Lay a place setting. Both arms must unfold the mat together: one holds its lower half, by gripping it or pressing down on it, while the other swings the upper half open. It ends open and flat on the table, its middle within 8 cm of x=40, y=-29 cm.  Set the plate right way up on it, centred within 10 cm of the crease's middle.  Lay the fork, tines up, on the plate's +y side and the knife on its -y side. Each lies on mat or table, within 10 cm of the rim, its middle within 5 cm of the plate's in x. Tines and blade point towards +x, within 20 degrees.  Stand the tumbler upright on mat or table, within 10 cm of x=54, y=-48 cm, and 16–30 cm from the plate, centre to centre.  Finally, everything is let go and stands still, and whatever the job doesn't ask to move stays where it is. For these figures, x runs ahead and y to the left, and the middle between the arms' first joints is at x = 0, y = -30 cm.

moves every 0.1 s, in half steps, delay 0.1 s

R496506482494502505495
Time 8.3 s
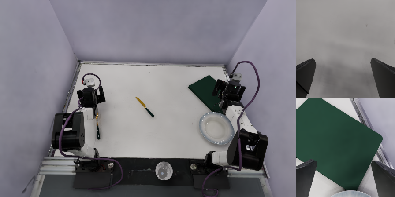C557 R619701391541548578590492458086 L418724398474548584596503527086

R495512465486504509495
R490518436477506517486
R486516418473510522489
R486506427478508519492
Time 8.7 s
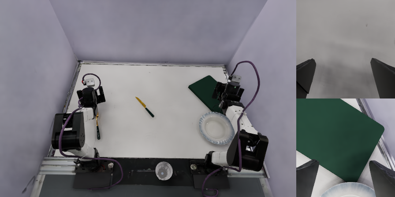C557 R618705386539556573590492458076 L418724398474548584596503527086

R488506424476510520489
R489510419475510523490
R490504432478510519493
R488498428479510521489
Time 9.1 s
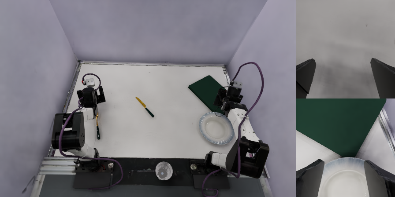C557 R616709374536569562589494455062 L418724398474548584596503527086

R485498425477510522490
R487494435480508518492
R486496433480508518489
R487496440482508517490
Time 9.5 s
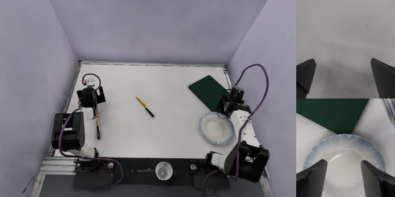C557 R614712363532580551587496451051 L418724398474548584596503527086

R490496441482508517493
R490490451486508513500
R491486462490506511494
R493484470494504510494
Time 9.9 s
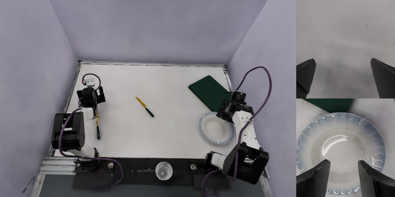C557 R613714355527587541586497449043 L418724398474548584596503527086

R497484475495504509495
R497482479496504506500
R496482482498504505500
R497482484498502505500
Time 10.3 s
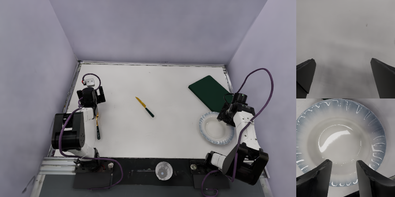C557 R612716350524590535585498447038 L418724398474548584596503527086

R499480483498504505500
R499482487
R499480494
R502478499
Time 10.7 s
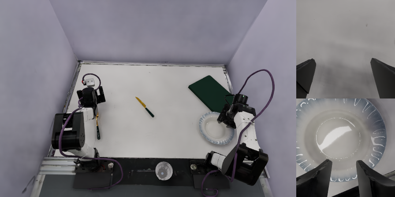C557 R611716347522592532584499446038 L418724398474548584596503527086

R503478501
R503478501
R504478503
R502480504
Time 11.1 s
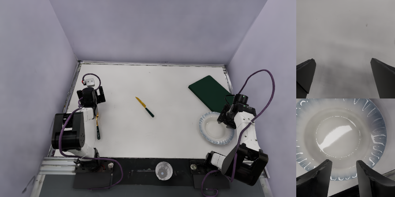C557 R611715347521592532584499446038 L418724398474548584596503527086

R502486504
R500496500
hold
hold
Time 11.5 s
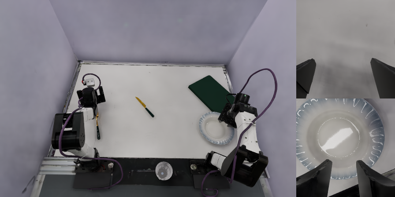C557 R611713347522591534584500446038 L418724398474548584596503527086

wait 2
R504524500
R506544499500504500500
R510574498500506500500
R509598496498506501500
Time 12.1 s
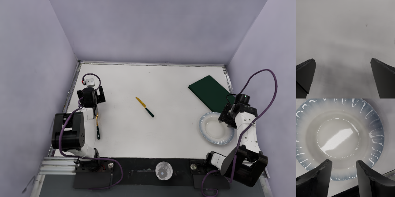C557 R612715347522591534583500445038 L418724398474548584596503527086

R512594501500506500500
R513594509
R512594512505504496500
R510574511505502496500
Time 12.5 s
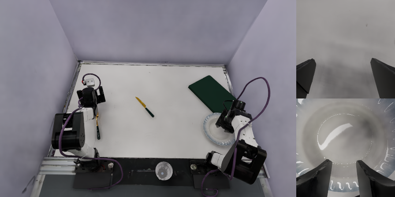C557 R612728345522593531582500443038 L418724398474548584596503527086

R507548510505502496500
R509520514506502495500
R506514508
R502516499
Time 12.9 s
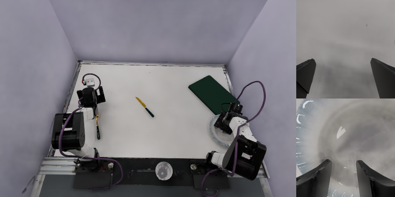C557 R613734347523592533581500442038 L418724398474548584596503527086

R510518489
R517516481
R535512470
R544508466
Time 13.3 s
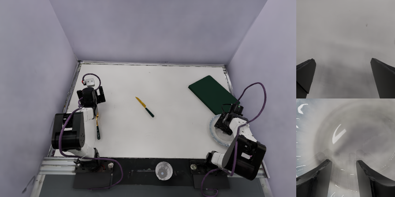C557 R615735346524591533580500440038 L418724398474548584596503527086

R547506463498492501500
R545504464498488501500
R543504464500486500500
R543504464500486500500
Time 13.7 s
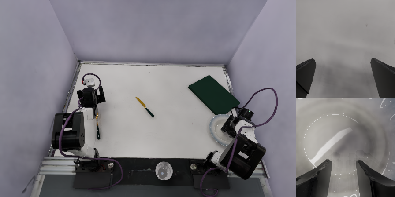C557 R624736340526592531577500436038 L418724398474548584596503527086

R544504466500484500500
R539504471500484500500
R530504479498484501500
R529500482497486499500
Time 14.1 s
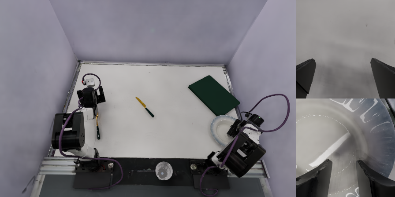C557 R630736335524591533578502437037 L418724398474548584596503527086

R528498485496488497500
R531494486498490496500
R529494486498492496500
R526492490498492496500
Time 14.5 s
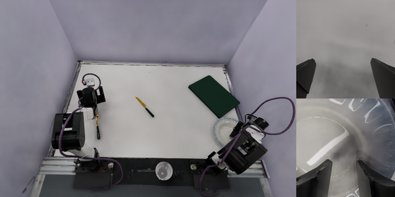C557 R633737332522592533579503439037 L418724398474548584596503527086

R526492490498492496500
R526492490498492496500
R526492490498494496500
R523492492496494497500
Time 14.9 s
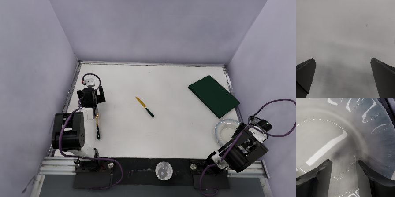C557 R636737330522592534579503439037 L418724398474548584596503527086

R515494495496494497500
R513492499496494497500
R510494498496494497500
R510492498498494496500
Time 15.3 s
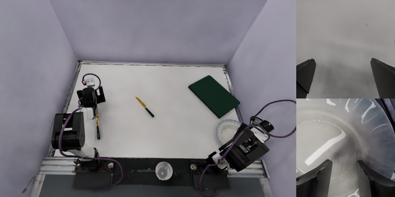C557 R637737330522592534580503440037 L418724398474548584596503527086

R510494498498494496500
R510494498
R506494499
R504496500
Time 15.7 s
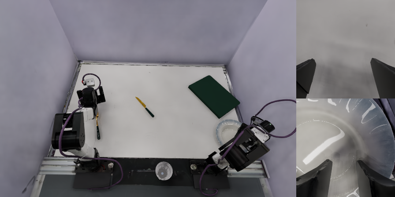C557 R638736329522591534581502442037 L418724398474548584596503527086

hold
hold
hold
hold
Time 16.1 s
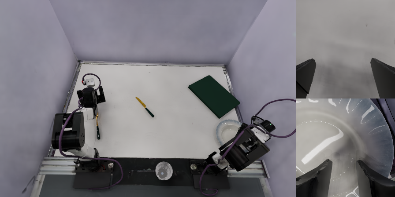C557 R638736329523591534582501442037 L418724398474548584596503527086

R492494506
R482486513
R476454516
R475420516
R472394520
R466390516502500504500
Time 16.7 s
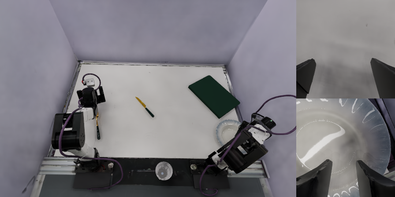C557 R638729331525591533582498443037 L418724398474548584596503527086

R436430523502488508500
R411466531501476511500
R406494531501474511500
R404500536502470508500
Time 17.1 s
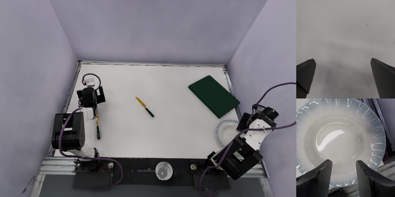C557 R633716337524590537587497450037 L418724398474548584596503527086

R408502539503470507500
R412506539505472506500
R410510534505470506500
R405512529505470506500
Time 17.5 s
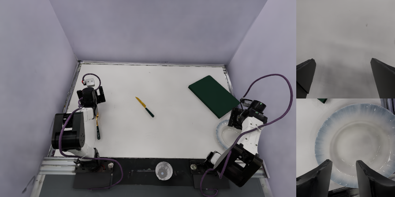C557 R621714344517589543594498467037 L418724398474548584596503527086

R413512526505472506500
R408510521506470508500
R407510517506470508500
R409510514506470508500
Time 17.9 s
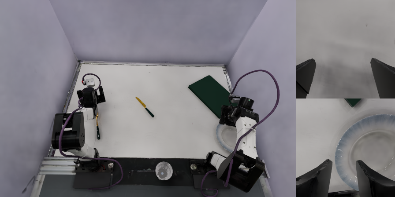C557 R610713349509588547599498484037 L418724398474548584596503527086

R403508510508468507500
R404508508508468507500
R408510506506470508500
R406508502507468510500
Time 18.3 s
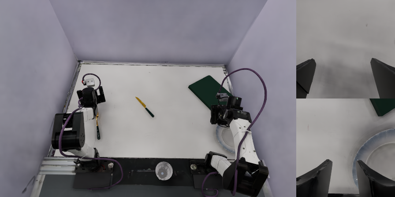C557 R596713351499586551600498504037 L418724398474548584596503527086

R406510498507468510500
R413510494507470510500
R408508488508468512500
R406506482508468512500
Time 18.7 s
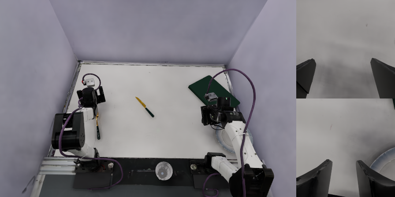C557 R584712351489585552598499522037 L418724398474548584596503527086

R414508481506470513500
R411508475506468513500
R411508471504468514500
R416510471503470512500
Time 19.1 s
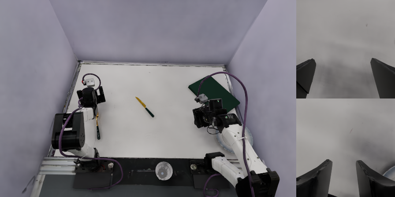C557 R572711349478582552592500539037 L418724398474548584596503527086

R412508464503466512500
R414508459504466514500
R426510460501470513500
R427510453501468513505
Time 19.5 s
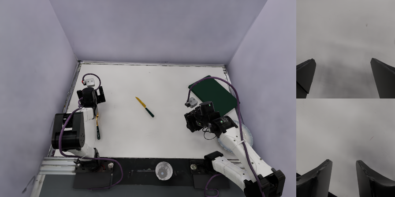C557 R560711344466580549583500557037 L418724398474548584596503527086

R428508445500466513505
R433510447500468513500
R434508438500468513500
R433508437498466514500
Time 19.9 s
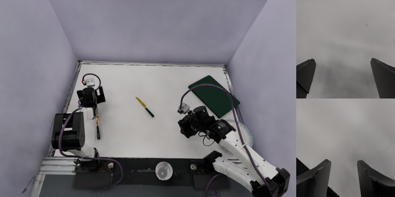C557 R551710337456578543571501570041 L418724398474548584596503527086

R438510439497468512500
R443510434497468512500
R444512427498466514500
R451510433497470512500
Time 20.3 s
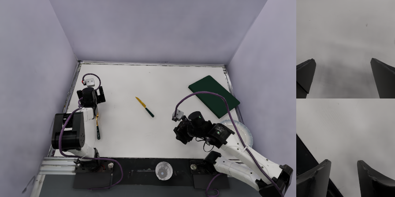C557 R543709328446576535557503582041 L418724398474548584596503527086

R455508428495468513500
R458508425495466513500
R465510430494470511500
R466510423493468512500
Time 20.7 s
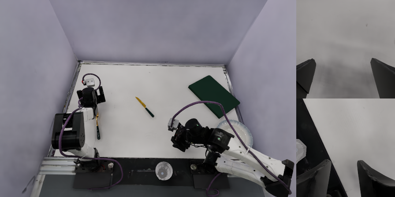C557 R537709318437574525540504592041 L418724398474548584596503527086

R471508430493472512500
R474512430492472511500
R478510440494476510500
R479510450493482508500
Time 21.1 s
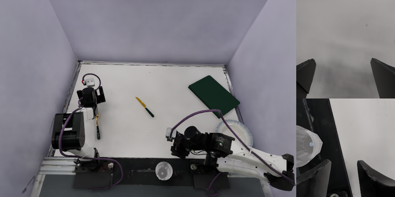C557 R533709309432572514525505597041 L418724398474548584596503527086

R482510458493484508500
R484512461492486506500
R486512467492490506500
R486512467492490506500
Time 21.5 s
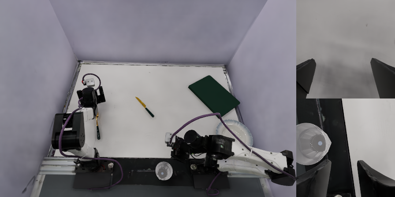C557 R532708304429570508517505598041 L418724398474548584596503527086

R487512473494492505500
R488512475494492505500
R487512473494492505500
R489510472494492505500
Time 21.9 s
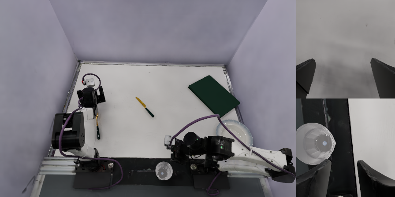C557 R531708301428570505513506599041 L418724398474548584596503527086

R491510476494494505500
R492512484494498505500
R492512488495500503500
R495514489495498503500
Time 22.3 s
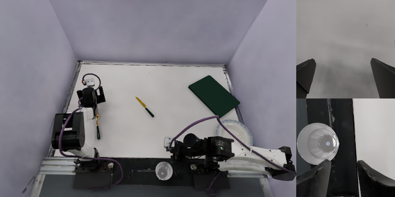C557 R530708300428569503510507599041 L418724398474548584596503527086

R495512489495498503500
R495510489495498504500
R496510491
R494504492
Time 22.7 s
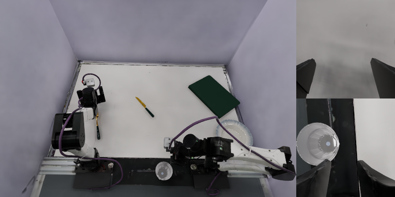C557 R530710299428569503510507599041 L418724398474548584596503527086

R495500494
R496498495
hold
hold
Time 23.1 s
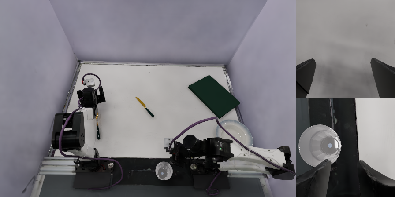C557 R529709298427568501510509599041 L418724398474548584596503527086

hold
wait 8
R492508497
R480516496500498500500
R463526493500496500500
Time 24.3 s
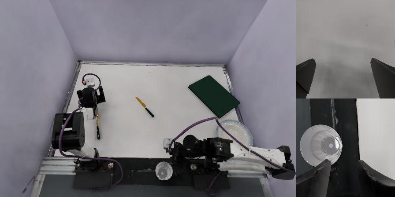C557 R529710298427568500509509599041 L418724398474548584596503527086

R446532494
R445538495501498502500
R448538498501500506500
R463534506502502510500
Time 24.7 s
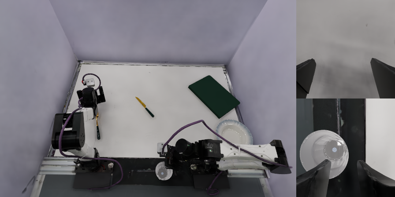C557 R524717295430571496505510599041 L418724398474548584596503527086

R471528509503504512500
R478516510503504512500
R482510509504504509500
R485500509503504507500
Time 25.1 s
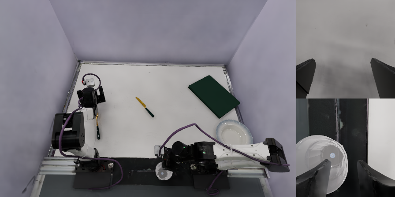C557 R522724295429570495504510599041 L418724398474548584596503527086

R486496509503504505500
R491496509502504504500
R493498508502504504500
R495498509502504504460
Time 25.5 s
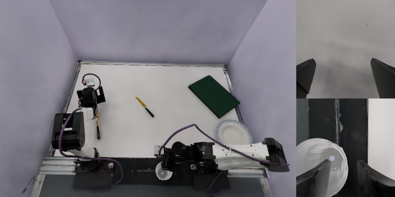C557 R521724295428569496504510599041 L418724398474548584596503527086

R495498509503504501460
R495498509503504501472
R498500505502504499493
R498500505502504499493
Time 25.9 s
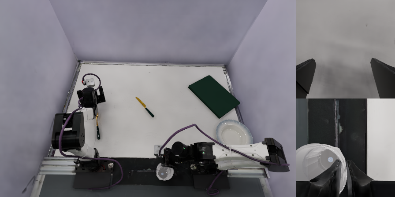C557 R520723295427568496504510599007 L418724398474548584596503527086

R498500505502504499493
R498486505
R500472504
R499446503
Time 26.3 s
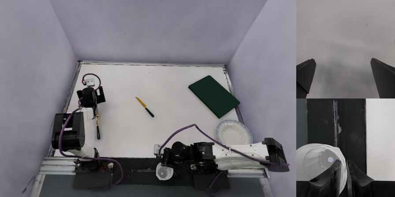C557 R520723295427569498506510599007 L418724398474548584596503527086

R498420501
R495424498
R496444497500496504493
R504474494
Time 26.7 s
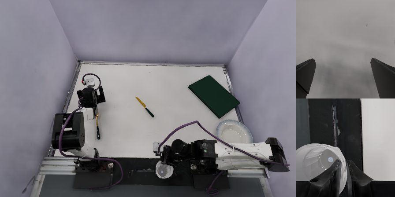C557 R519716296428569499507509599007 L418724398474548584596503527086

R506482493
R499478494500496504493
R496476495499496507493
R494474496499496507493
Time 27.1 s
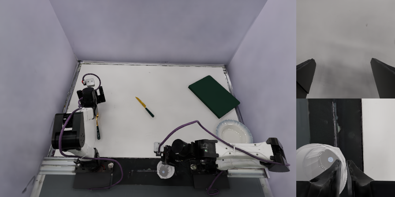C557 R521716296429571499508509599007 L418724398474548584596503527086

R492478497499498507493
R494486496
R497496495
hold
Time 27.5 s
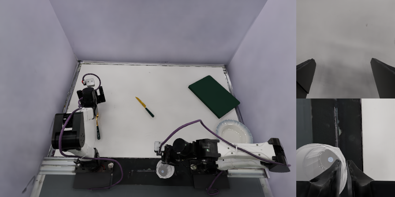C557 R520713296427569499507509599007 L418724398474548584596503527086

hold
hold
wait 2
R508500527500506500493
R516500552500512500493
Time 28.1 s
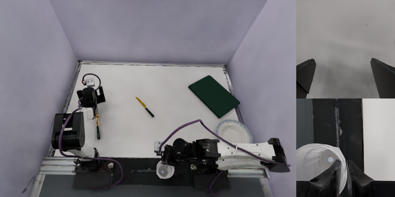C557 R520713296427569498506509599007 L418724398474548584596503527086

R525502577500520500493
R531504585502520499493
R533506580501518497493
R526510554500510496493
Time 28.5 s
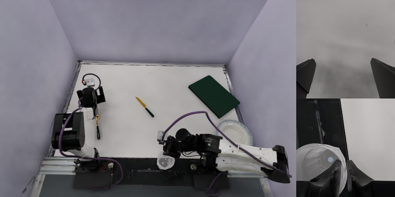C557 R523712308426567508519509598007 L418724398474548584596503527086

R525508552498508496493
R525508557498510496493
R528506573496514497493
R521504559499510498493
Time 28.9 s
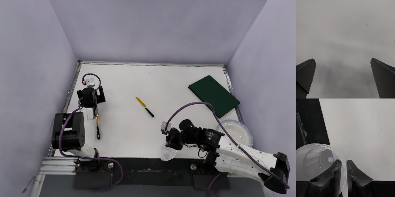C557 R527713319428568515529509595007 L418724398474548584596503527086

R519504555499508498493
R518502558497508499493
R521502574498514501493
R518502562498512501493
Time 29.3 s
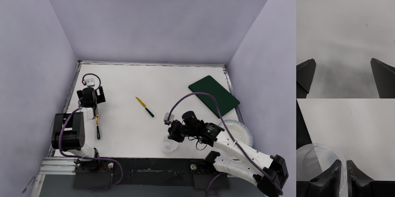C557 R531713330431569522538509592007 L418724398474548584596503527086

R516502559501510502493
R513496565502510504493
R517494583502516504493
R513494571502514504493
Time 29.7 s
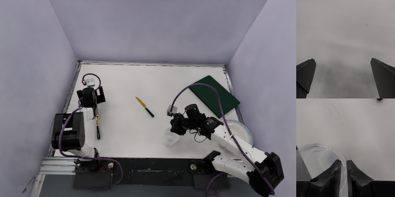C557 R536714342434570529549510587007 L418724398474548584596503527086

R513496569504512503493
R513496571504512503493
R518496586502518504493
R513498571502514504493
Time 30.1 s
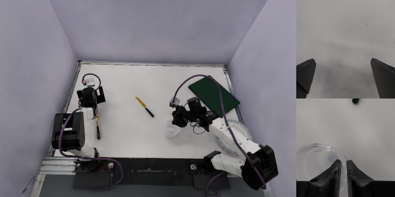C557 R539714351437570534556510583007 L418724398474548584596503527086

R513498571504514503493
R515496575504514503493
R522496589504520503493
R517498574504516503493
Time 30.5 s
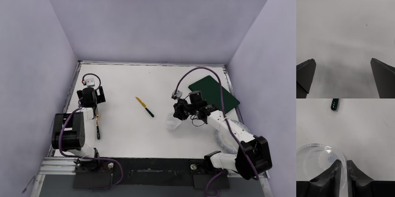C557 R542714362440570540563510577007 L418724398474548584596503527086

R519500573504518503493
R522500576502520504493
R528498593501524502493
R525500577501522502493
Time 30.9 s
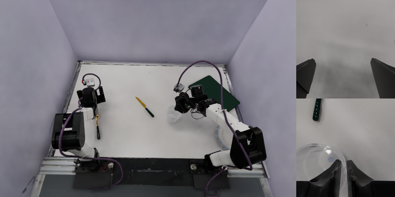C557 R545713374443569545569510572007 L418724398474548584596503527086

R524500575501522502493
R525502577501524502493
R532502591500528500493
R527504576500524500493
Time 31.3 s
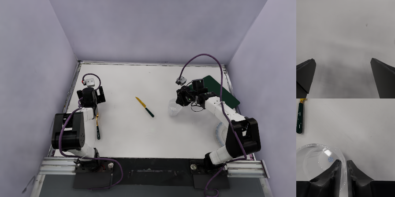C557 R548713385447569550575510566007 L418724398474548584596503527086

R529504575500526500493
R529504577500526500493
R534502592501530502493
R531506576498526501493
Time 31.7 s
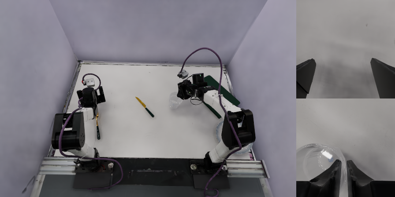C557 R551713397453569555581509558007 L418724398474548584596503527086

R532506573498526501493
R531504576498528501493
R535504588498530501493
R534510568498526501493
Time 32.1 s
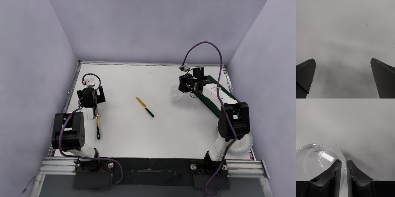C557 R555712409459568561587509549007 L418724398474548584596503527086

R537516564496528500493
R536514567494528501493
R538510586496530500493
R533512566496526500493
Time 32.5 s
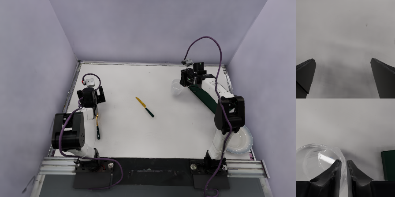C557 R558712421465567565591508540007 L418724398474548584596503527086

R537518560494528501493
R539520559491530500493
R541514578494532501493
R538516562494528501493
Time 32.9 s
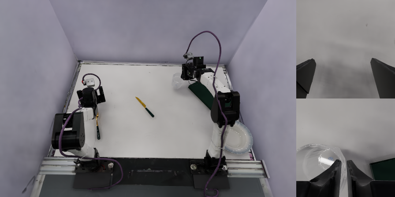C557 R562712433472567569595508531007 L418724398474548584596503527086

R540522556491528500493
R538526553489528501493
R538522562491528500493
R536526547491526500493
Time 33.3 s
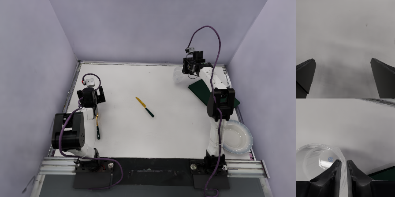C557 R565711444478566572597509521007 L418724398474548584596503527086

R532540525489522501493
R527548510489518501493
R521548508491514500493
R518542509496512500493
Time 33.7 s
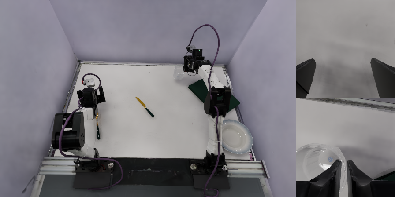C557 R568715450483568572599509515007 L418724398474548584596503527086

R518532509497510499493
R517526508497510499493
R516526506500508500493
R514530507500508500493
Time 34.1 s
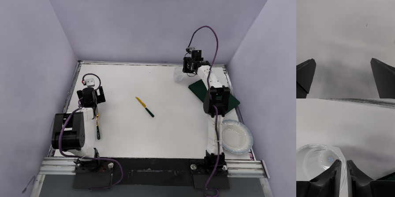C557 R568718450484569571599509513007 L418724398474548584596503527086

R514530507500508500493
R515536504498508501493
R513542500497508499493
R515544499496508500493
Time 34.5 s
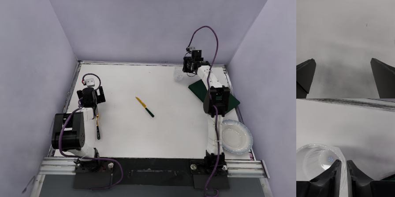C557 R568718451484568572599509513007 L418724398474548584596503527086

R514542498496508500493
R513534500496508500493
R513532500496508500493
R515532499496508500493
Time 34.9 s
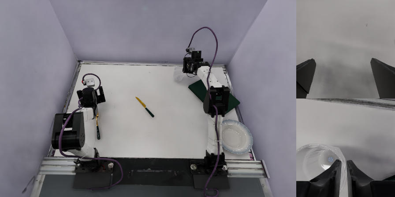C557 R568719451484568572599509513007 L418724398474548584596503527086

R515532499496508500493
R513528499497508499493
R510522498497506499493
R504512498500502500528
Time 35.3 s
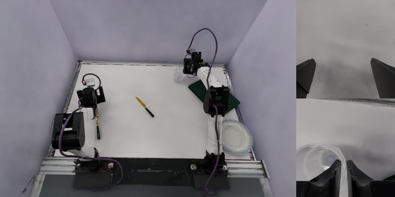C557 R570722451486569571599509510007 L418724398474548584596503527086

R499500503500500500528
R499496503502500499525
hold
hold
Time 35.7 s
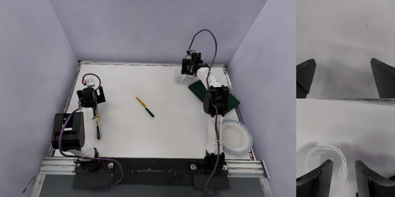C557 R570723451487568572599509509034 L418724398474548584596503527086

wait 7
R498500496
hold
hold
hold
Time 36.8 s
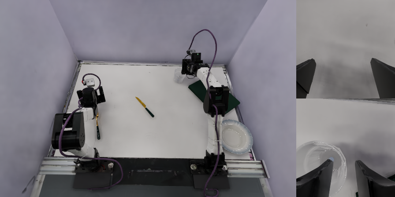C557 R570723451488569571599509509034 L418724398474548584596503527086

hold
R500496500
R500496500
R500478500
R500462500
R499430498503500501500
R501404497507500501500
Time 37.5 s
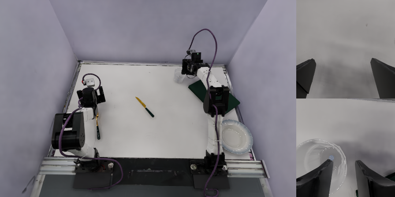C557 R570722450488570571599509509034 L418724398474548584596503527086

R504394489510500502500
R505390478512502501500
R532408474512512501506
R561424474512524501506
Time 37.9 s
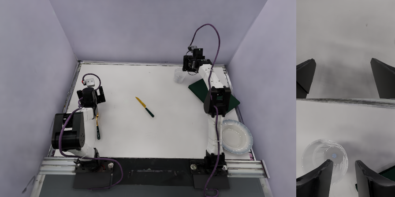C557 R570711449488568572599509509035 L418724398474548584596503527086

R562456477507524501505
R577490486503530501508
R582510490503534501507
R586518486501536502505
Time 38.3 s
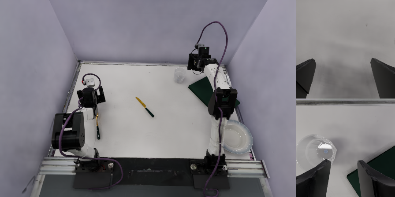C557 R579708446496568573600508498044 L418724398474548584596503527086

R592510483503538501508
R596496488507540501508
R595488491509542500506
R595490491509542500508
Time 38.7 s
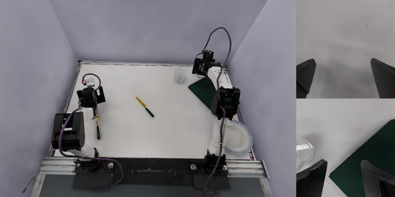C557 R592717442509573568598506481053 L418724398474548584596503527086

R594496489506542499507
R593504487504542500505
R594510484504542498507
R595520482502542499507
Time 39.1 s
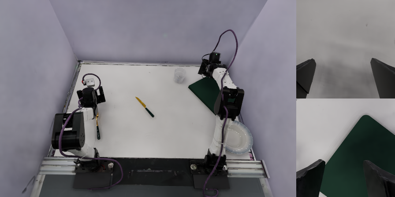C557 R606718440522573565593505463061 L418724398474548584596503527086

R594532480497542499506
R596540479497542499508
R596550479494542501508
R596556479494542501506
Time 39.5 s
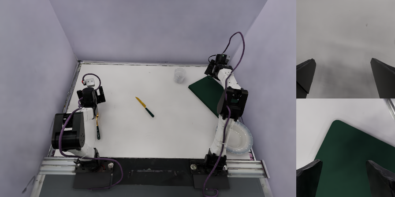C557 R620720437534573560584505447071 L418724398474548584596503527086

R595552482493542499508
R591544482493540499507
R583534483495536498505
R567528482496532500500
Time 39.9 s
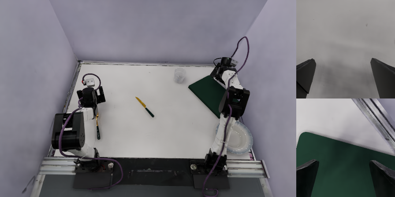C557 R633728435544574550573502432080 L418724398474548584596503527086

R557528480496528500505
R548524484496524500505
R541524488496520500500
R536522487496518500500
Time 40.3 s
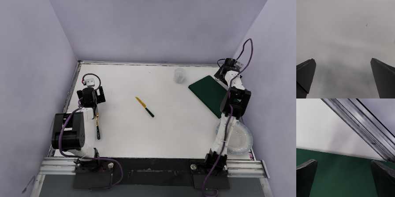C557 R641730433549575544565501424084 L418724398474548584596503527086

R532520487496516500500
R525518488496514500500
R526516490496512500500
R525516488495512498500
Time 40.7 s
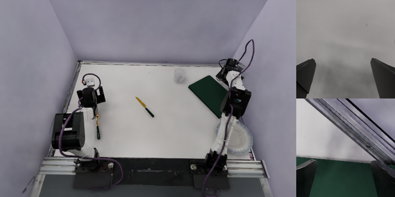C557 R644732433551575541562501421084 L418724398474548584596503527086

R527518487495514498500
R524518486495512498500
R519516489497510499500
R515514491497508499500
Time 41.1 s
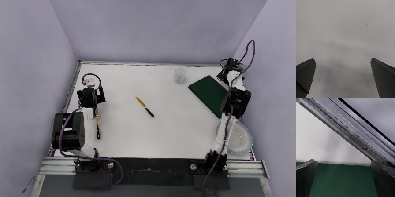C557 R646733432553576539559500419084 L418724398474548584596503527086

R512512492497508499500
R510512493497508499500
R510512493497506499500
R510510493
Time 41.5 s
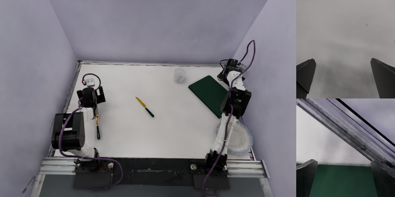C557 R647733432553576538558500419084 L418724398474548584596503527086

R508508494
R505502497
hold
hold
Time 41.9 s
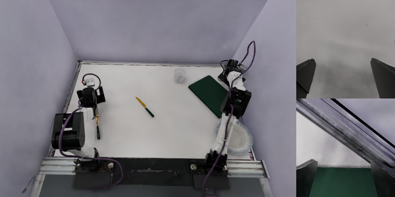C557 R648734431554576536556499417084 L418724398474548584596503527086

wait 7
R498504501
R498508501
R500514500
R500520500
R500520500
R498526501
R497532499
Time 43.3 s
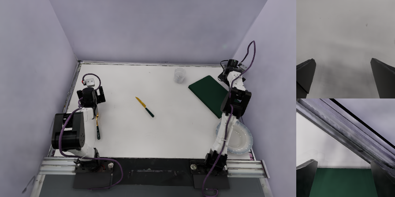C557 R648734431555576536556499417084 L418724398474548584596503527086

R497538499
R498542496
R498542496
R498542496498502501500
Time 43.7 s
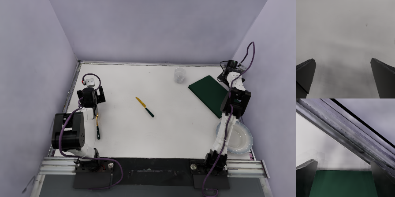C557 R648736432555576536556499417084 L418724398474548584596503527086

R496538497
R496538497
R498538496
R500538496
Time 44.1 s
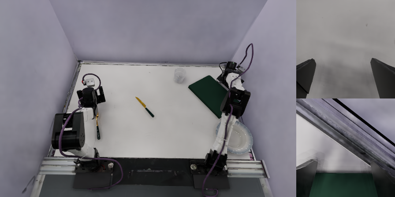C557 R648739432554576536556499417084 L418724398474548584596503527086

R500538496
R499542494
R498546490
R497550488
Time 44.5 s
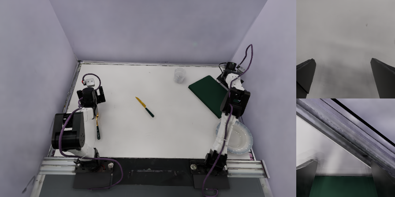C557 R649740433555575537556500417084 L418724398474548584596503527086

R495556485494500501500
R500500500500500500500
R500500500
R500502496
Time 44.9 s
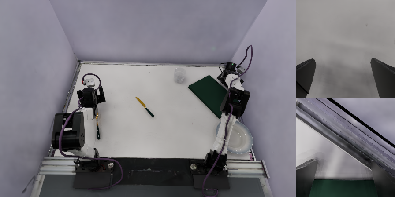C557 R649740434556573539555502417084 L418724398474548584596503527086

hold
R498506496
R496506497
R497504499
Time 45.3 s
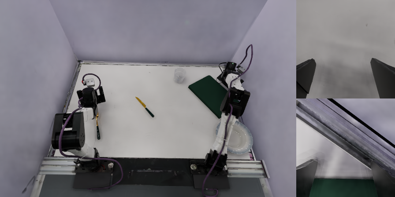C557 R649740434556574538555501417084 L418724398474548584596503527086

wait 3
R486502484496498502500
R473500466490498502500
R466502461489500505500
R463502453487500506500
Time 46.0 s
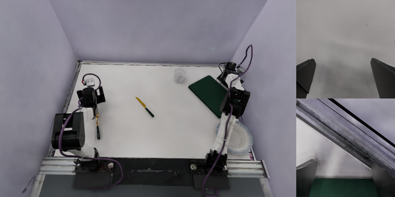C557 R649740433556574538555501417084 L418724398474548584596503527086

R451502448486502509500
R440502442485504511500
R418504430483506517500
R401506425483506521500
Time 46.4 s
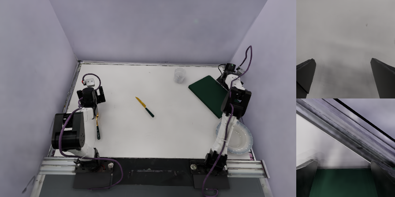C557 R646740428556575534553500415084 L418724398474548584596503527086

R415504432486506518500
R416504429484508518500
R417504426487512519500
R426504433487510519500
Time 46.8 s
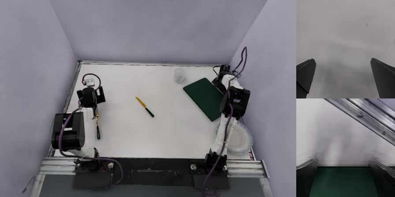C557 R636740421552580529550499413084 L418724398474548584596503527086

R417504426485512520500
R411504424486512522500
R420504429487512519500
R414502425488512521500
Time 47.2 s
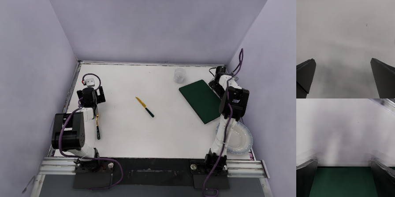C557 R627740415549584524545499410084 L418724398474548584596503527086

R410502425486514522500
R423502430487514519500
R415502427488516521500
R411502423489518523500
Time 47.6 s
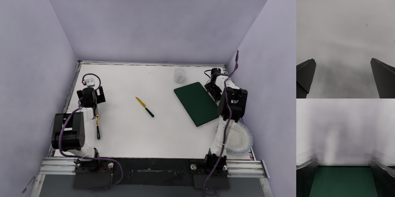C557 R617740409545587518539499408084 L418724398474548584596503527086

R421502427490516520500
R412500426488518521500
R410500425489522523500
R421500431490520520500
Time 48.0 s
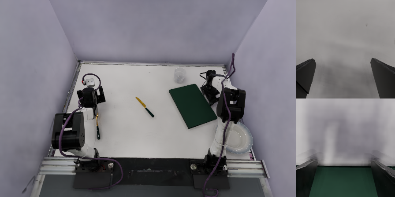C557 R608741403541590514532500405084 L418724398474548584596503527086

R415500427489524523500
R412500426489526523500
R422500433490524520500
R416500429491526522500
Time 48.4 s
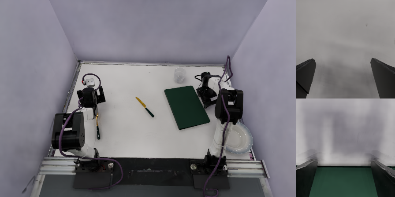C557 R598741397535593509523500403084 L418724398474548584596503527086

R420500434491526519500
R425500434491526519500
R440500442491520518500
R447500448492518515500
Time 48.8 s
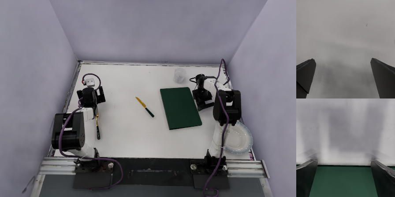C557 R588741393530595505514501401084 L418724398474548584596503527086

R455498451492518515500
R455498451491516513500
R455500451491514513500
R460498453490512511500
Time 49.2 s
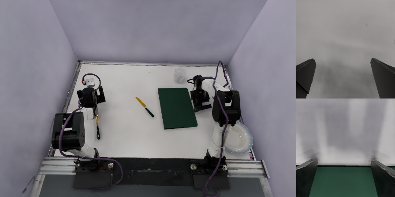C557 R583741391526596503507502400084 L418724398474548584596503527086

R467498454492510511500
R468498455491508509500
R468498455491508509500
R468498455491508509500
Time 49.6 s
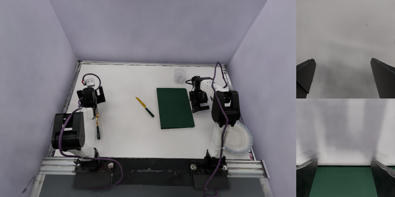C557 R580741389524597502503502400084 L418724398474548584596503527086

R473498457491506509500
R480498458493504508500
R484498461492504506500
R485498463492502506500
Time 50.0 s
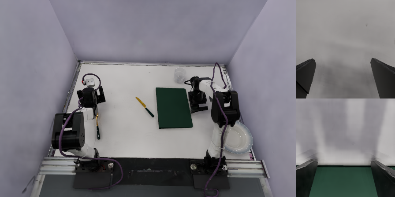C557 R578741389523597501500501400084 L418724398474548584596503527086

R486498467492502506500
R486498467492500506500
R488498470493500503500
R493496477495500503500
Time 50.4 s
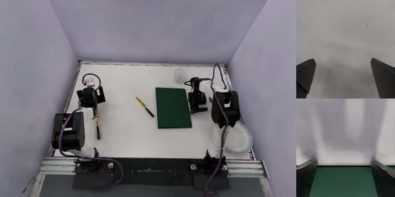C557 R577741386521598500499500400084 L418724398474548584596503527086

R498496486
R501496493
R504496498
R504498503
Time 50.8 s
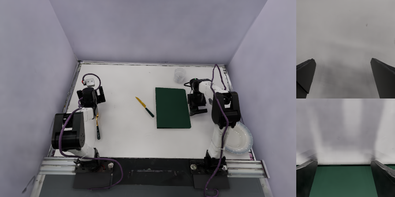C557 R576741384520598497499498400084 L418724398474548584596503527086

R504498505
R504498505
R504498505
R503498505
R503498505
R503498505
R503498505
R502498504
R502498504
R502498504
R502498504
R502498504
R502500504
R508492503
R513486505
R512456503
R510426502500496500500
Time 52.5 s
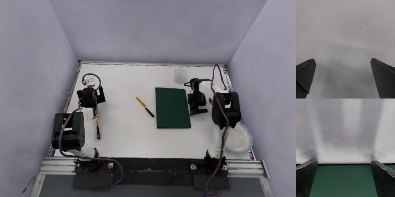C557 R576740384520598498499498400084 L418724398474548584596503527086

R496422500501484497500
R481430498503472496500
R465460486502458495500
R452482483502450495500
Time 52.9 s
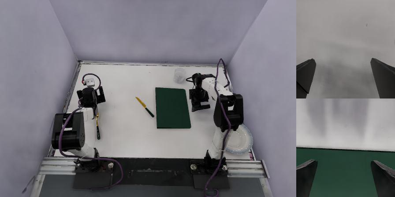C557 R576729385521598503504502400084 L418724398474548584596503527086

R445494486506444493494
R446500488507442492494
R447506492507440492493
R448506498510440493500
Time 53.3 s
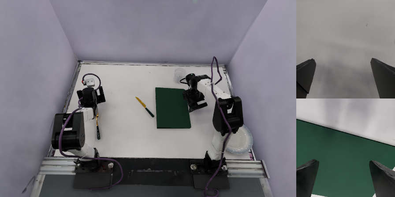C557 R567727382521597510530504405079 L418724398474548584596503527086

R445506501513440494495
R445506501513440494500
R444504504514438493494
R443504505514438493500
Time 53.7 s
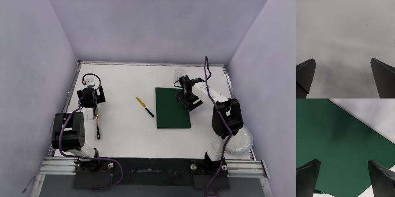C557 R559726381519596521555507417074 L418724398474548584596503527086

R444504504514438493495
R443504505514438493500
R441502506514440493495
R441504506515438495500
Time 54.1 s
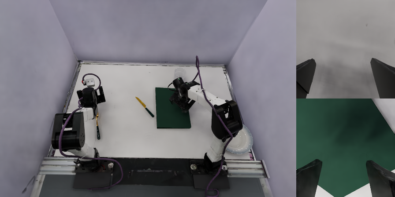C557 R551726380514594530577509436069 L418724398474548584596503527086

R439504507515438495494
R440502504515438495500
R435500506516438497495
R432500505516438497500
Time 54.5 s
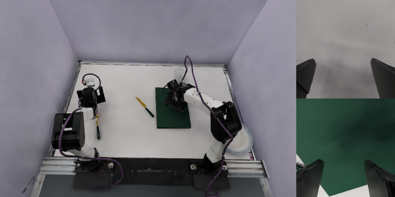C557 R543726379507592538591509461063 L418724398474548584596503527086

R431500504514438498495
R428500503515436499500
R428502501513436500494
R427502499513434500500
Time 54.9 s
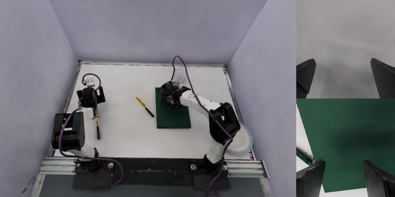C557 R535725378499590544599507488058 L418724398474548584596503527086

R425500500513434500495
R423502501513434500500
R423502501513434500495
R421504502513436500500
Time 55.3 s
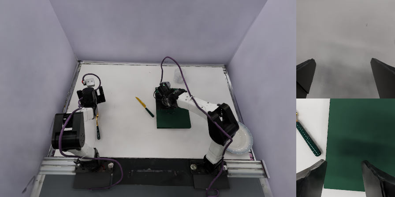C557 R527725377488588546599505516053 L418724398474548584596503527086

R436506506510450502500
R439508507511454504500
R443510509509458505500
R440510508509460505500
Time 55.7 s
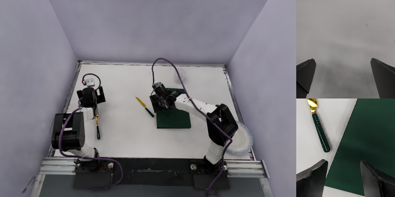C557 R521724376479586546593502538051 L418724398474548584596503527086

R443512507506464504500
R446512508506468504495
R448508511506470504495
R447504514507472506500
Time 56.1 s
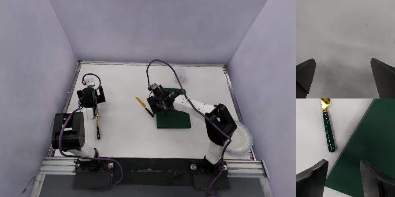C557 R518725375474586544587500550048 L418724398474548584596503527086

R448502516506476508500
R451504514506478508500
R453504513506480508500
R455504512504482509500
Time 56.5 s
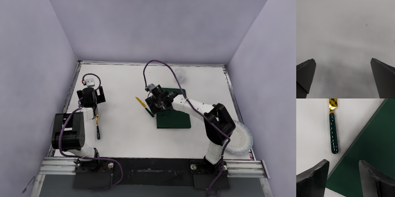C557 R516724375472586543582499557047 L418724398474548584596503527086

R458504513504486509500
R460504514504488509500
R463504515503490507500
R462506513502490508500
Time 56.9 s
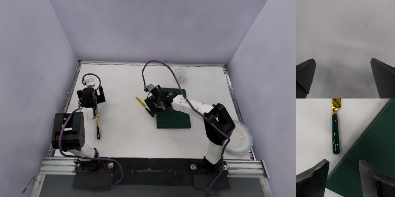C557 R515724375470585543581498559047 L418724398474548584596503527086

R464506513502492508500
R471506509502492508500
R480502505503496505500
R489496505
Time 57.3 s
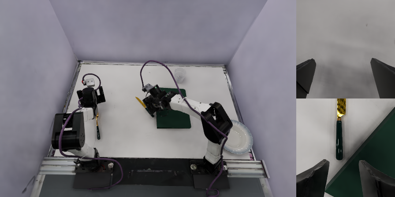C557 R511725376467584542579500561047 L418724398474548584596503527086

R495498503
hold
hold
hold
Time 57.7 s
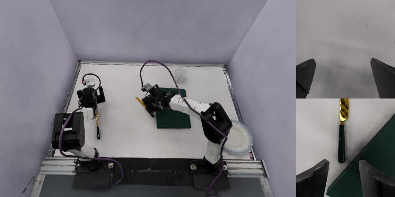C557 R510725377465583543578500562047 L418724398474548584596503527086

hold
R497526499496500495500
R490548498490498494500
R483570497487498491500
R480578496486498489500
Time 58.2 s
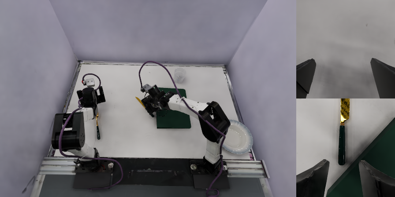C557 R509729377467585541578500562047 L418724398474548584596503527086

R486562498490500494500
R489544501
R496522502
R497510504
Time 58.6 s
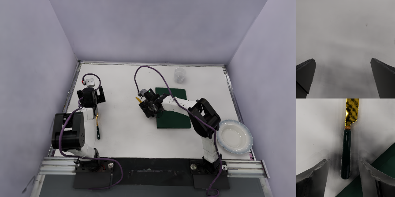C557 R507739376471589536577500564047 L418724398474548584596503527086

R502510499
R505512496
R508512494
R510512493
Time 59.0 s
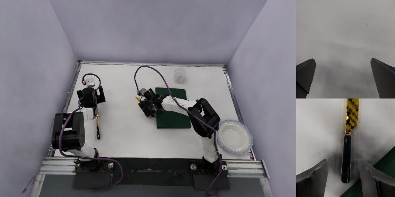C557 R506739378469587538577500564047 L418724398474548584596503527086

R509512491
R509512491
R509512491
R509512491
R509512491496502497460
R508508494497500499460
R504504498499500498466
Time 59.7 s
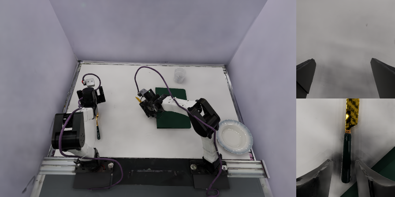C557 R507740377470588537578500563024 L418724398474548584596503527086

R504502498500500500487
R501502497499500498487
R504502498499500498487
R504488498
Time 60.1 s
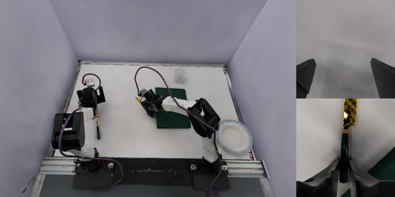C557 R506740377469588537578500563014 L418724398474548584596503527086

R504472498
R504438498
R504402498
R500406500
R495414504504500505490
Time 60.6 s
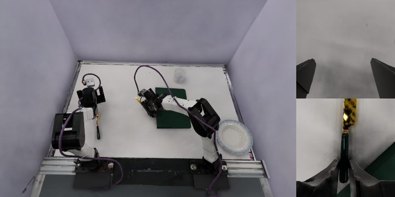C557 R508738376472590534578500563014 L418724398474548584596503527086

R496432506507500506490
R494444507507500506490
R492446511508500507490
R488446512509500509490
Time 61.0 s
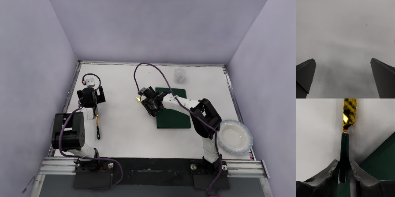C557 R508735375473591533578500563014 L418724398474548584596503527086

R487448515509500509490
R488458512508500507490
R493478508
hold
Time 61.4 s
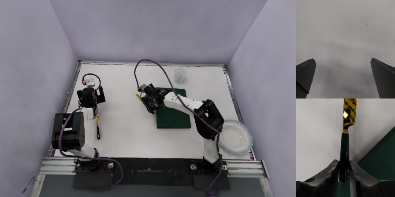C557 R507727377469588537578500563014 L418724398474548584596503527086

R503512496
R503512496
R502510499
R502510499
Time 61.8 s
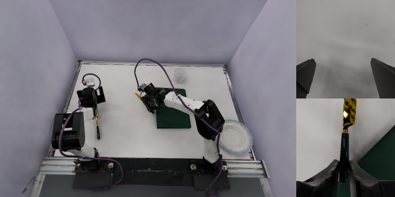C557 R507727377469588537578500563014 L418724398474548584596503527086

R502510499
R502510499
R502510499
R502510499
R501510497
R499510498
R502510499
R502510499
R502506499
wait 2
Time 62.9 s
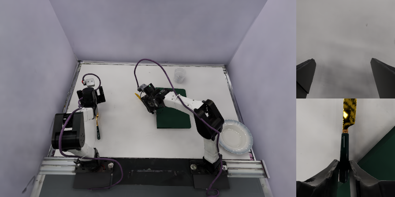C557 R507728377470588537578500563014 L418724398474548584596503527086

hold
R524502500500506500490
R548504499500512500490
R575502496500520500490
R590484504504526503490
R588462514511528508490
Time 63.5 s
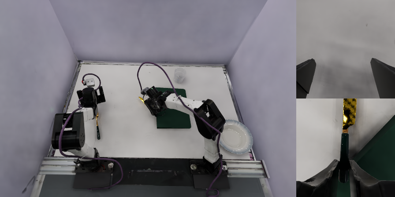C557 R514734374475591533580500560014 L418724398474548584596503527086

R585456517515528508490
R586464515514528507490
R587474512511528504490
R592480512510528502490
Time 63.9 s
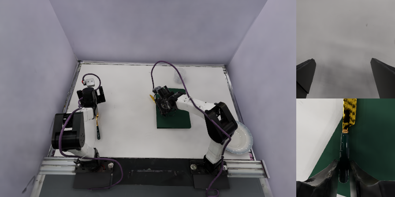C557 R528732374478590537588501548014 L418724398474548584596503527086

R594480511510530502490
R593480509512528501490
R594478511512528501490
R594478511512528501490
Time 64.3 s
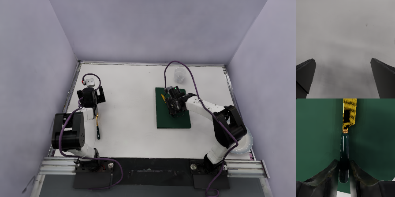C557 R543732374484590540594501535014 L418724398474548584596503527086

R594480511511528499490
R595482509509528500490
R596484506508526498490
R593484505508526498490
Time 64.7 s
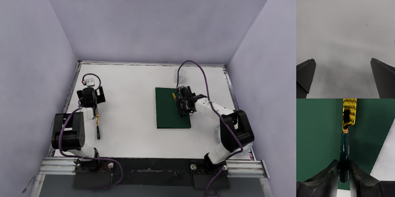C557 R557731374490590543598501521014 L418724398474548584596503527086

R595488504508524498490
R588490503508522498490
R579492503508518498490
R553490504508510498490
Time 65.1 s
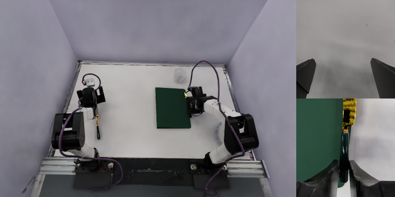C557 R572732374497590544600501505014 L418724398474548584596503527086

R529502506508504498490
R516512506508500498490
R513518505508498498490
R514518507508500498490
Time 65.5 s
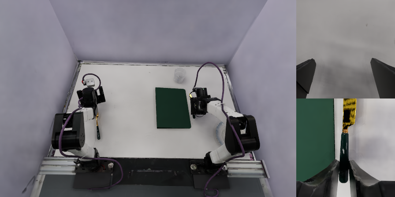C557 R577734374499590544600501501014 L418724398474548584596503527086

R511516508506498499490
R507516510506498499490
R506518508
R504520505
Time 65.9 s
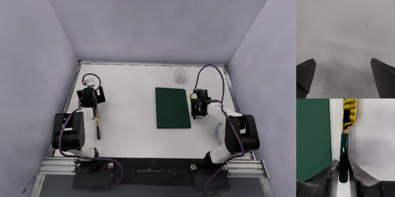C557 R578737374499589546600501500014 L418724398474548584596503527086

R504518505
R504514505
R505508506
R504504505
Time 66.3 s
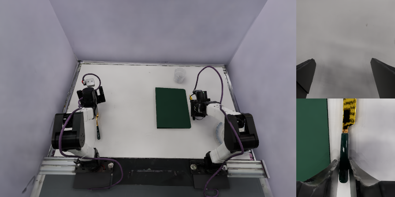C557 R578739374499589546600501500014 L418724398474548584596503527086

R504502505
R505502502
R504504500
R504502500
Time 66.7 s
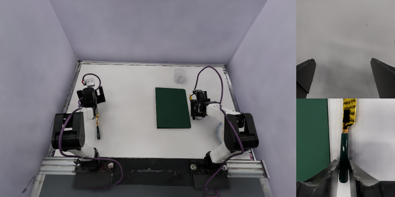C557 R578740374499588547600501500014 L418724398474548584596503527086

R503502501501498497514
R501500502501498497513
R501500502500500500512
hold
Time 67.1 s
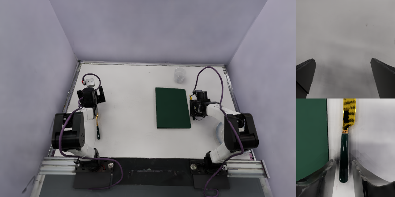C557 R578740375499588548600500501025 L418724398474548584596503527086

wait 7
R499490498 L522500490499504507500
R499482498 L545502479499510516500
R499472498 L568502466498514525492
R499460503 L579500456499518531492
R498446510 L573490459503514534494
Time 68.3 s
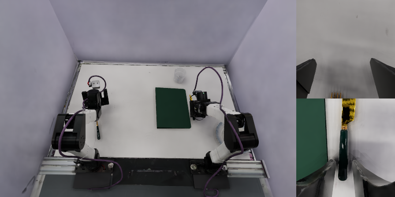C557 R578740373499589545600500501026 L426726394477549584597509521081

R496430515507500501509 L567486460504512536494
R496420515509500500509 L565488459504510538494
R497418512507500501507 L564490457503510539500
R499428503504502505500 L561492456503510539494
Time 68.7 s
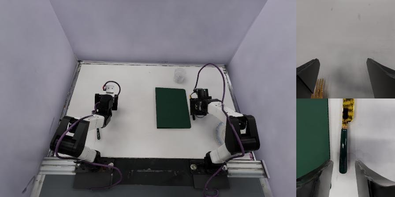C557 R578734374499589546600500501034 L441726389481546587597525508073

R497440495502504510500 L558490455503508539495
R499450489501508515500 L558494453503508539500
R498460486501510522500 L557496451501508539494
R496466486502514528500 L554502450499506540494
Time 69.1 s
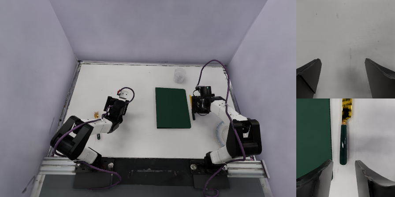C557 R579728373497589545600503499034 L455724383484541590592539498067

R493472486503514534500 L552510451496506544500
R490478483502514537494 L554510455496506544494
R488488475500514538494 L558502459498508543495
R485496467498514538495 L561494460502508541500
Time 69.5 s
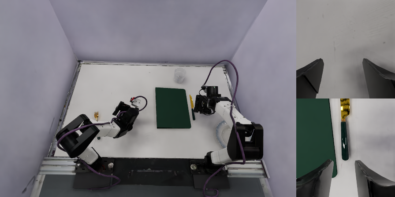C557 R580726371487588546598519490029 L469726375487539591582556488057

R483496468498514538494 L561496460500508542494
R483492473500514538494 L560498459500508542494
R483490477501514539500 L560500459499508545500
R484490479501512539494 L559500457501508544494
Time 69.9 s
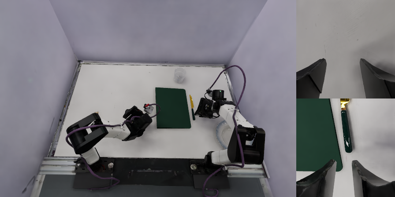C557 R580727367478587544593532482024 L481726370490538592572566481052

R484490481503512539495 L559500457501508544495
R484488481505512539500 L557500456501508544500
R483488482505512539494 L555498457503508543494
R483486483505512539494 L555498457503508543494
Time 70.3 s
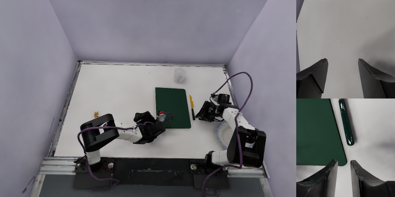C557 R580728363468584545584547473019 L495726364493537593558577473046

R484484485505512539500 L555498457503510545500
R484486485505512539495 L555498457503510545494
R483486483505512539495 L555498457504512547495
R483484483507512539500 L555496457504512547500
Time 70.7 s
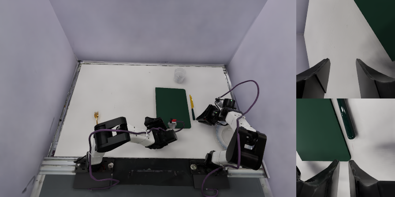C557 R580729360458578547573559465011 L508727357496538593543584468038

R483484483507512539500 L556496458506512546494
R486482484507510539500 L556494458507512548494
R486482484507510539500 L556492458507514548500
R485482487505508535500 L551496463507514548495
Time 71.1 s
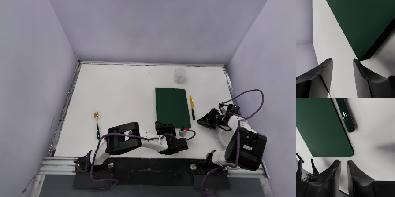C557 R580728356450570551557571459009 L524729350499538592525590463031

R483486488504506531500 L542496467508514545500
R482488491504504527500 L533496476509512542500
R485490492504502522500 L522496481509510538500
R486492493504502518491 L509500491508506532500
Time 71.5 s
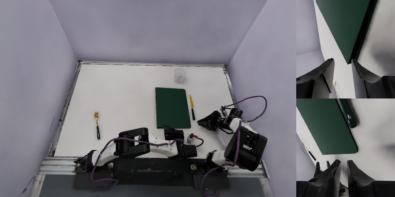C557 R580728355446565554548576457009 L532730345501539592512591461026

R487490495503500516491 L497506499509504524500
R487492495504500514500 L491510504510502522500
R488492497503500512500 L492510506509500518500
R487492495502500510500 L493512508509500515500
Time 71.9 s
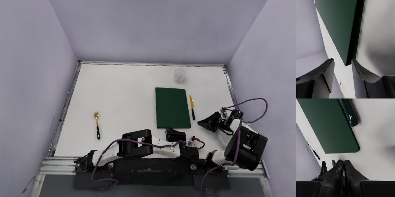C557 R580728354444562555544578457000 L534732345500539592504592461026

R488492497501498511500 L495510509510500513500
R489492496502498510500 L497508508510500511500
R491492495502500510500 L497504508511500508500
R494496496501500506500 L494500507511500508500
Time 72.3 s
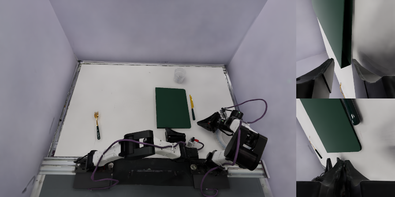C557 R579727354442560555542580457000 L534735345500539592502592461026

R495498498 L494496507511500508500
L492494506509498509500
L487494506509498509500
L487494506510498511500
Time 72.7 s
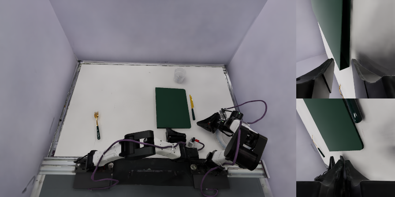C557 R578727354441559555540581457000 L535736345501539592502592461026

L486494504510498511500
L488496503509498509500
L490496502506500508500
L495494503504500505500
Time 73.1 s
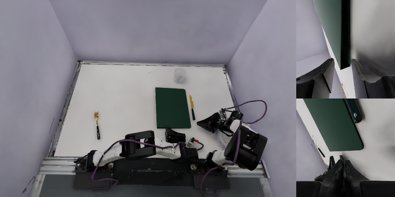C557 R578727354441558555540581457000 L534736345499536593500593464026

L498494501
L498496501
hold
hold
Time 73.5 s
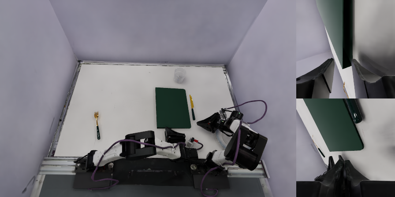C557 R578727354441558555540581457000 L534735346499535594498594465026

hold
L494502507498498501500
L490504516497494499500
L487504524497492499500
L483504530497490499500
L484504532499490498500
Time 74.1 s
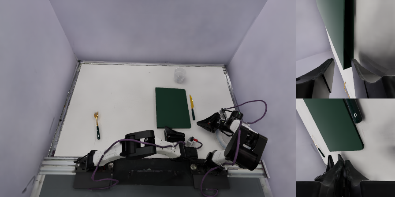C557 R578727354441558555540581457000 L532735347497535594498594465026

L485504529499490498500
L487504528499492498500
L487504528499492498500
L491504522498494496500
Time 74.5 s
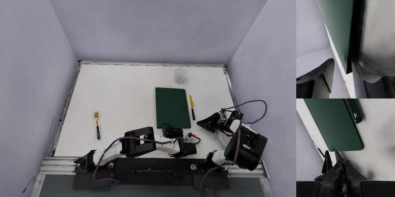C557 R578727354441558556540581457000 L530735352493535594499594465026

L492504517498494496500
L496506511
L499506507
L500506504
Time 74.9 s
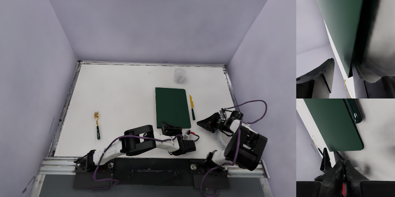C557 R578727354441558556540581457000 L529735354490535593500594465026

L500506504
L500506504
L496498502508494503489
L495488498519490507489
L496482497528490509484
L496474495536494510491
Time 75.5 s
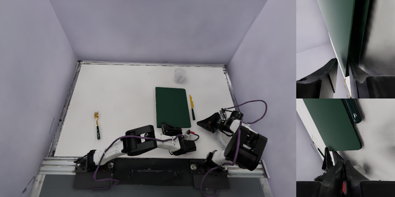C557 R578727354441559556540581457000 L529735354488532594500595468015

L492474497528498509487
L496476495520500504494
L504480494511502499495
L506490493506502499500
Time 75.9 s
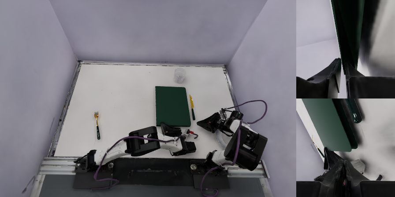C557 R578727354441559555540581457000 L527733355484520597497598479005

L506494490
L506496490
L506498490
L507500492
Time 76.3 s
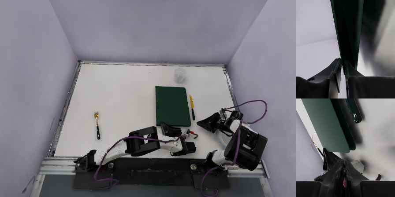C557 R578727354441559555540581457000 L527732355484518597496598482004

L505502496
L502504499
L500504500
L500504500
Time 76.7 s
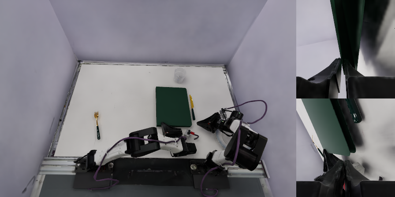C557 R578727354441559555540581457000 L528732354485517597497598482004

hold
hold
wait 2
L498502501500498487497
L498502501502496475497
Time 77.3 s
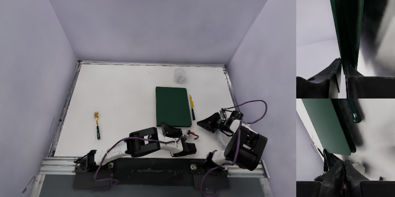C557 R578727354441559556540581457000 L528732354485517597497598482004

L494500501503494463497
L491500500503492454497
R495504498 L489500501503492450497
R488510499 L487498501502492448497
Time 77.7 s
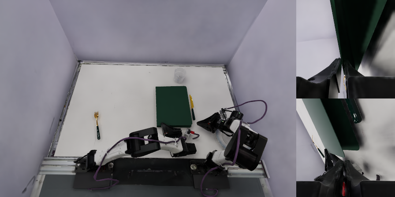C557 R578727354441559556540581457000 L528733354485516598508599485004

R477520498 L490494502498494459497
R464532495 L496488502495496467497
R457538494 L499488503495496476497
R461536501 L497488504494496483497
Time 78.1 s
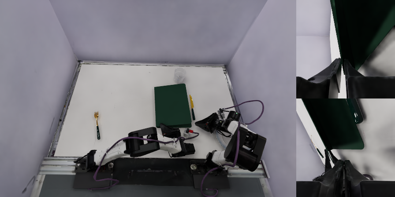C557 R575729354441559555541581458000 L526734354485515598522597488004

R463528511 L497488504493498486497
R464524517 L497488504494498487497
R463522520 L498490501495498489497
R463524520 L500494500495500494497
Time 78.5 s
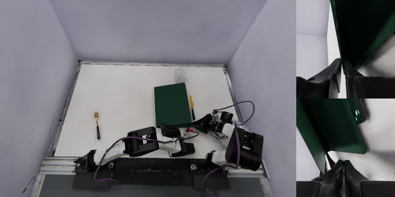C557 R569732354440559554541581458000 L527733354486517598527596487004

R476522516498506501500
R485526509496506502500 L496504502
R491530504498506501500 L498504501
R490536498 L498504501
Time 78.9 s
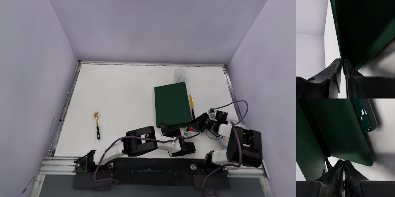C557 R565734357441558556541581459000 L527732354486518597530595487004

R492538493 L498504501
R495532494 L498504501
R496528495 L500504500
R495528494
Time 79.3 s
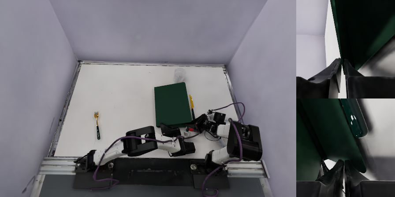C557 R564738357441558556540581458000 L526732354486518597528595486004

R496530491
R495528489
R496524486
R496520486
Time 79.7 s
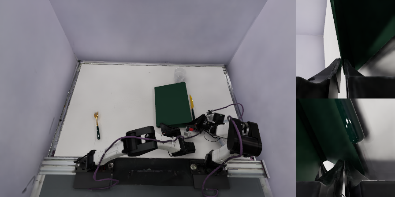C557 R564740358441557557540582459000 L527733354486519597530594486004

R496520486493502499500
R496520486493502499500
R497520484493502499500
R498518486493500499500
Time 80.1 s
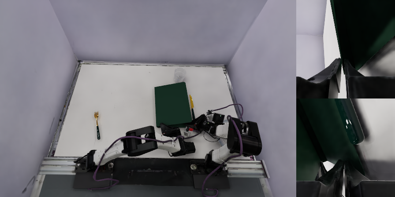C557 R563740358441556558540583460000 L527733354486519597530594485004

R499516485493500499500
R499514485491500500500
R499512487493500499500
R499510487493500499500
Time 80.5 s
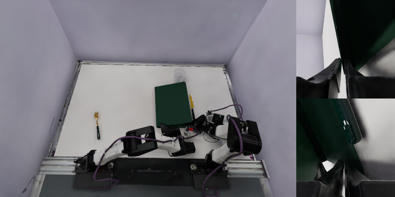C557 R563740358441556557539583460000 L527733354486520597530594485004

R499510487493500499500
R499510487493500499500
R499510487493500499500
R499510487493500499500 L496496502503498492496
R499510487493500499500 L495496503503496483496
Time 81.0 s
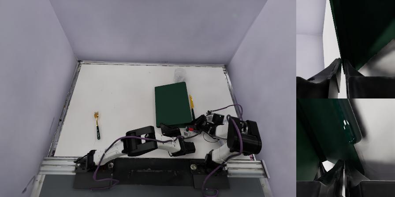C557 R563740358441556557539583460000 L527733354486520597530594485004

R499510487493500499500 L490494502504496467496
R499510489493500499500 L487490501506494455496
R500510491495500498500 L483488501506492442496
R501510493 L490480502508492432496
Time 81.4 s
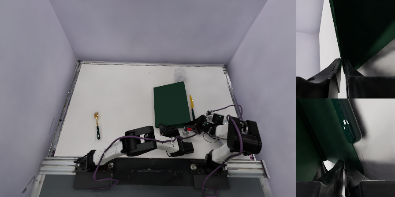C557 R563741357440556557539583460000 L525734353486520597537592486004

R501508493 L489480505508490428497
R503510492495502498500 L487482506508490428497
R503510492495502498500 L487484506509490430497
R503510492495502498500 L486486507509492430497
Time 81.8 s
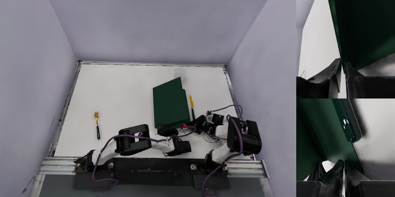C557 R563741357440556557539583460000 L523732353489522597561578489004

R503510492495502498500 L484486508509492430497
R503510492495502498500 L484486508509492430497
R504510494494502496500 L486484509509492430497
R504510494494502496500 L486486509507490430497
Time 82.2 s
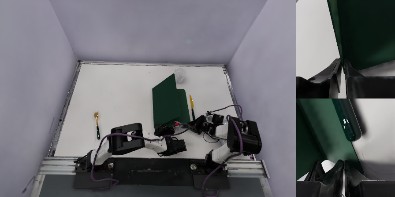C557 R563741357440556557539583460000 L520731352493523597581558493003

R505510496494502496500 L485486509506490429497
R505510496496502495500 L485488509506490429497
R505508497 L482490509505492427498
R505508497 L482490509504492429498
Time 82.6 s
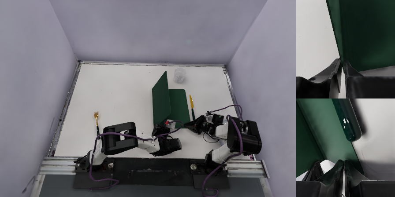C557 R563741357440556557539583460000 L517731352496523597594533496003

R505508497 L482490509504492429498
R505508497 L482490509504492429498
R505508497 L482492509503490430498
R505508497 L482494509503490430498
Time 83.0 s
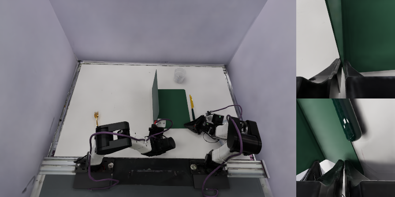C557 R563741357439556556539583460000 L514731352500524597600505498003

R505508497 L482494509501490431498
R505508497 L482496509500490429498
R505508497 L484494508500490429498
R505508497 L482494509500490429498
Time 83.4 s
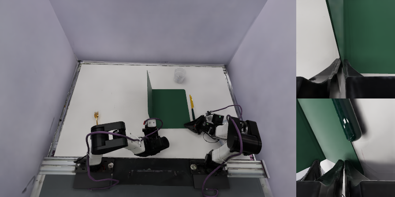C557 R563741357439556556539583460000 L511732353504524597598478502003

R505508497 L484496508497490428498
R505508497 L484496508496488427498
R505508497 L484496508496488427498
R505508497 L486496509496488425498
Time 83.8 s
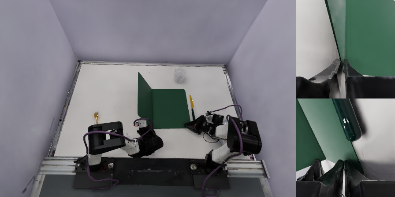C557 R563741357439556556539583460000 L509733352507525597588454506003

R505508497 L486496509496488425498
R505508497 L488494508496488425498
R505508497 L488494508496486425497
R505508497 L491494509495484423497
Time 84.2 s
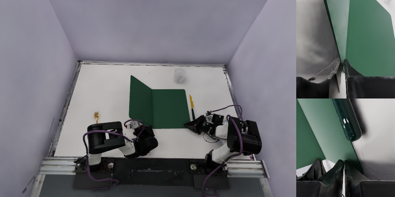C557 R563741357439556556539583460000 L507734352510526596573432511004

R505508497 L491496509495484423497
R505508497 L493494508495482423497
R505508497 L494492510494482421496
R505508497 L495488509493482419496
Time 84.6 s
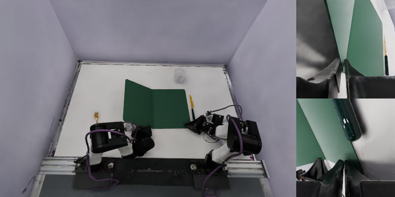C557 R563741357439556556539583460000 L505736352511528595553417518005

R505508497 L498488510491486438496
R505508497 L500488509488490455496
R505508497 L502488510484494475495
R505508497 L504486509482498486495
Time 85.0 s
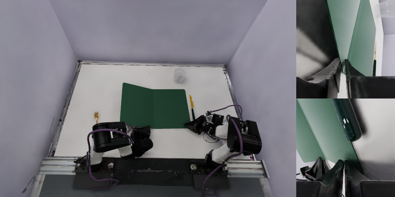C557 R563741357440556556539583460000 L504738352512531594536410525006

R505508497 L504486509487498491518
R505508497 L503490507492498493518
R505508497 L503494505496498491515
R505508497 L504490503500498491500
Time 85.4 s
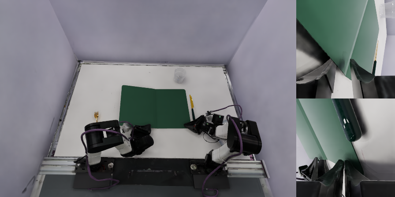C557 R563741357440556557539583460000 L504737353512538592535412532022

R505508497 L504488505502498490500
R505508497 L504488505502498490500
R505508497 L504488505503498492500
R505508497 L504488505501498493500
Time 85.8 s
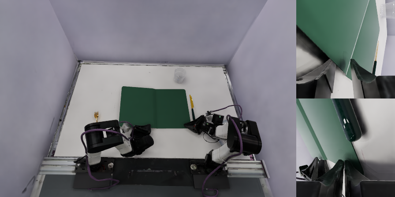C557 R563741357440556557539583460000 L504737353512538592534412532023

R505508497 L504488505501498493500
R505508497 L503488505502498495500
R505508497 L502490504502498495500
R505508497 L502492504
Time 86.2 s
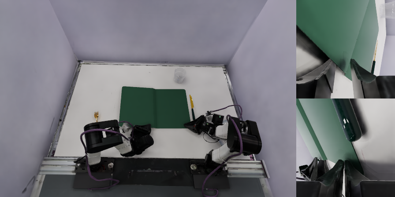C557 R563741357440556557539583460000 L505737353513539591533411533023

R505508497 L502492504
R505508497 L502494504
R505508497 L501494502
R505508497 L501496502
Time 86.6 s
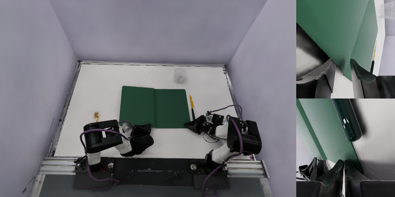C557 R563741357440556557539583460000 L505736353513538592532411533023

R505508497 L501496502
R505508497
R505508497
R505508497
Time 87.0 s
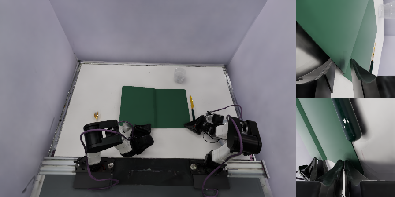C557 R563741357440556557539583460000 L505736353513538592531411533023

R505508497
R505508497
R505508497
R505508497 L499498489502508499500
R505508497 L501498478502518499500
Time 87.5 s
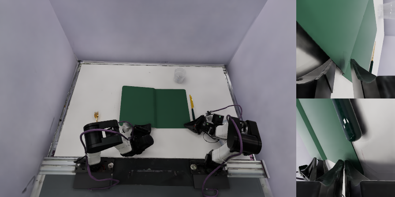C557 R563741357440556557539583460000 L505736353513538592531411533023

R505508497 L500498458501534502500
R505508497 L500506438500548504500
R505508497 L484508437493552514500
R505508497 L472504440489552523500
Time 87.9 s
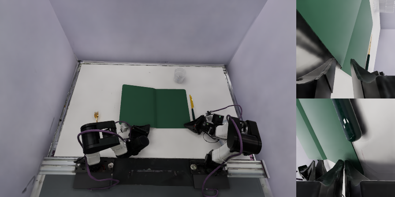C557 R563741357440556557539583460000 L503734350522536591531409528023

R505508497 L448502451482544533504
R505508497 L425514462477536546500
R505508497 L421548464475530556500
R505494497 L408580459468530568500
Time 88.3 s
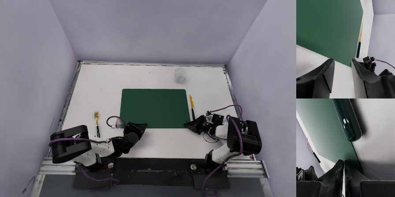C557 R563741357440556557539583460000 L499721348535534587533408523026

R505478497 L398600453463532577500
R505474497 L404596455465528572500
R500450504500502500514 L404582450463530568506
R494426516505498502505 L405578448460532570506
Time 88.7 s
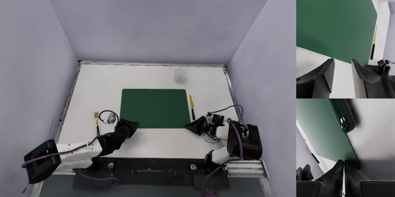C557 R563741354442561554540579454000 L486722349531546583550418527027

R494418525511498504505 L418568452462530560500
R474412543519498511500 L421552453462530555500
R453414555524500518507 L423554450460534556500
R444418559525500521507 L428550450462532551500
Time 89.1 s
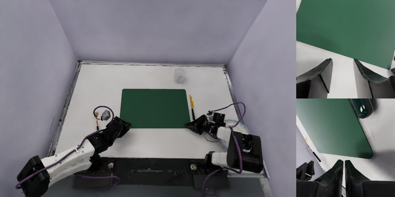C557 R561735353442562553541578453002 L473724348523559577567433532032

R440408575533502524512 L427540453463530548506
R438402584539506526508 L432538450462532546506
R433400587541506527506 L431532453463532544500
R428398587542506529509 L430528455462532542500
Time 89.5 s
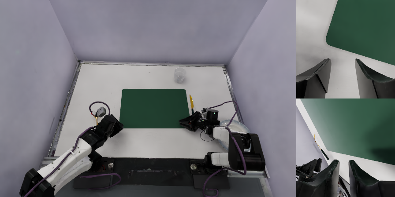C557 R552730358438556555536583457014 L461725347513570570580451535037

R429396589543506531509 L432526455461532540500
R428390587543506531506 L437522455462532538500
R425382590546506532508 L438522456462532538505
R447386580544504528508 L463524458468530526505
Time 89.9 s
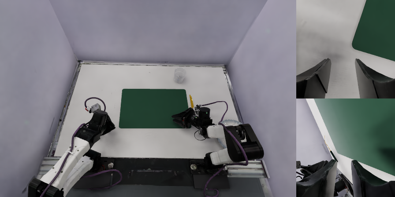C557 R542728363435549558530587461023 L448723347502577564588468535038

R442376584548504531506 L460524461468530526500
R441376581546504532500 L459520464467528524500
R424372582548502532508 L457514469469526523500
R439380568545500530508 L476514473474522515500
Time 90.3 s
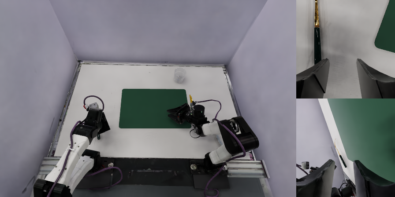C557 R534723370434540563523592467030 L439724345494582557593485532042

R442376569546502532506 L486516471475522512500
R445376566544502532500 L489518472476520509500
R448382560540500530500 L490516474477518508500
R448382553540498528509 L493516477480516505500
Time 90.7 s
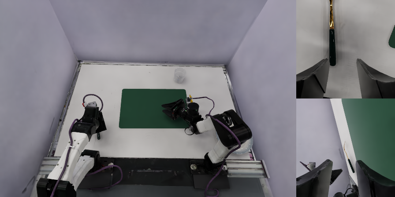C557 R526719376432530567518595475036 L434723344489584553596494529042

R456386547540500528509 L501516478481514502500
R455388545537500527506 L503516479482512500500
R457394540534498526500 L506516480482510500500
R464396537534498526500 L506516480484510499500
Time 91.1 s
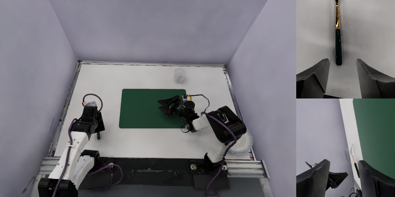C557 R520715380432523569513597480044 L432723344487585552596498526042

R470396534534498526500 L509516481484510499500
R471400531533498524500 L507516481484510499500
R472400529531496523500 L507516481484508499500
R470398530531496523500 L507516481484508499500
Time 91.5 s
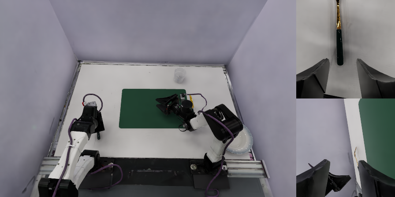C557 R518714382432520570511598483044 L432723344487585551597499525042

R473400526531496523500 L506516480483508497500
R477406522530496521500 L507516481483508497500
R482410517527496520500 L507516481485508496500
R484410518527496520500 L511516481485508496500
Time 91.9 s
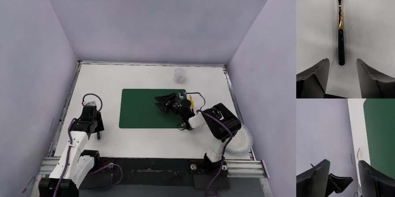C557 R516712384432517571509598485044 L431723344486585551597500526042

R483410517527494520500 L513516481485508496500
R483410517527494520500 L512516483487508495500
R485412516526494519500 L509510487491506495500
R486418513526494517500 L507504492496504497500
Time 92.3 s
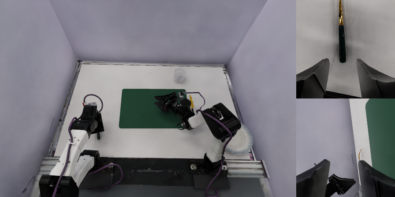C557 R515710385432514572507599487044 L432724342487588547597501524042

R491440504519496513500 L505502497
R496460497513496509500
R498474496509498505500
R500484496505498502500
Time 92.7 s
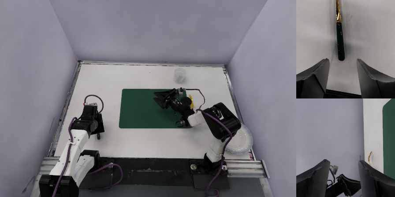C557 R514703387430505571501600495044 L432725341489588545597501523042

R501492497
R502494499
R502496499
R503496501
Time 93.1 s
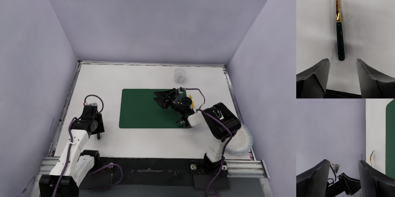C557 R514702386429503571501600496044 L432725341489588545597501523042

hold
hold
R500504500
R500506500
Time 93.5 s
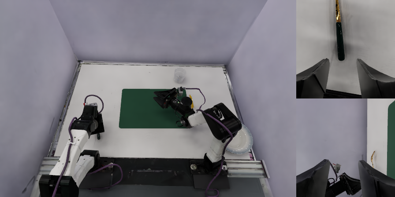C557 R514700386429502571500600497044 L432725341489588546597500522042

R500506500
R503506501
R501506502
R500506500
R500506500
R500506500
R500506500 L497524495495498498500
R500504500 L495548489489496496500
L492572484485494496500
L490586478480492496500
L493572486488494497500
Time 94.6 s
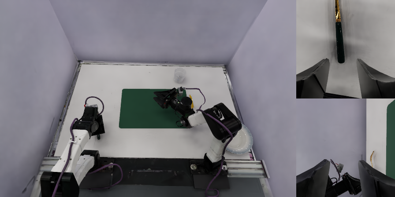C557 R514701386429503571501600497044 L432731340489590542597501524042

L495556494494496496500
L498534501
L498524501
L497516499
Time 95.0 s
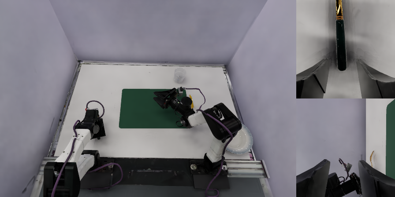C557 R514701386429503571501600496044 L432738339490592538597500525042

L497514495
L498514490
L496514486
L498514486494498501500
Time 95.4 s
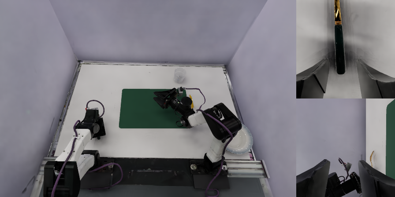C557 R514701386429503571501600496044 L432738340490591540597500525042

L498512486494498501500
L498508492
L497504495
L498502496498500501460
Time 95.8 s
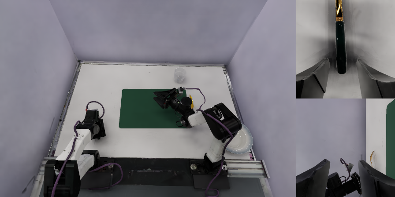C557 R514701386429503571501600496044 L431740339490592538597500526042

L499500498500500500460
L499500498500500500471
L499500498500500500486
L499500498500500500486
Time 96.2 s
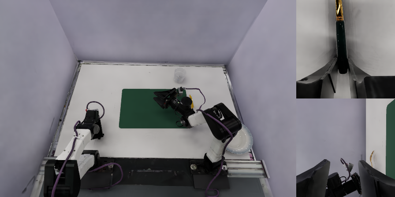C557 R514701386429503571501600496044 L432740338490592538597500526015

L499500498500500500486
L499486498
L499470498
L499436498
L500402504
L501412511
L501442506
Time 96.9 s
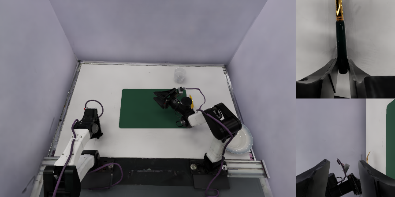C557 R514701386429503571501600496044 L431733339490592538596500526015

L500480491
L500490491
L501486502
L501484506
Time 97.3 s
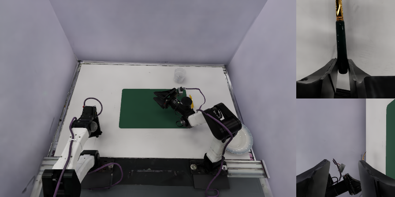C557 R514701386429503571501600496044 L431730337490592537596500527015

L502484510
L501486511
L502492508
L502498504
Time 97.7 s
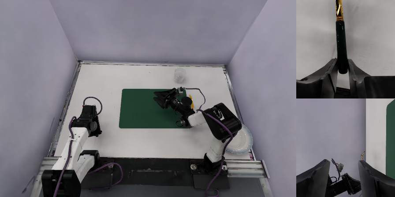C557 R514701386429503571501600496044 L431728338490592537596500527015

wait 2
L512494507500502491490
L525490515501504484490
L546482527501508469490
L563476535502510457490
L574472540502510448490
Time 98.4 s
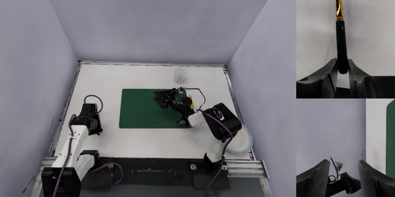C557 R514701386429503571501600496044 L435726341497593537597493524015

L582470543504512443490
L588468547505512440490
L589466549507512439490
L590462551509510438490
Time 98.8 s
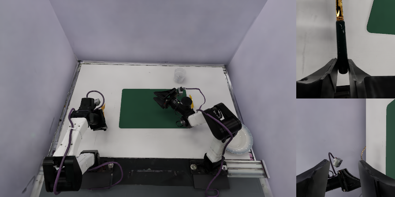C557 R514701386429503571501600496044 L444723346521591535594471519015

L591458552510510436490
L591454552510510436490
L592452554509510434490
L592450554509510434490
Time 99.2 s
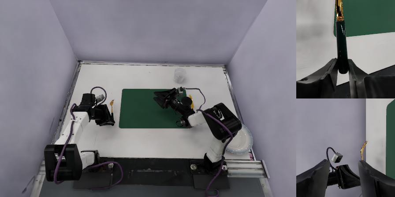C557 R514701386429503571501600496044 L455719352545582535584447515015

L591448552509512434490
L593444551511512433490
L594440551511514433490
L595438548512516432490
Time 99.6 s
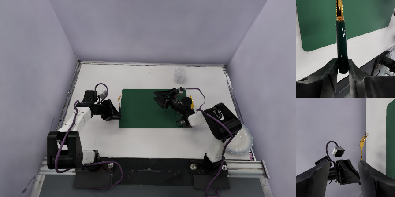C557 R514701386429503571501600496044 L466716360566567534567427514015

L592438545510516431490
L591440543510516431490
L589440538508518432490
L566454518507516448490
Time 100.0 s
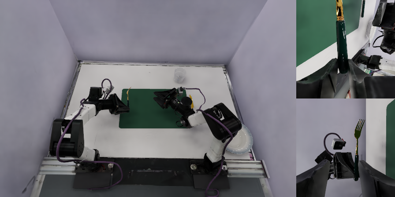C557 R514701386429503571501600496044 L478710368583545533544411509015

L558456510507514453490
L550454507508514456490
L552460507506514457490
L539470497504514467490
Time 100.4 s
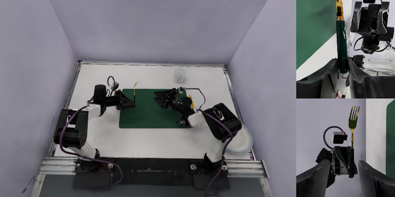C557 R514701386429503571501600496044 L486706374591526531525403506015

L532470494504512471490
L527468492508512474490
L526476490507512477490
L525482488503510479490
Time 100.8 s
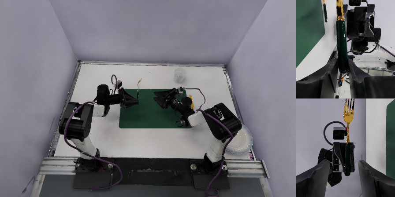C557 R514701386429503571501600496044 L490703377595514529513401504015

L523480487504510480490
L521478488505508482490
L521482488506510484490
L517482490505508487490
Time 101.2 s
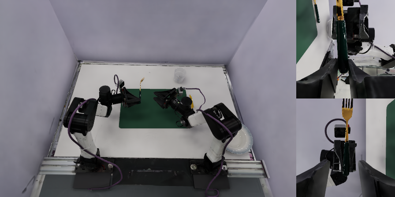C557 R514701386429503571501600496044 L493702378596507527506400504015

L515484489506508489490
L510482489506506493490
L507482488506506495490
L506486489507506497490
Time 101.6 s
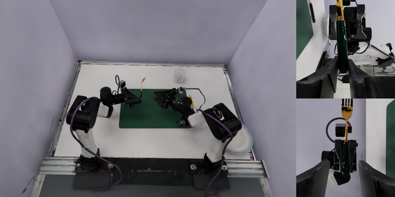C557 R514701386429503571501600496044 L494702378596503526502400505015

L506486489507506497490
L506488489507504497490
L506490490505504497490
L505494491
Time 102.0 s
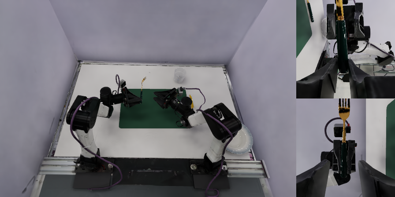C557 R514701386429503571501600496044 L495701377597501525501400503015

L502498495
hold
hold
hold
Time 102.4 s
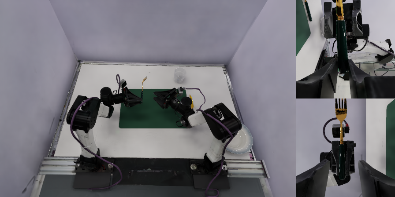C557 R514701386429503571501600496044 L495700376597501524500400502015

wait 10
R480494505
R461490507
R442490508
R435502506
R444520508492504497500
R457536511489506496500
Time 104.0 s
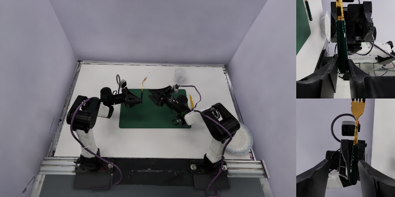C557 R505695386427498569498600501044 L495700376597501524500400502015

R475540512489506494500
R479536512491506495500
R481530511491506495500
R476528509492504497500
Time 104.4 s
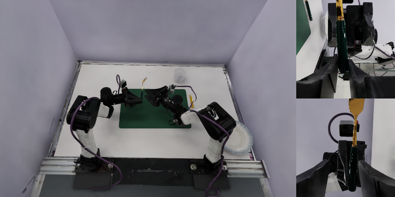C557 R500696387428499569499600500044 L495700376597501524500400503015

R477530507491504495500
R477532507491504495500
R478532504491502495500
R475530503491500495500 L500498496
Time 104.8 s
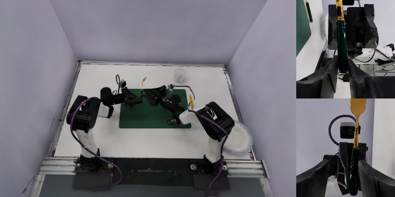C557 R498696388430499571499600500044 L495700377597501526500400503015

R473530499491498495500 L501498493
R477530498491498495500 L503498492
R478530495491498495500 L504498489
R483526497494498496500 L503498492
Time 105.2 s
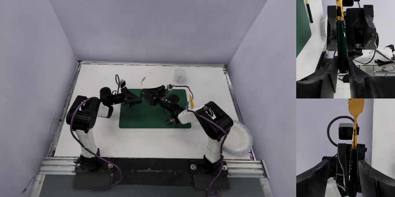C557 R497697388430500571500600499044 L495700377597501525500400503015

R492526502494500496500 L500500500
R495526504494500496500 L496498506
R495526504494500496500 L496500506
R495524504495500498460 L496500506
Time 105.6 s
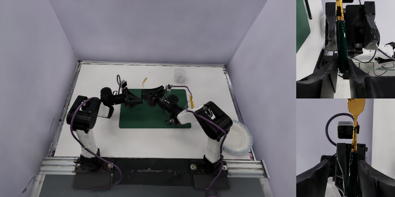C557 R495697388429501570500600499044 L496700376597501523500400503015

R496518502495500498460 L496500506
R498508501497500499468 L496500506
R500496500501500502489 L498500505
R500496500501500502489 L500500504
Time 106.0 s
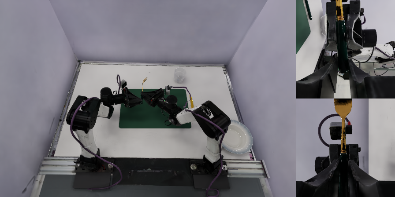C557 R495700388429504570501600496012 L496700376597501523500400502015

R500496500501500502489
R499496498
R500496500
R500496500
R500496500
R499496498
R500496500
R500496500
R500496500
R500496500
R500496500
R500496500
hold
hold
R499496498
R500496500
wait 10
L499500503500500500526
L499500503500500500526
L500500500500500500523
R499506498
R499510498 L500502496
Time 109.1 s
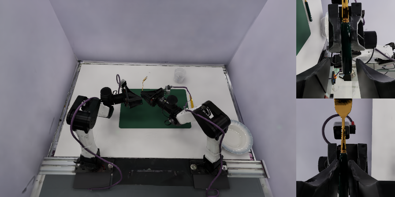C557 R495699388429501571499600498012 L496700376597501524500400502039

R499512498 L500502496
R500512500 L500502496
R500512500 L481502498
R500510500 L461502503
R500510500 L434502511498498501500
R500508500 L417502517498494501500
R500506500 L424502512498494501500
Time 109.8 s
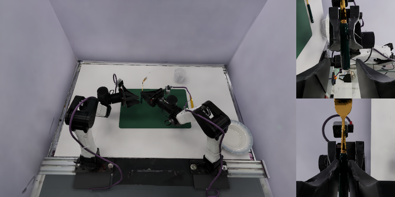C557 R495700388429502570500600497012 L489700379596501527500400502039

R500506500500500491490 L425502511498490501500
R499508498500500487490 L425502511498488501500
R499508498499500483490 L423502514497484499500
R501502497501500478490 L417502517499480498500
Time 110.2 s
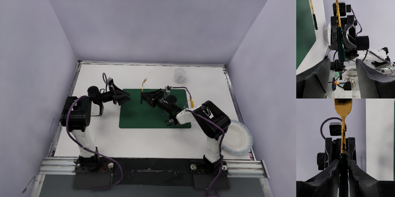C557 R495703388429507570505600495012 L477700384593501536500400502039

R501496497503498474490 L417502517499478498500
R501492497504498471490 L421504515498480501500
R501496497503498468490 L419506516497478499500
R500506496501498464490 L419508516496478500500
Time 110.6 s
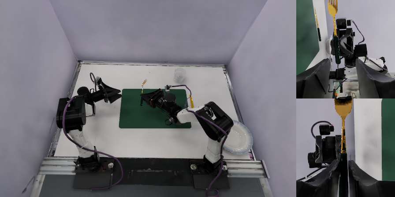C557 R495705387430517569518598494012 L463699389587500549499400501039

R502510495501500464490 L420506518497478499500
R505516496500500458490 L448506511497486499500
R506520495499500452490 L476506505497494499500
R507522497498500448490 L496506500
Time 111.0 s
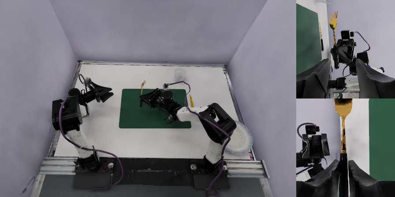C557 R494708386432530567535593494012 L451699392581500559499400501039

R509524496499500445490 L502508499
R513528494498500444490 L502506499
R516534492497500442490 L502506499
R519536493497500442490 L502506499
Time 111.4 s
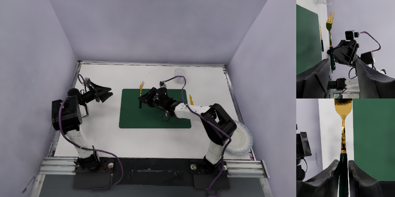C557 R493711386440546565557582495012 L451699392580500560499400501039

R521540492496500440490 L502506499
R523548493495502438490 L501504497
R523560493492502435490
R526568490491502434490
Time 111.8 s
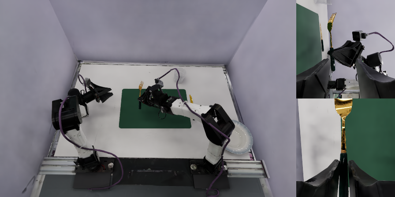C557 R492712385450558565575567498012 L451700392580500560499400502039

R531568490491502434490
R532564489493502433490
R533558491494504435490
R533556491495504434490
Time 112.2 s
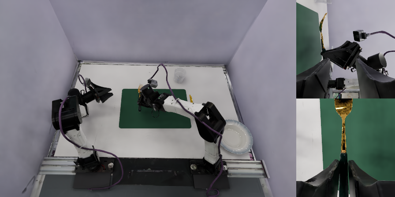C557 R492718384466571562590544498012 L451700392581500559499400502039

R537554489495504432490
R540556490494504435490
R542556491494504436490
R545562492495504447490
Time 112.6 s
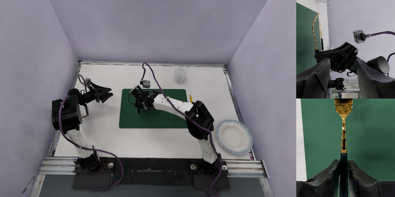C557 R491724383484578561598520499012 L451700391581500559499400502039

R545560492497506460490
R541554494497506470490
R534542497501506478490
R529536500501504484490
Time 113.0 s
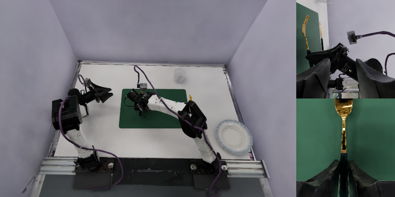C557 R493731382496581559600505500012 L451700391581500559499400502039

R526536499502504486490
R524538500501504488490
R525544497501506488490
R525546497500506487490
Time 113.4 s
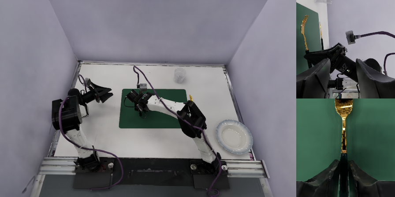C557 R493732383497580560600504500012 L451700391581500559499400502039

R525546497500506487490
R525538497501506488490
R523532498499504489490
R524528495499504489490
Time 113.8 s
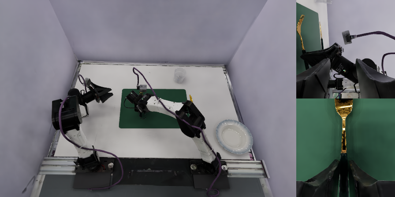C557 R494735383498580559600503500012 L451700391581500559499400502039

R522524496499504489490
R522526496499504489490
R523526498499504489490
R522524496500504491537
R519520498500504491537
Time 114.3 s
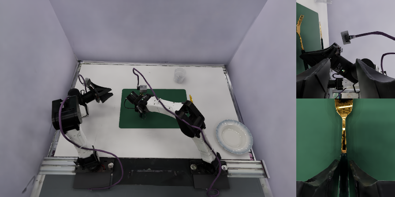C557 R495736382499581559600501499014 L451700391581500559499400502039

R511508499500504496532
R503500501
hold
hold
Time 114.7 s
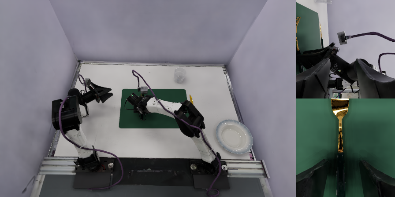C557 R497738382503580560600498498048 L451700391581500559499400502039

hold
hold
hold
hold
hold
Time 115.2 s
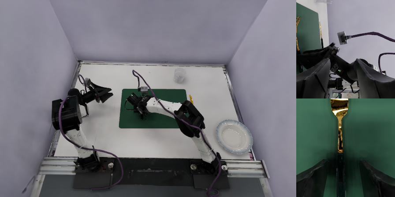C557 R497738382503580559600498498048 L451700391581500559499400502039

hold
R498496501
R496496502
R496496502
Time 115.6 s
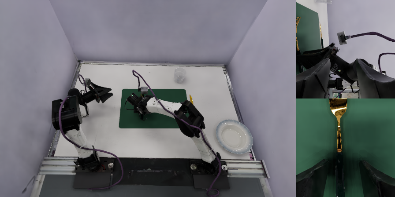C557 R497738382503581559600498497048 L451700391581500559499400502039

R496496502
R496496502
R496496502
R496498502
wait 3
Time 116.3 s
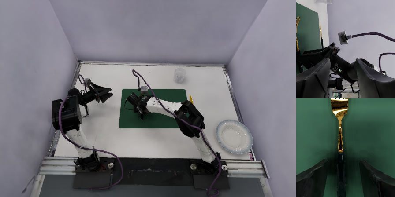C557 R497738382503580559600498497048 L451700391581500559499400502039

hold
R497492499
R496484500
R489468501
R488460497
R491444495
R498436492
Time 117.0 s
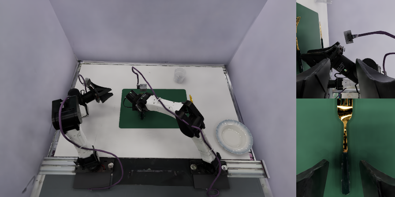C557 R494732384502580560600500498048 L451700391581500559499400502039

R530438479496504491500
R557442471494508487500
R587458459494512483500
R601456457496516482500
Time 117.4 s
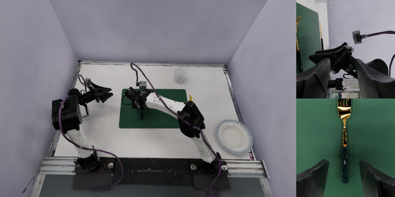C557 R496726382504581558600497497048 L451700391581500559499400502039

R615464457500520480500
R593474467500516482500
R596484468500518480500
R600488468500518480500
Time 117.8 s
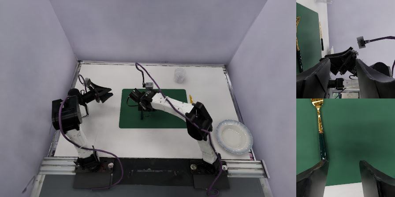C557 R507721375513582556599490492048 L451700391581500559499400502039

R614488464499520478500
R600482473500518482500
R598478474500518482500
R602480472500518482500
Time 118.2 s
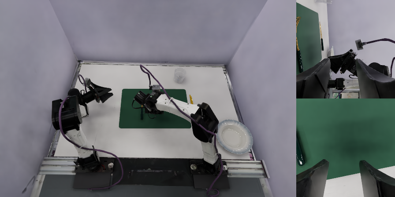C557 R518720371522582553597483486048 L451700391581500559499400502039

R616486461498520477500
R602486468500518480500
R600484468500518480495
R603486465499518478495
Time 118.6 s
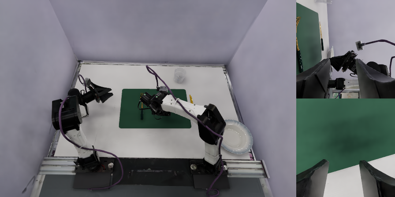C557 R529719367531581551595477479047 L451700391581500559499400502039

R616488459498520477500
R601486466499516478500
R601484466499516478500
R605484464498516477500
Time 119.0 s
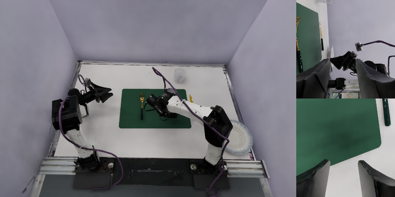C557 R540718363539579547592470473044 L451700391581500559499400502039

R616488456497518475500
R604488462498516477500
R601486461498516477500
R603486460497516475500
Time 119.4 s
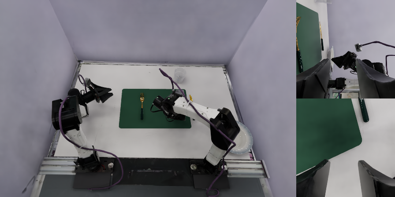C557 R552716358548577543587464467044 L451700391581500559499400502039

R615488453496518473500
R602488459497514475500
R602486459497514475500
R602486459496514473500
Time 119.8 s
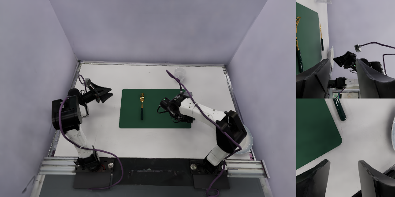C557 R563715354556574538582458461044 L451700391581500559499400502039

R615486453494516472500
R599486458494514474500
R599484456494512474495
R598486454494512474495
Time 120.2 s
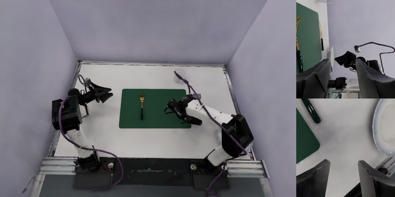C557 R575714350564570532576452456043 L451700391581500559499400502039

R605488451492512473500
R598486454493512475500
R585486460491508476500
R572488464491504476500
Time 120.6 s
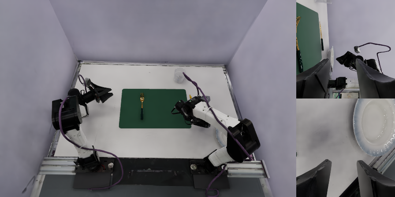C557 R586713346570566527569448450039 L451700391581500559499400502039

R563490466489502476500
R557492466490502478500
R552490469489502481500
R546492472490500483500
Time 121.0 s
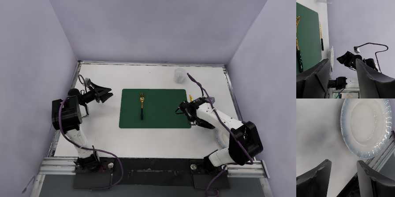C557 R592712344574563524565444448039 L451700391581500559499400502039

R543492473491500485500
R542492471491500485500
R542494471491500485500
R541494474491500485500
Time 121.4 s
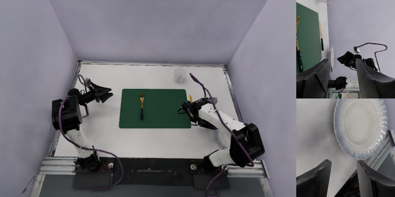C557 R595712342575562523563443448039 L451700391581500559499400502039

R535496475491498485500
R528496480491498486500
R525496482492498488500
R523496483492498488500
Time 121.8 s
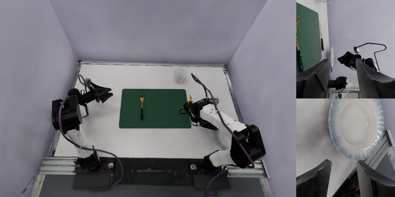C557 R597712341576561522562441448039 L451700391581500559499400502039

R523496483492498488500
R523496483494498487500
R519496484495500489500
R514496487495500494500
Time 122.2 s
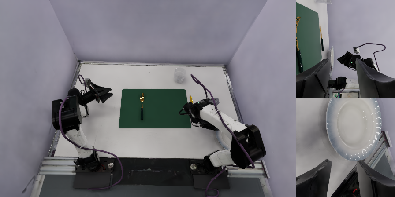C557 R598712340578559521561439449039 L451700391581500559499400502039

R507496492
R505500496
hold
hold
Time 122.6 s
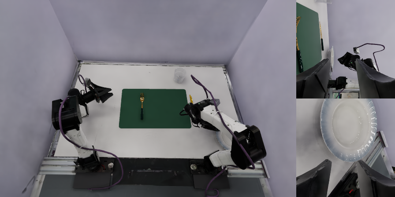C557 R600711339579558520559437450039 L451700391581500559499400502039

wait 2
R497508495494496496500
R498514490489492490500
R498526481479486483500
R496534478469482477500
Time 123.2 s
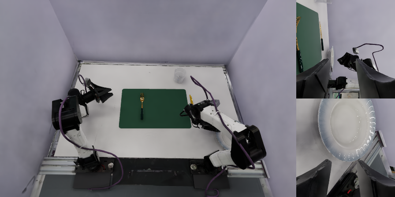C557 R600712338580557520558434453039 L451700391581500559499400502039

R495540476465478472500
R495540476465478472500
R497538475465478472500
R495538476468478473500
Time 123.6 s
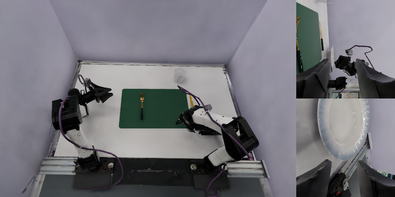C557 R600718333585549518552419474039 L451700391581500559499400502039

R493540477468478475500
R493542477468478475500
R492544477471478476500
R492546477472480478500
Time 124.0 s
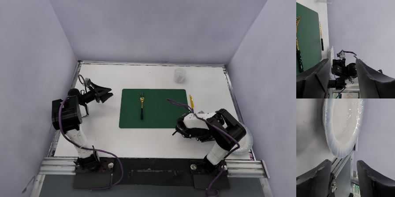C557 R601723329590539520540409498039 L451700391581500559499400502039

R501538488482486486500
R512532497494494496500
R523526507
R532524512
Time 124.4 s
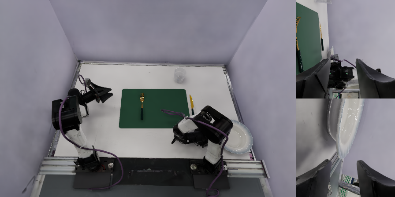C557 R602727327591533524531406511039 L451700391581500559499400502039

R537526518
R539526522504498505500
R532524525504496505500
R525522526504494505500
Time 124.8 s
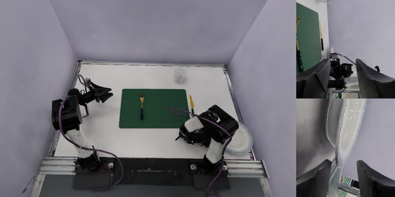C557 R609730326592533521532406511039 L451700391581500559499400502039

R512518525506494504500
R505514524506494504500
R497510521505496502500
R496508515505496502500
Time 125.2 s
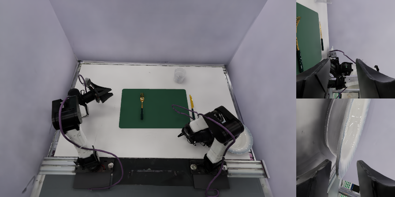C557 R612732328591534522532406512039 L451700391581500559499400502039

R496506511505498502500
R495506509
R496506506505500502461
R496504506504500503461
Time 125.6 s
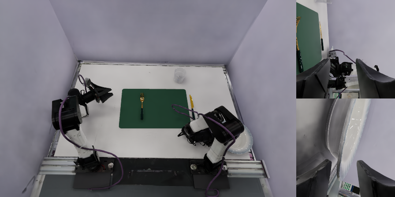C557 R612732329591534523532406512033 L451700391581500559499400502039

R497504504504500503474
hold
hold
hold
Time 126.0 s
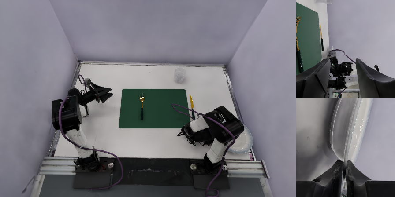C557 R612733330591535524533406510004 L451700391581500559499400502039

R501488502
R501478502
R501458502
R502440499
R504420498493498494497
R506402499490498489497
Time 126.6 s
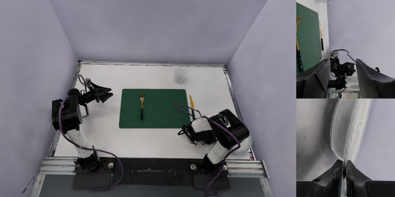C557 R611730330589538524538408505004 L451700391581500559499400502039

R508416498487496486497
R511434495486496484497
R512456492485496483497
R511464495486496484497
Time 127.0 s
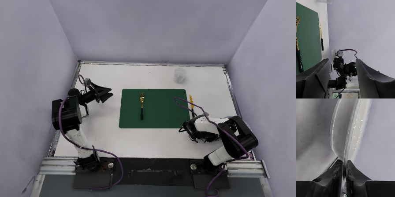C557 R610723330589539524539408504004 L451700391581500559499400502039

R509468500490496487497
R507468501491496486497
R506470504492496488497
R506474504495496489497
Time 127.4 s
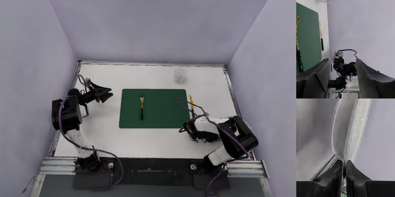C557 R611722330589539523538408507004 L451700391581500559499400502039

R505480502496496491497
R505486502498496490497
R506488504500496491497
R503492505502496495497
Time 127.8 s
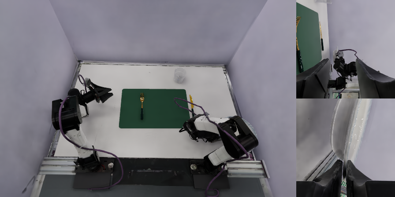C557 R611720329590537522535407510004 L451700391581500559499400502039

R501498506
R499502503
hold
hold
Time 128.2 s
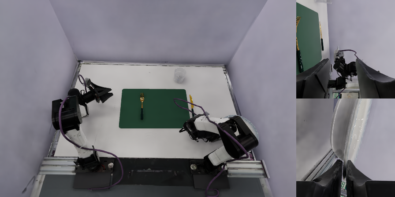C557 R612719330591534524533406510004 L451700391581500559499400502039

hold
R478504510501492502497
R455504521501484502497
R431504532501476502497
R417504539502474504497
R420504531502476504497
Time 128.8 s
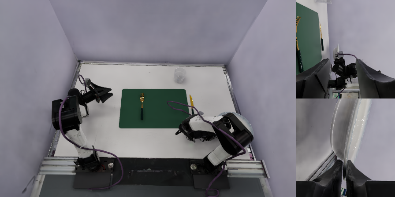C557 R605719335588533534530406514004 L451700391581500559499400502039

R421504524497478504497
R423504521495478503497
R423504521495480503497
R424506522495478503497
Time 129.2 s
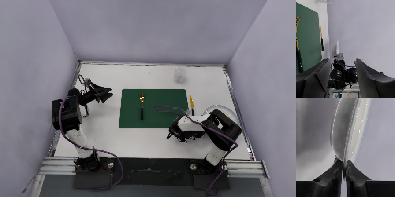C557 R591719342581532550528405516004 L451700391581500559499400502039

R424506522494478501497
R425504524494476501497
R421504528493474499497
R417502535493470499497
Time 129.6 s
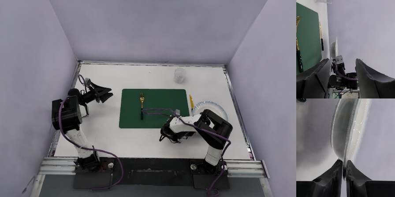C557 R579719347573533560526406520004 L451700391581500559499400502039

R416504537496468500497
R411504542497466499497
R409502545500466500497
R405502547500466500497
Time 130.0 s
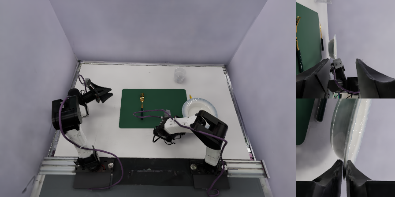C557 R567720352564534569522406526004 L451700391581500559499400502039

R402502550501464502497
R399500552504464503497
R397498553506462504497
R389496556507462506497
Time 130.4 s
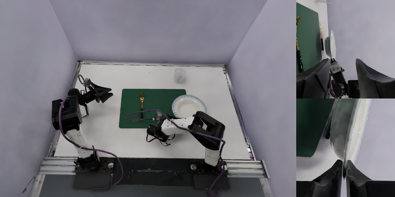C557 R555721357552536577516407533004 L451700391581500559499400502039

R384492559510462506497
R384490559511462508497
R385496556511464510497
R390498554513468514497
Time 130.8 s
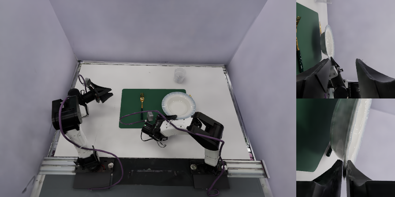C557 R543722363539537584507407537004 L451700391581500559499400502039

R408500543512474516497
R429512531510482517497
R447518523509488520497
R457524516510490522497
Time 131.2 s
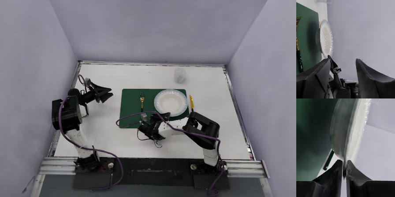C557 R535725368532535588500407537004 L451700391581500559499400502039

R463520511508492523497
R467516509509494524497
R467512509509496524497
R468514508509496524497
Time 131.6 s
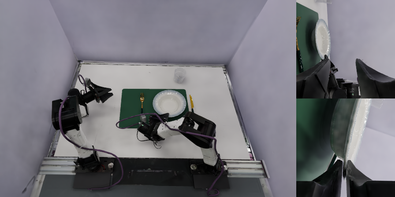C557 R534728369530535589498407537004 L451700391581500559499400502039

R470514507509496524497
R470512507509496524497
R470512507509496524497
R472510506508496523497
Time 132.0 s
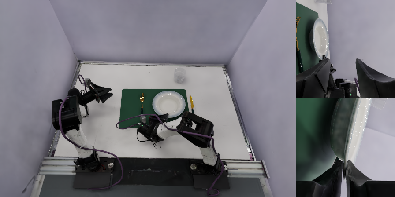C557 R534730369530534589499407536004 L451700391581500559499400502039

R474510506507496523497
R476510505506496522497
R476508505506494522497
R476508505506494522497
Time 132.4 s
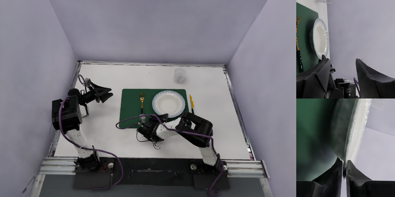C557 R533731369530533589499406535004 L451700391581500559499400502039

R476508505504494522497
R476506505503494521497
R476506505502496519497
R476504505502496519497
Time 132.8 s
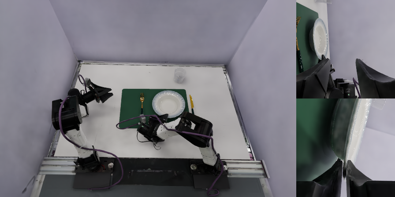C557 R533731369530533590501406534004 L451700391581500559499400502039

R476504505501496517497
R478504506501496515497
R485502505501498513497
R491500504500498509497
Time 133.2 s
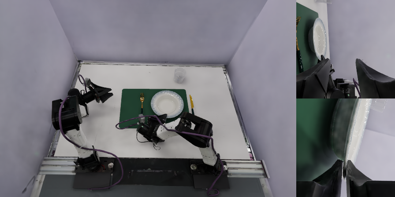C557 R531732369527533590505406533004 L451700391581500559499400502039

R495500503
hold
hold
hold
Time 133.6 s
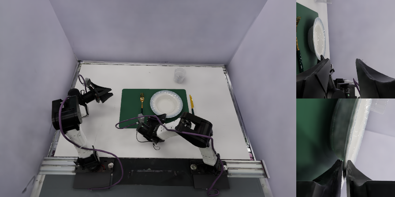C557 R530732370525534591507406533004 L451700391581500559499400502039

hold
R500500500500500500537
R500500500500500500537
R500500500500500500531
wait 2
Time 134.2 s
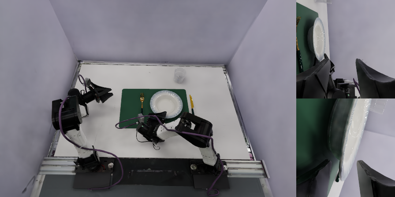C557 R530732370525533591507406533040 L451700391581500559499400502039

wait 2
R502498495
R500496491
R498490481
R494484474
R490478460
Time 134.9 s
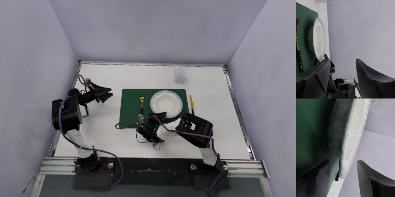C557 R530731369525534591506406533040 L451700391581500559499400502039

R487472453
R484466448
R486462442
R493444443
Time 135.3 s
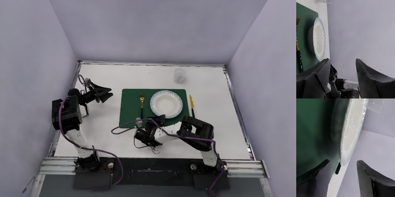C557 R527728362523534591506406534040 L451700391581500559499400502039

R499426445500506500500
R503404450501506497500
R505388454501506497500
R512416468502506495500
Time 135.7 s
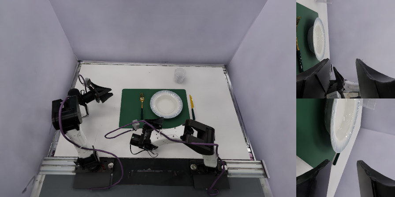C557 R523718354522535591509406533040 L451700391581500559499400502039

R519448480501506493500
R524480491499504489500
R516490497500504491500
R508492498
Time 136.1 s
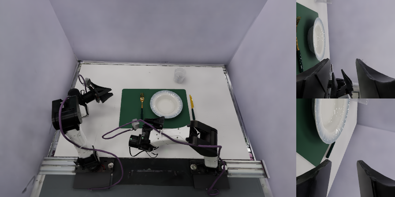C557 R524711351524534591509406533040 L451700391581500559499400502039

R506492499
R503494501
R499496503
hold
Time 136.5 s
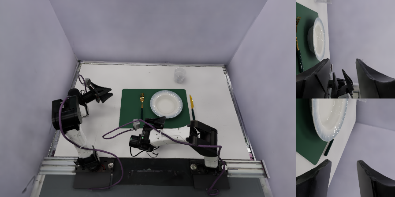C557 R525710351525534591508406533040 L451700391581500559499400502039

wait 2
R498504501
R500504500
R500504500
R500506500
R500506500
R500504500
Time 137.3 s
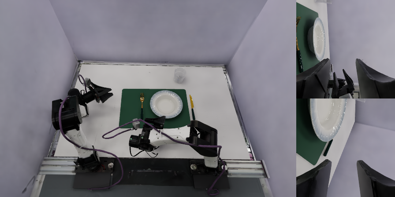C557 R525709351525533591508406532040 L451700391581500559499400502039

hold
hold
hold
hold
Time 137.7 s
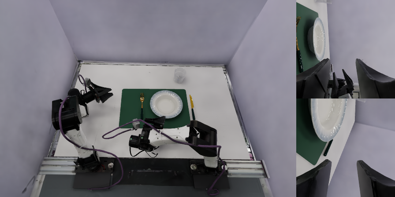C557 R525709351525533591508406532040 L451700391581500559499400502039

hold
hold
hold
hold
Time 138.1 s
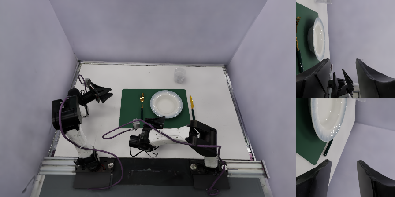C557 R525709351525533591508406532040 L451700391581500559499400502039

hold
hold
hold
hold
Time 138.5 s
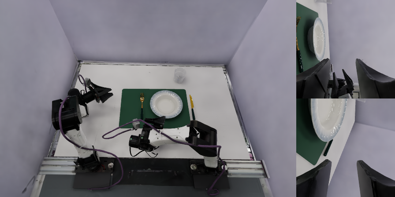C557 R525709351525533591508406532040 L451700391581500559499400502039

done
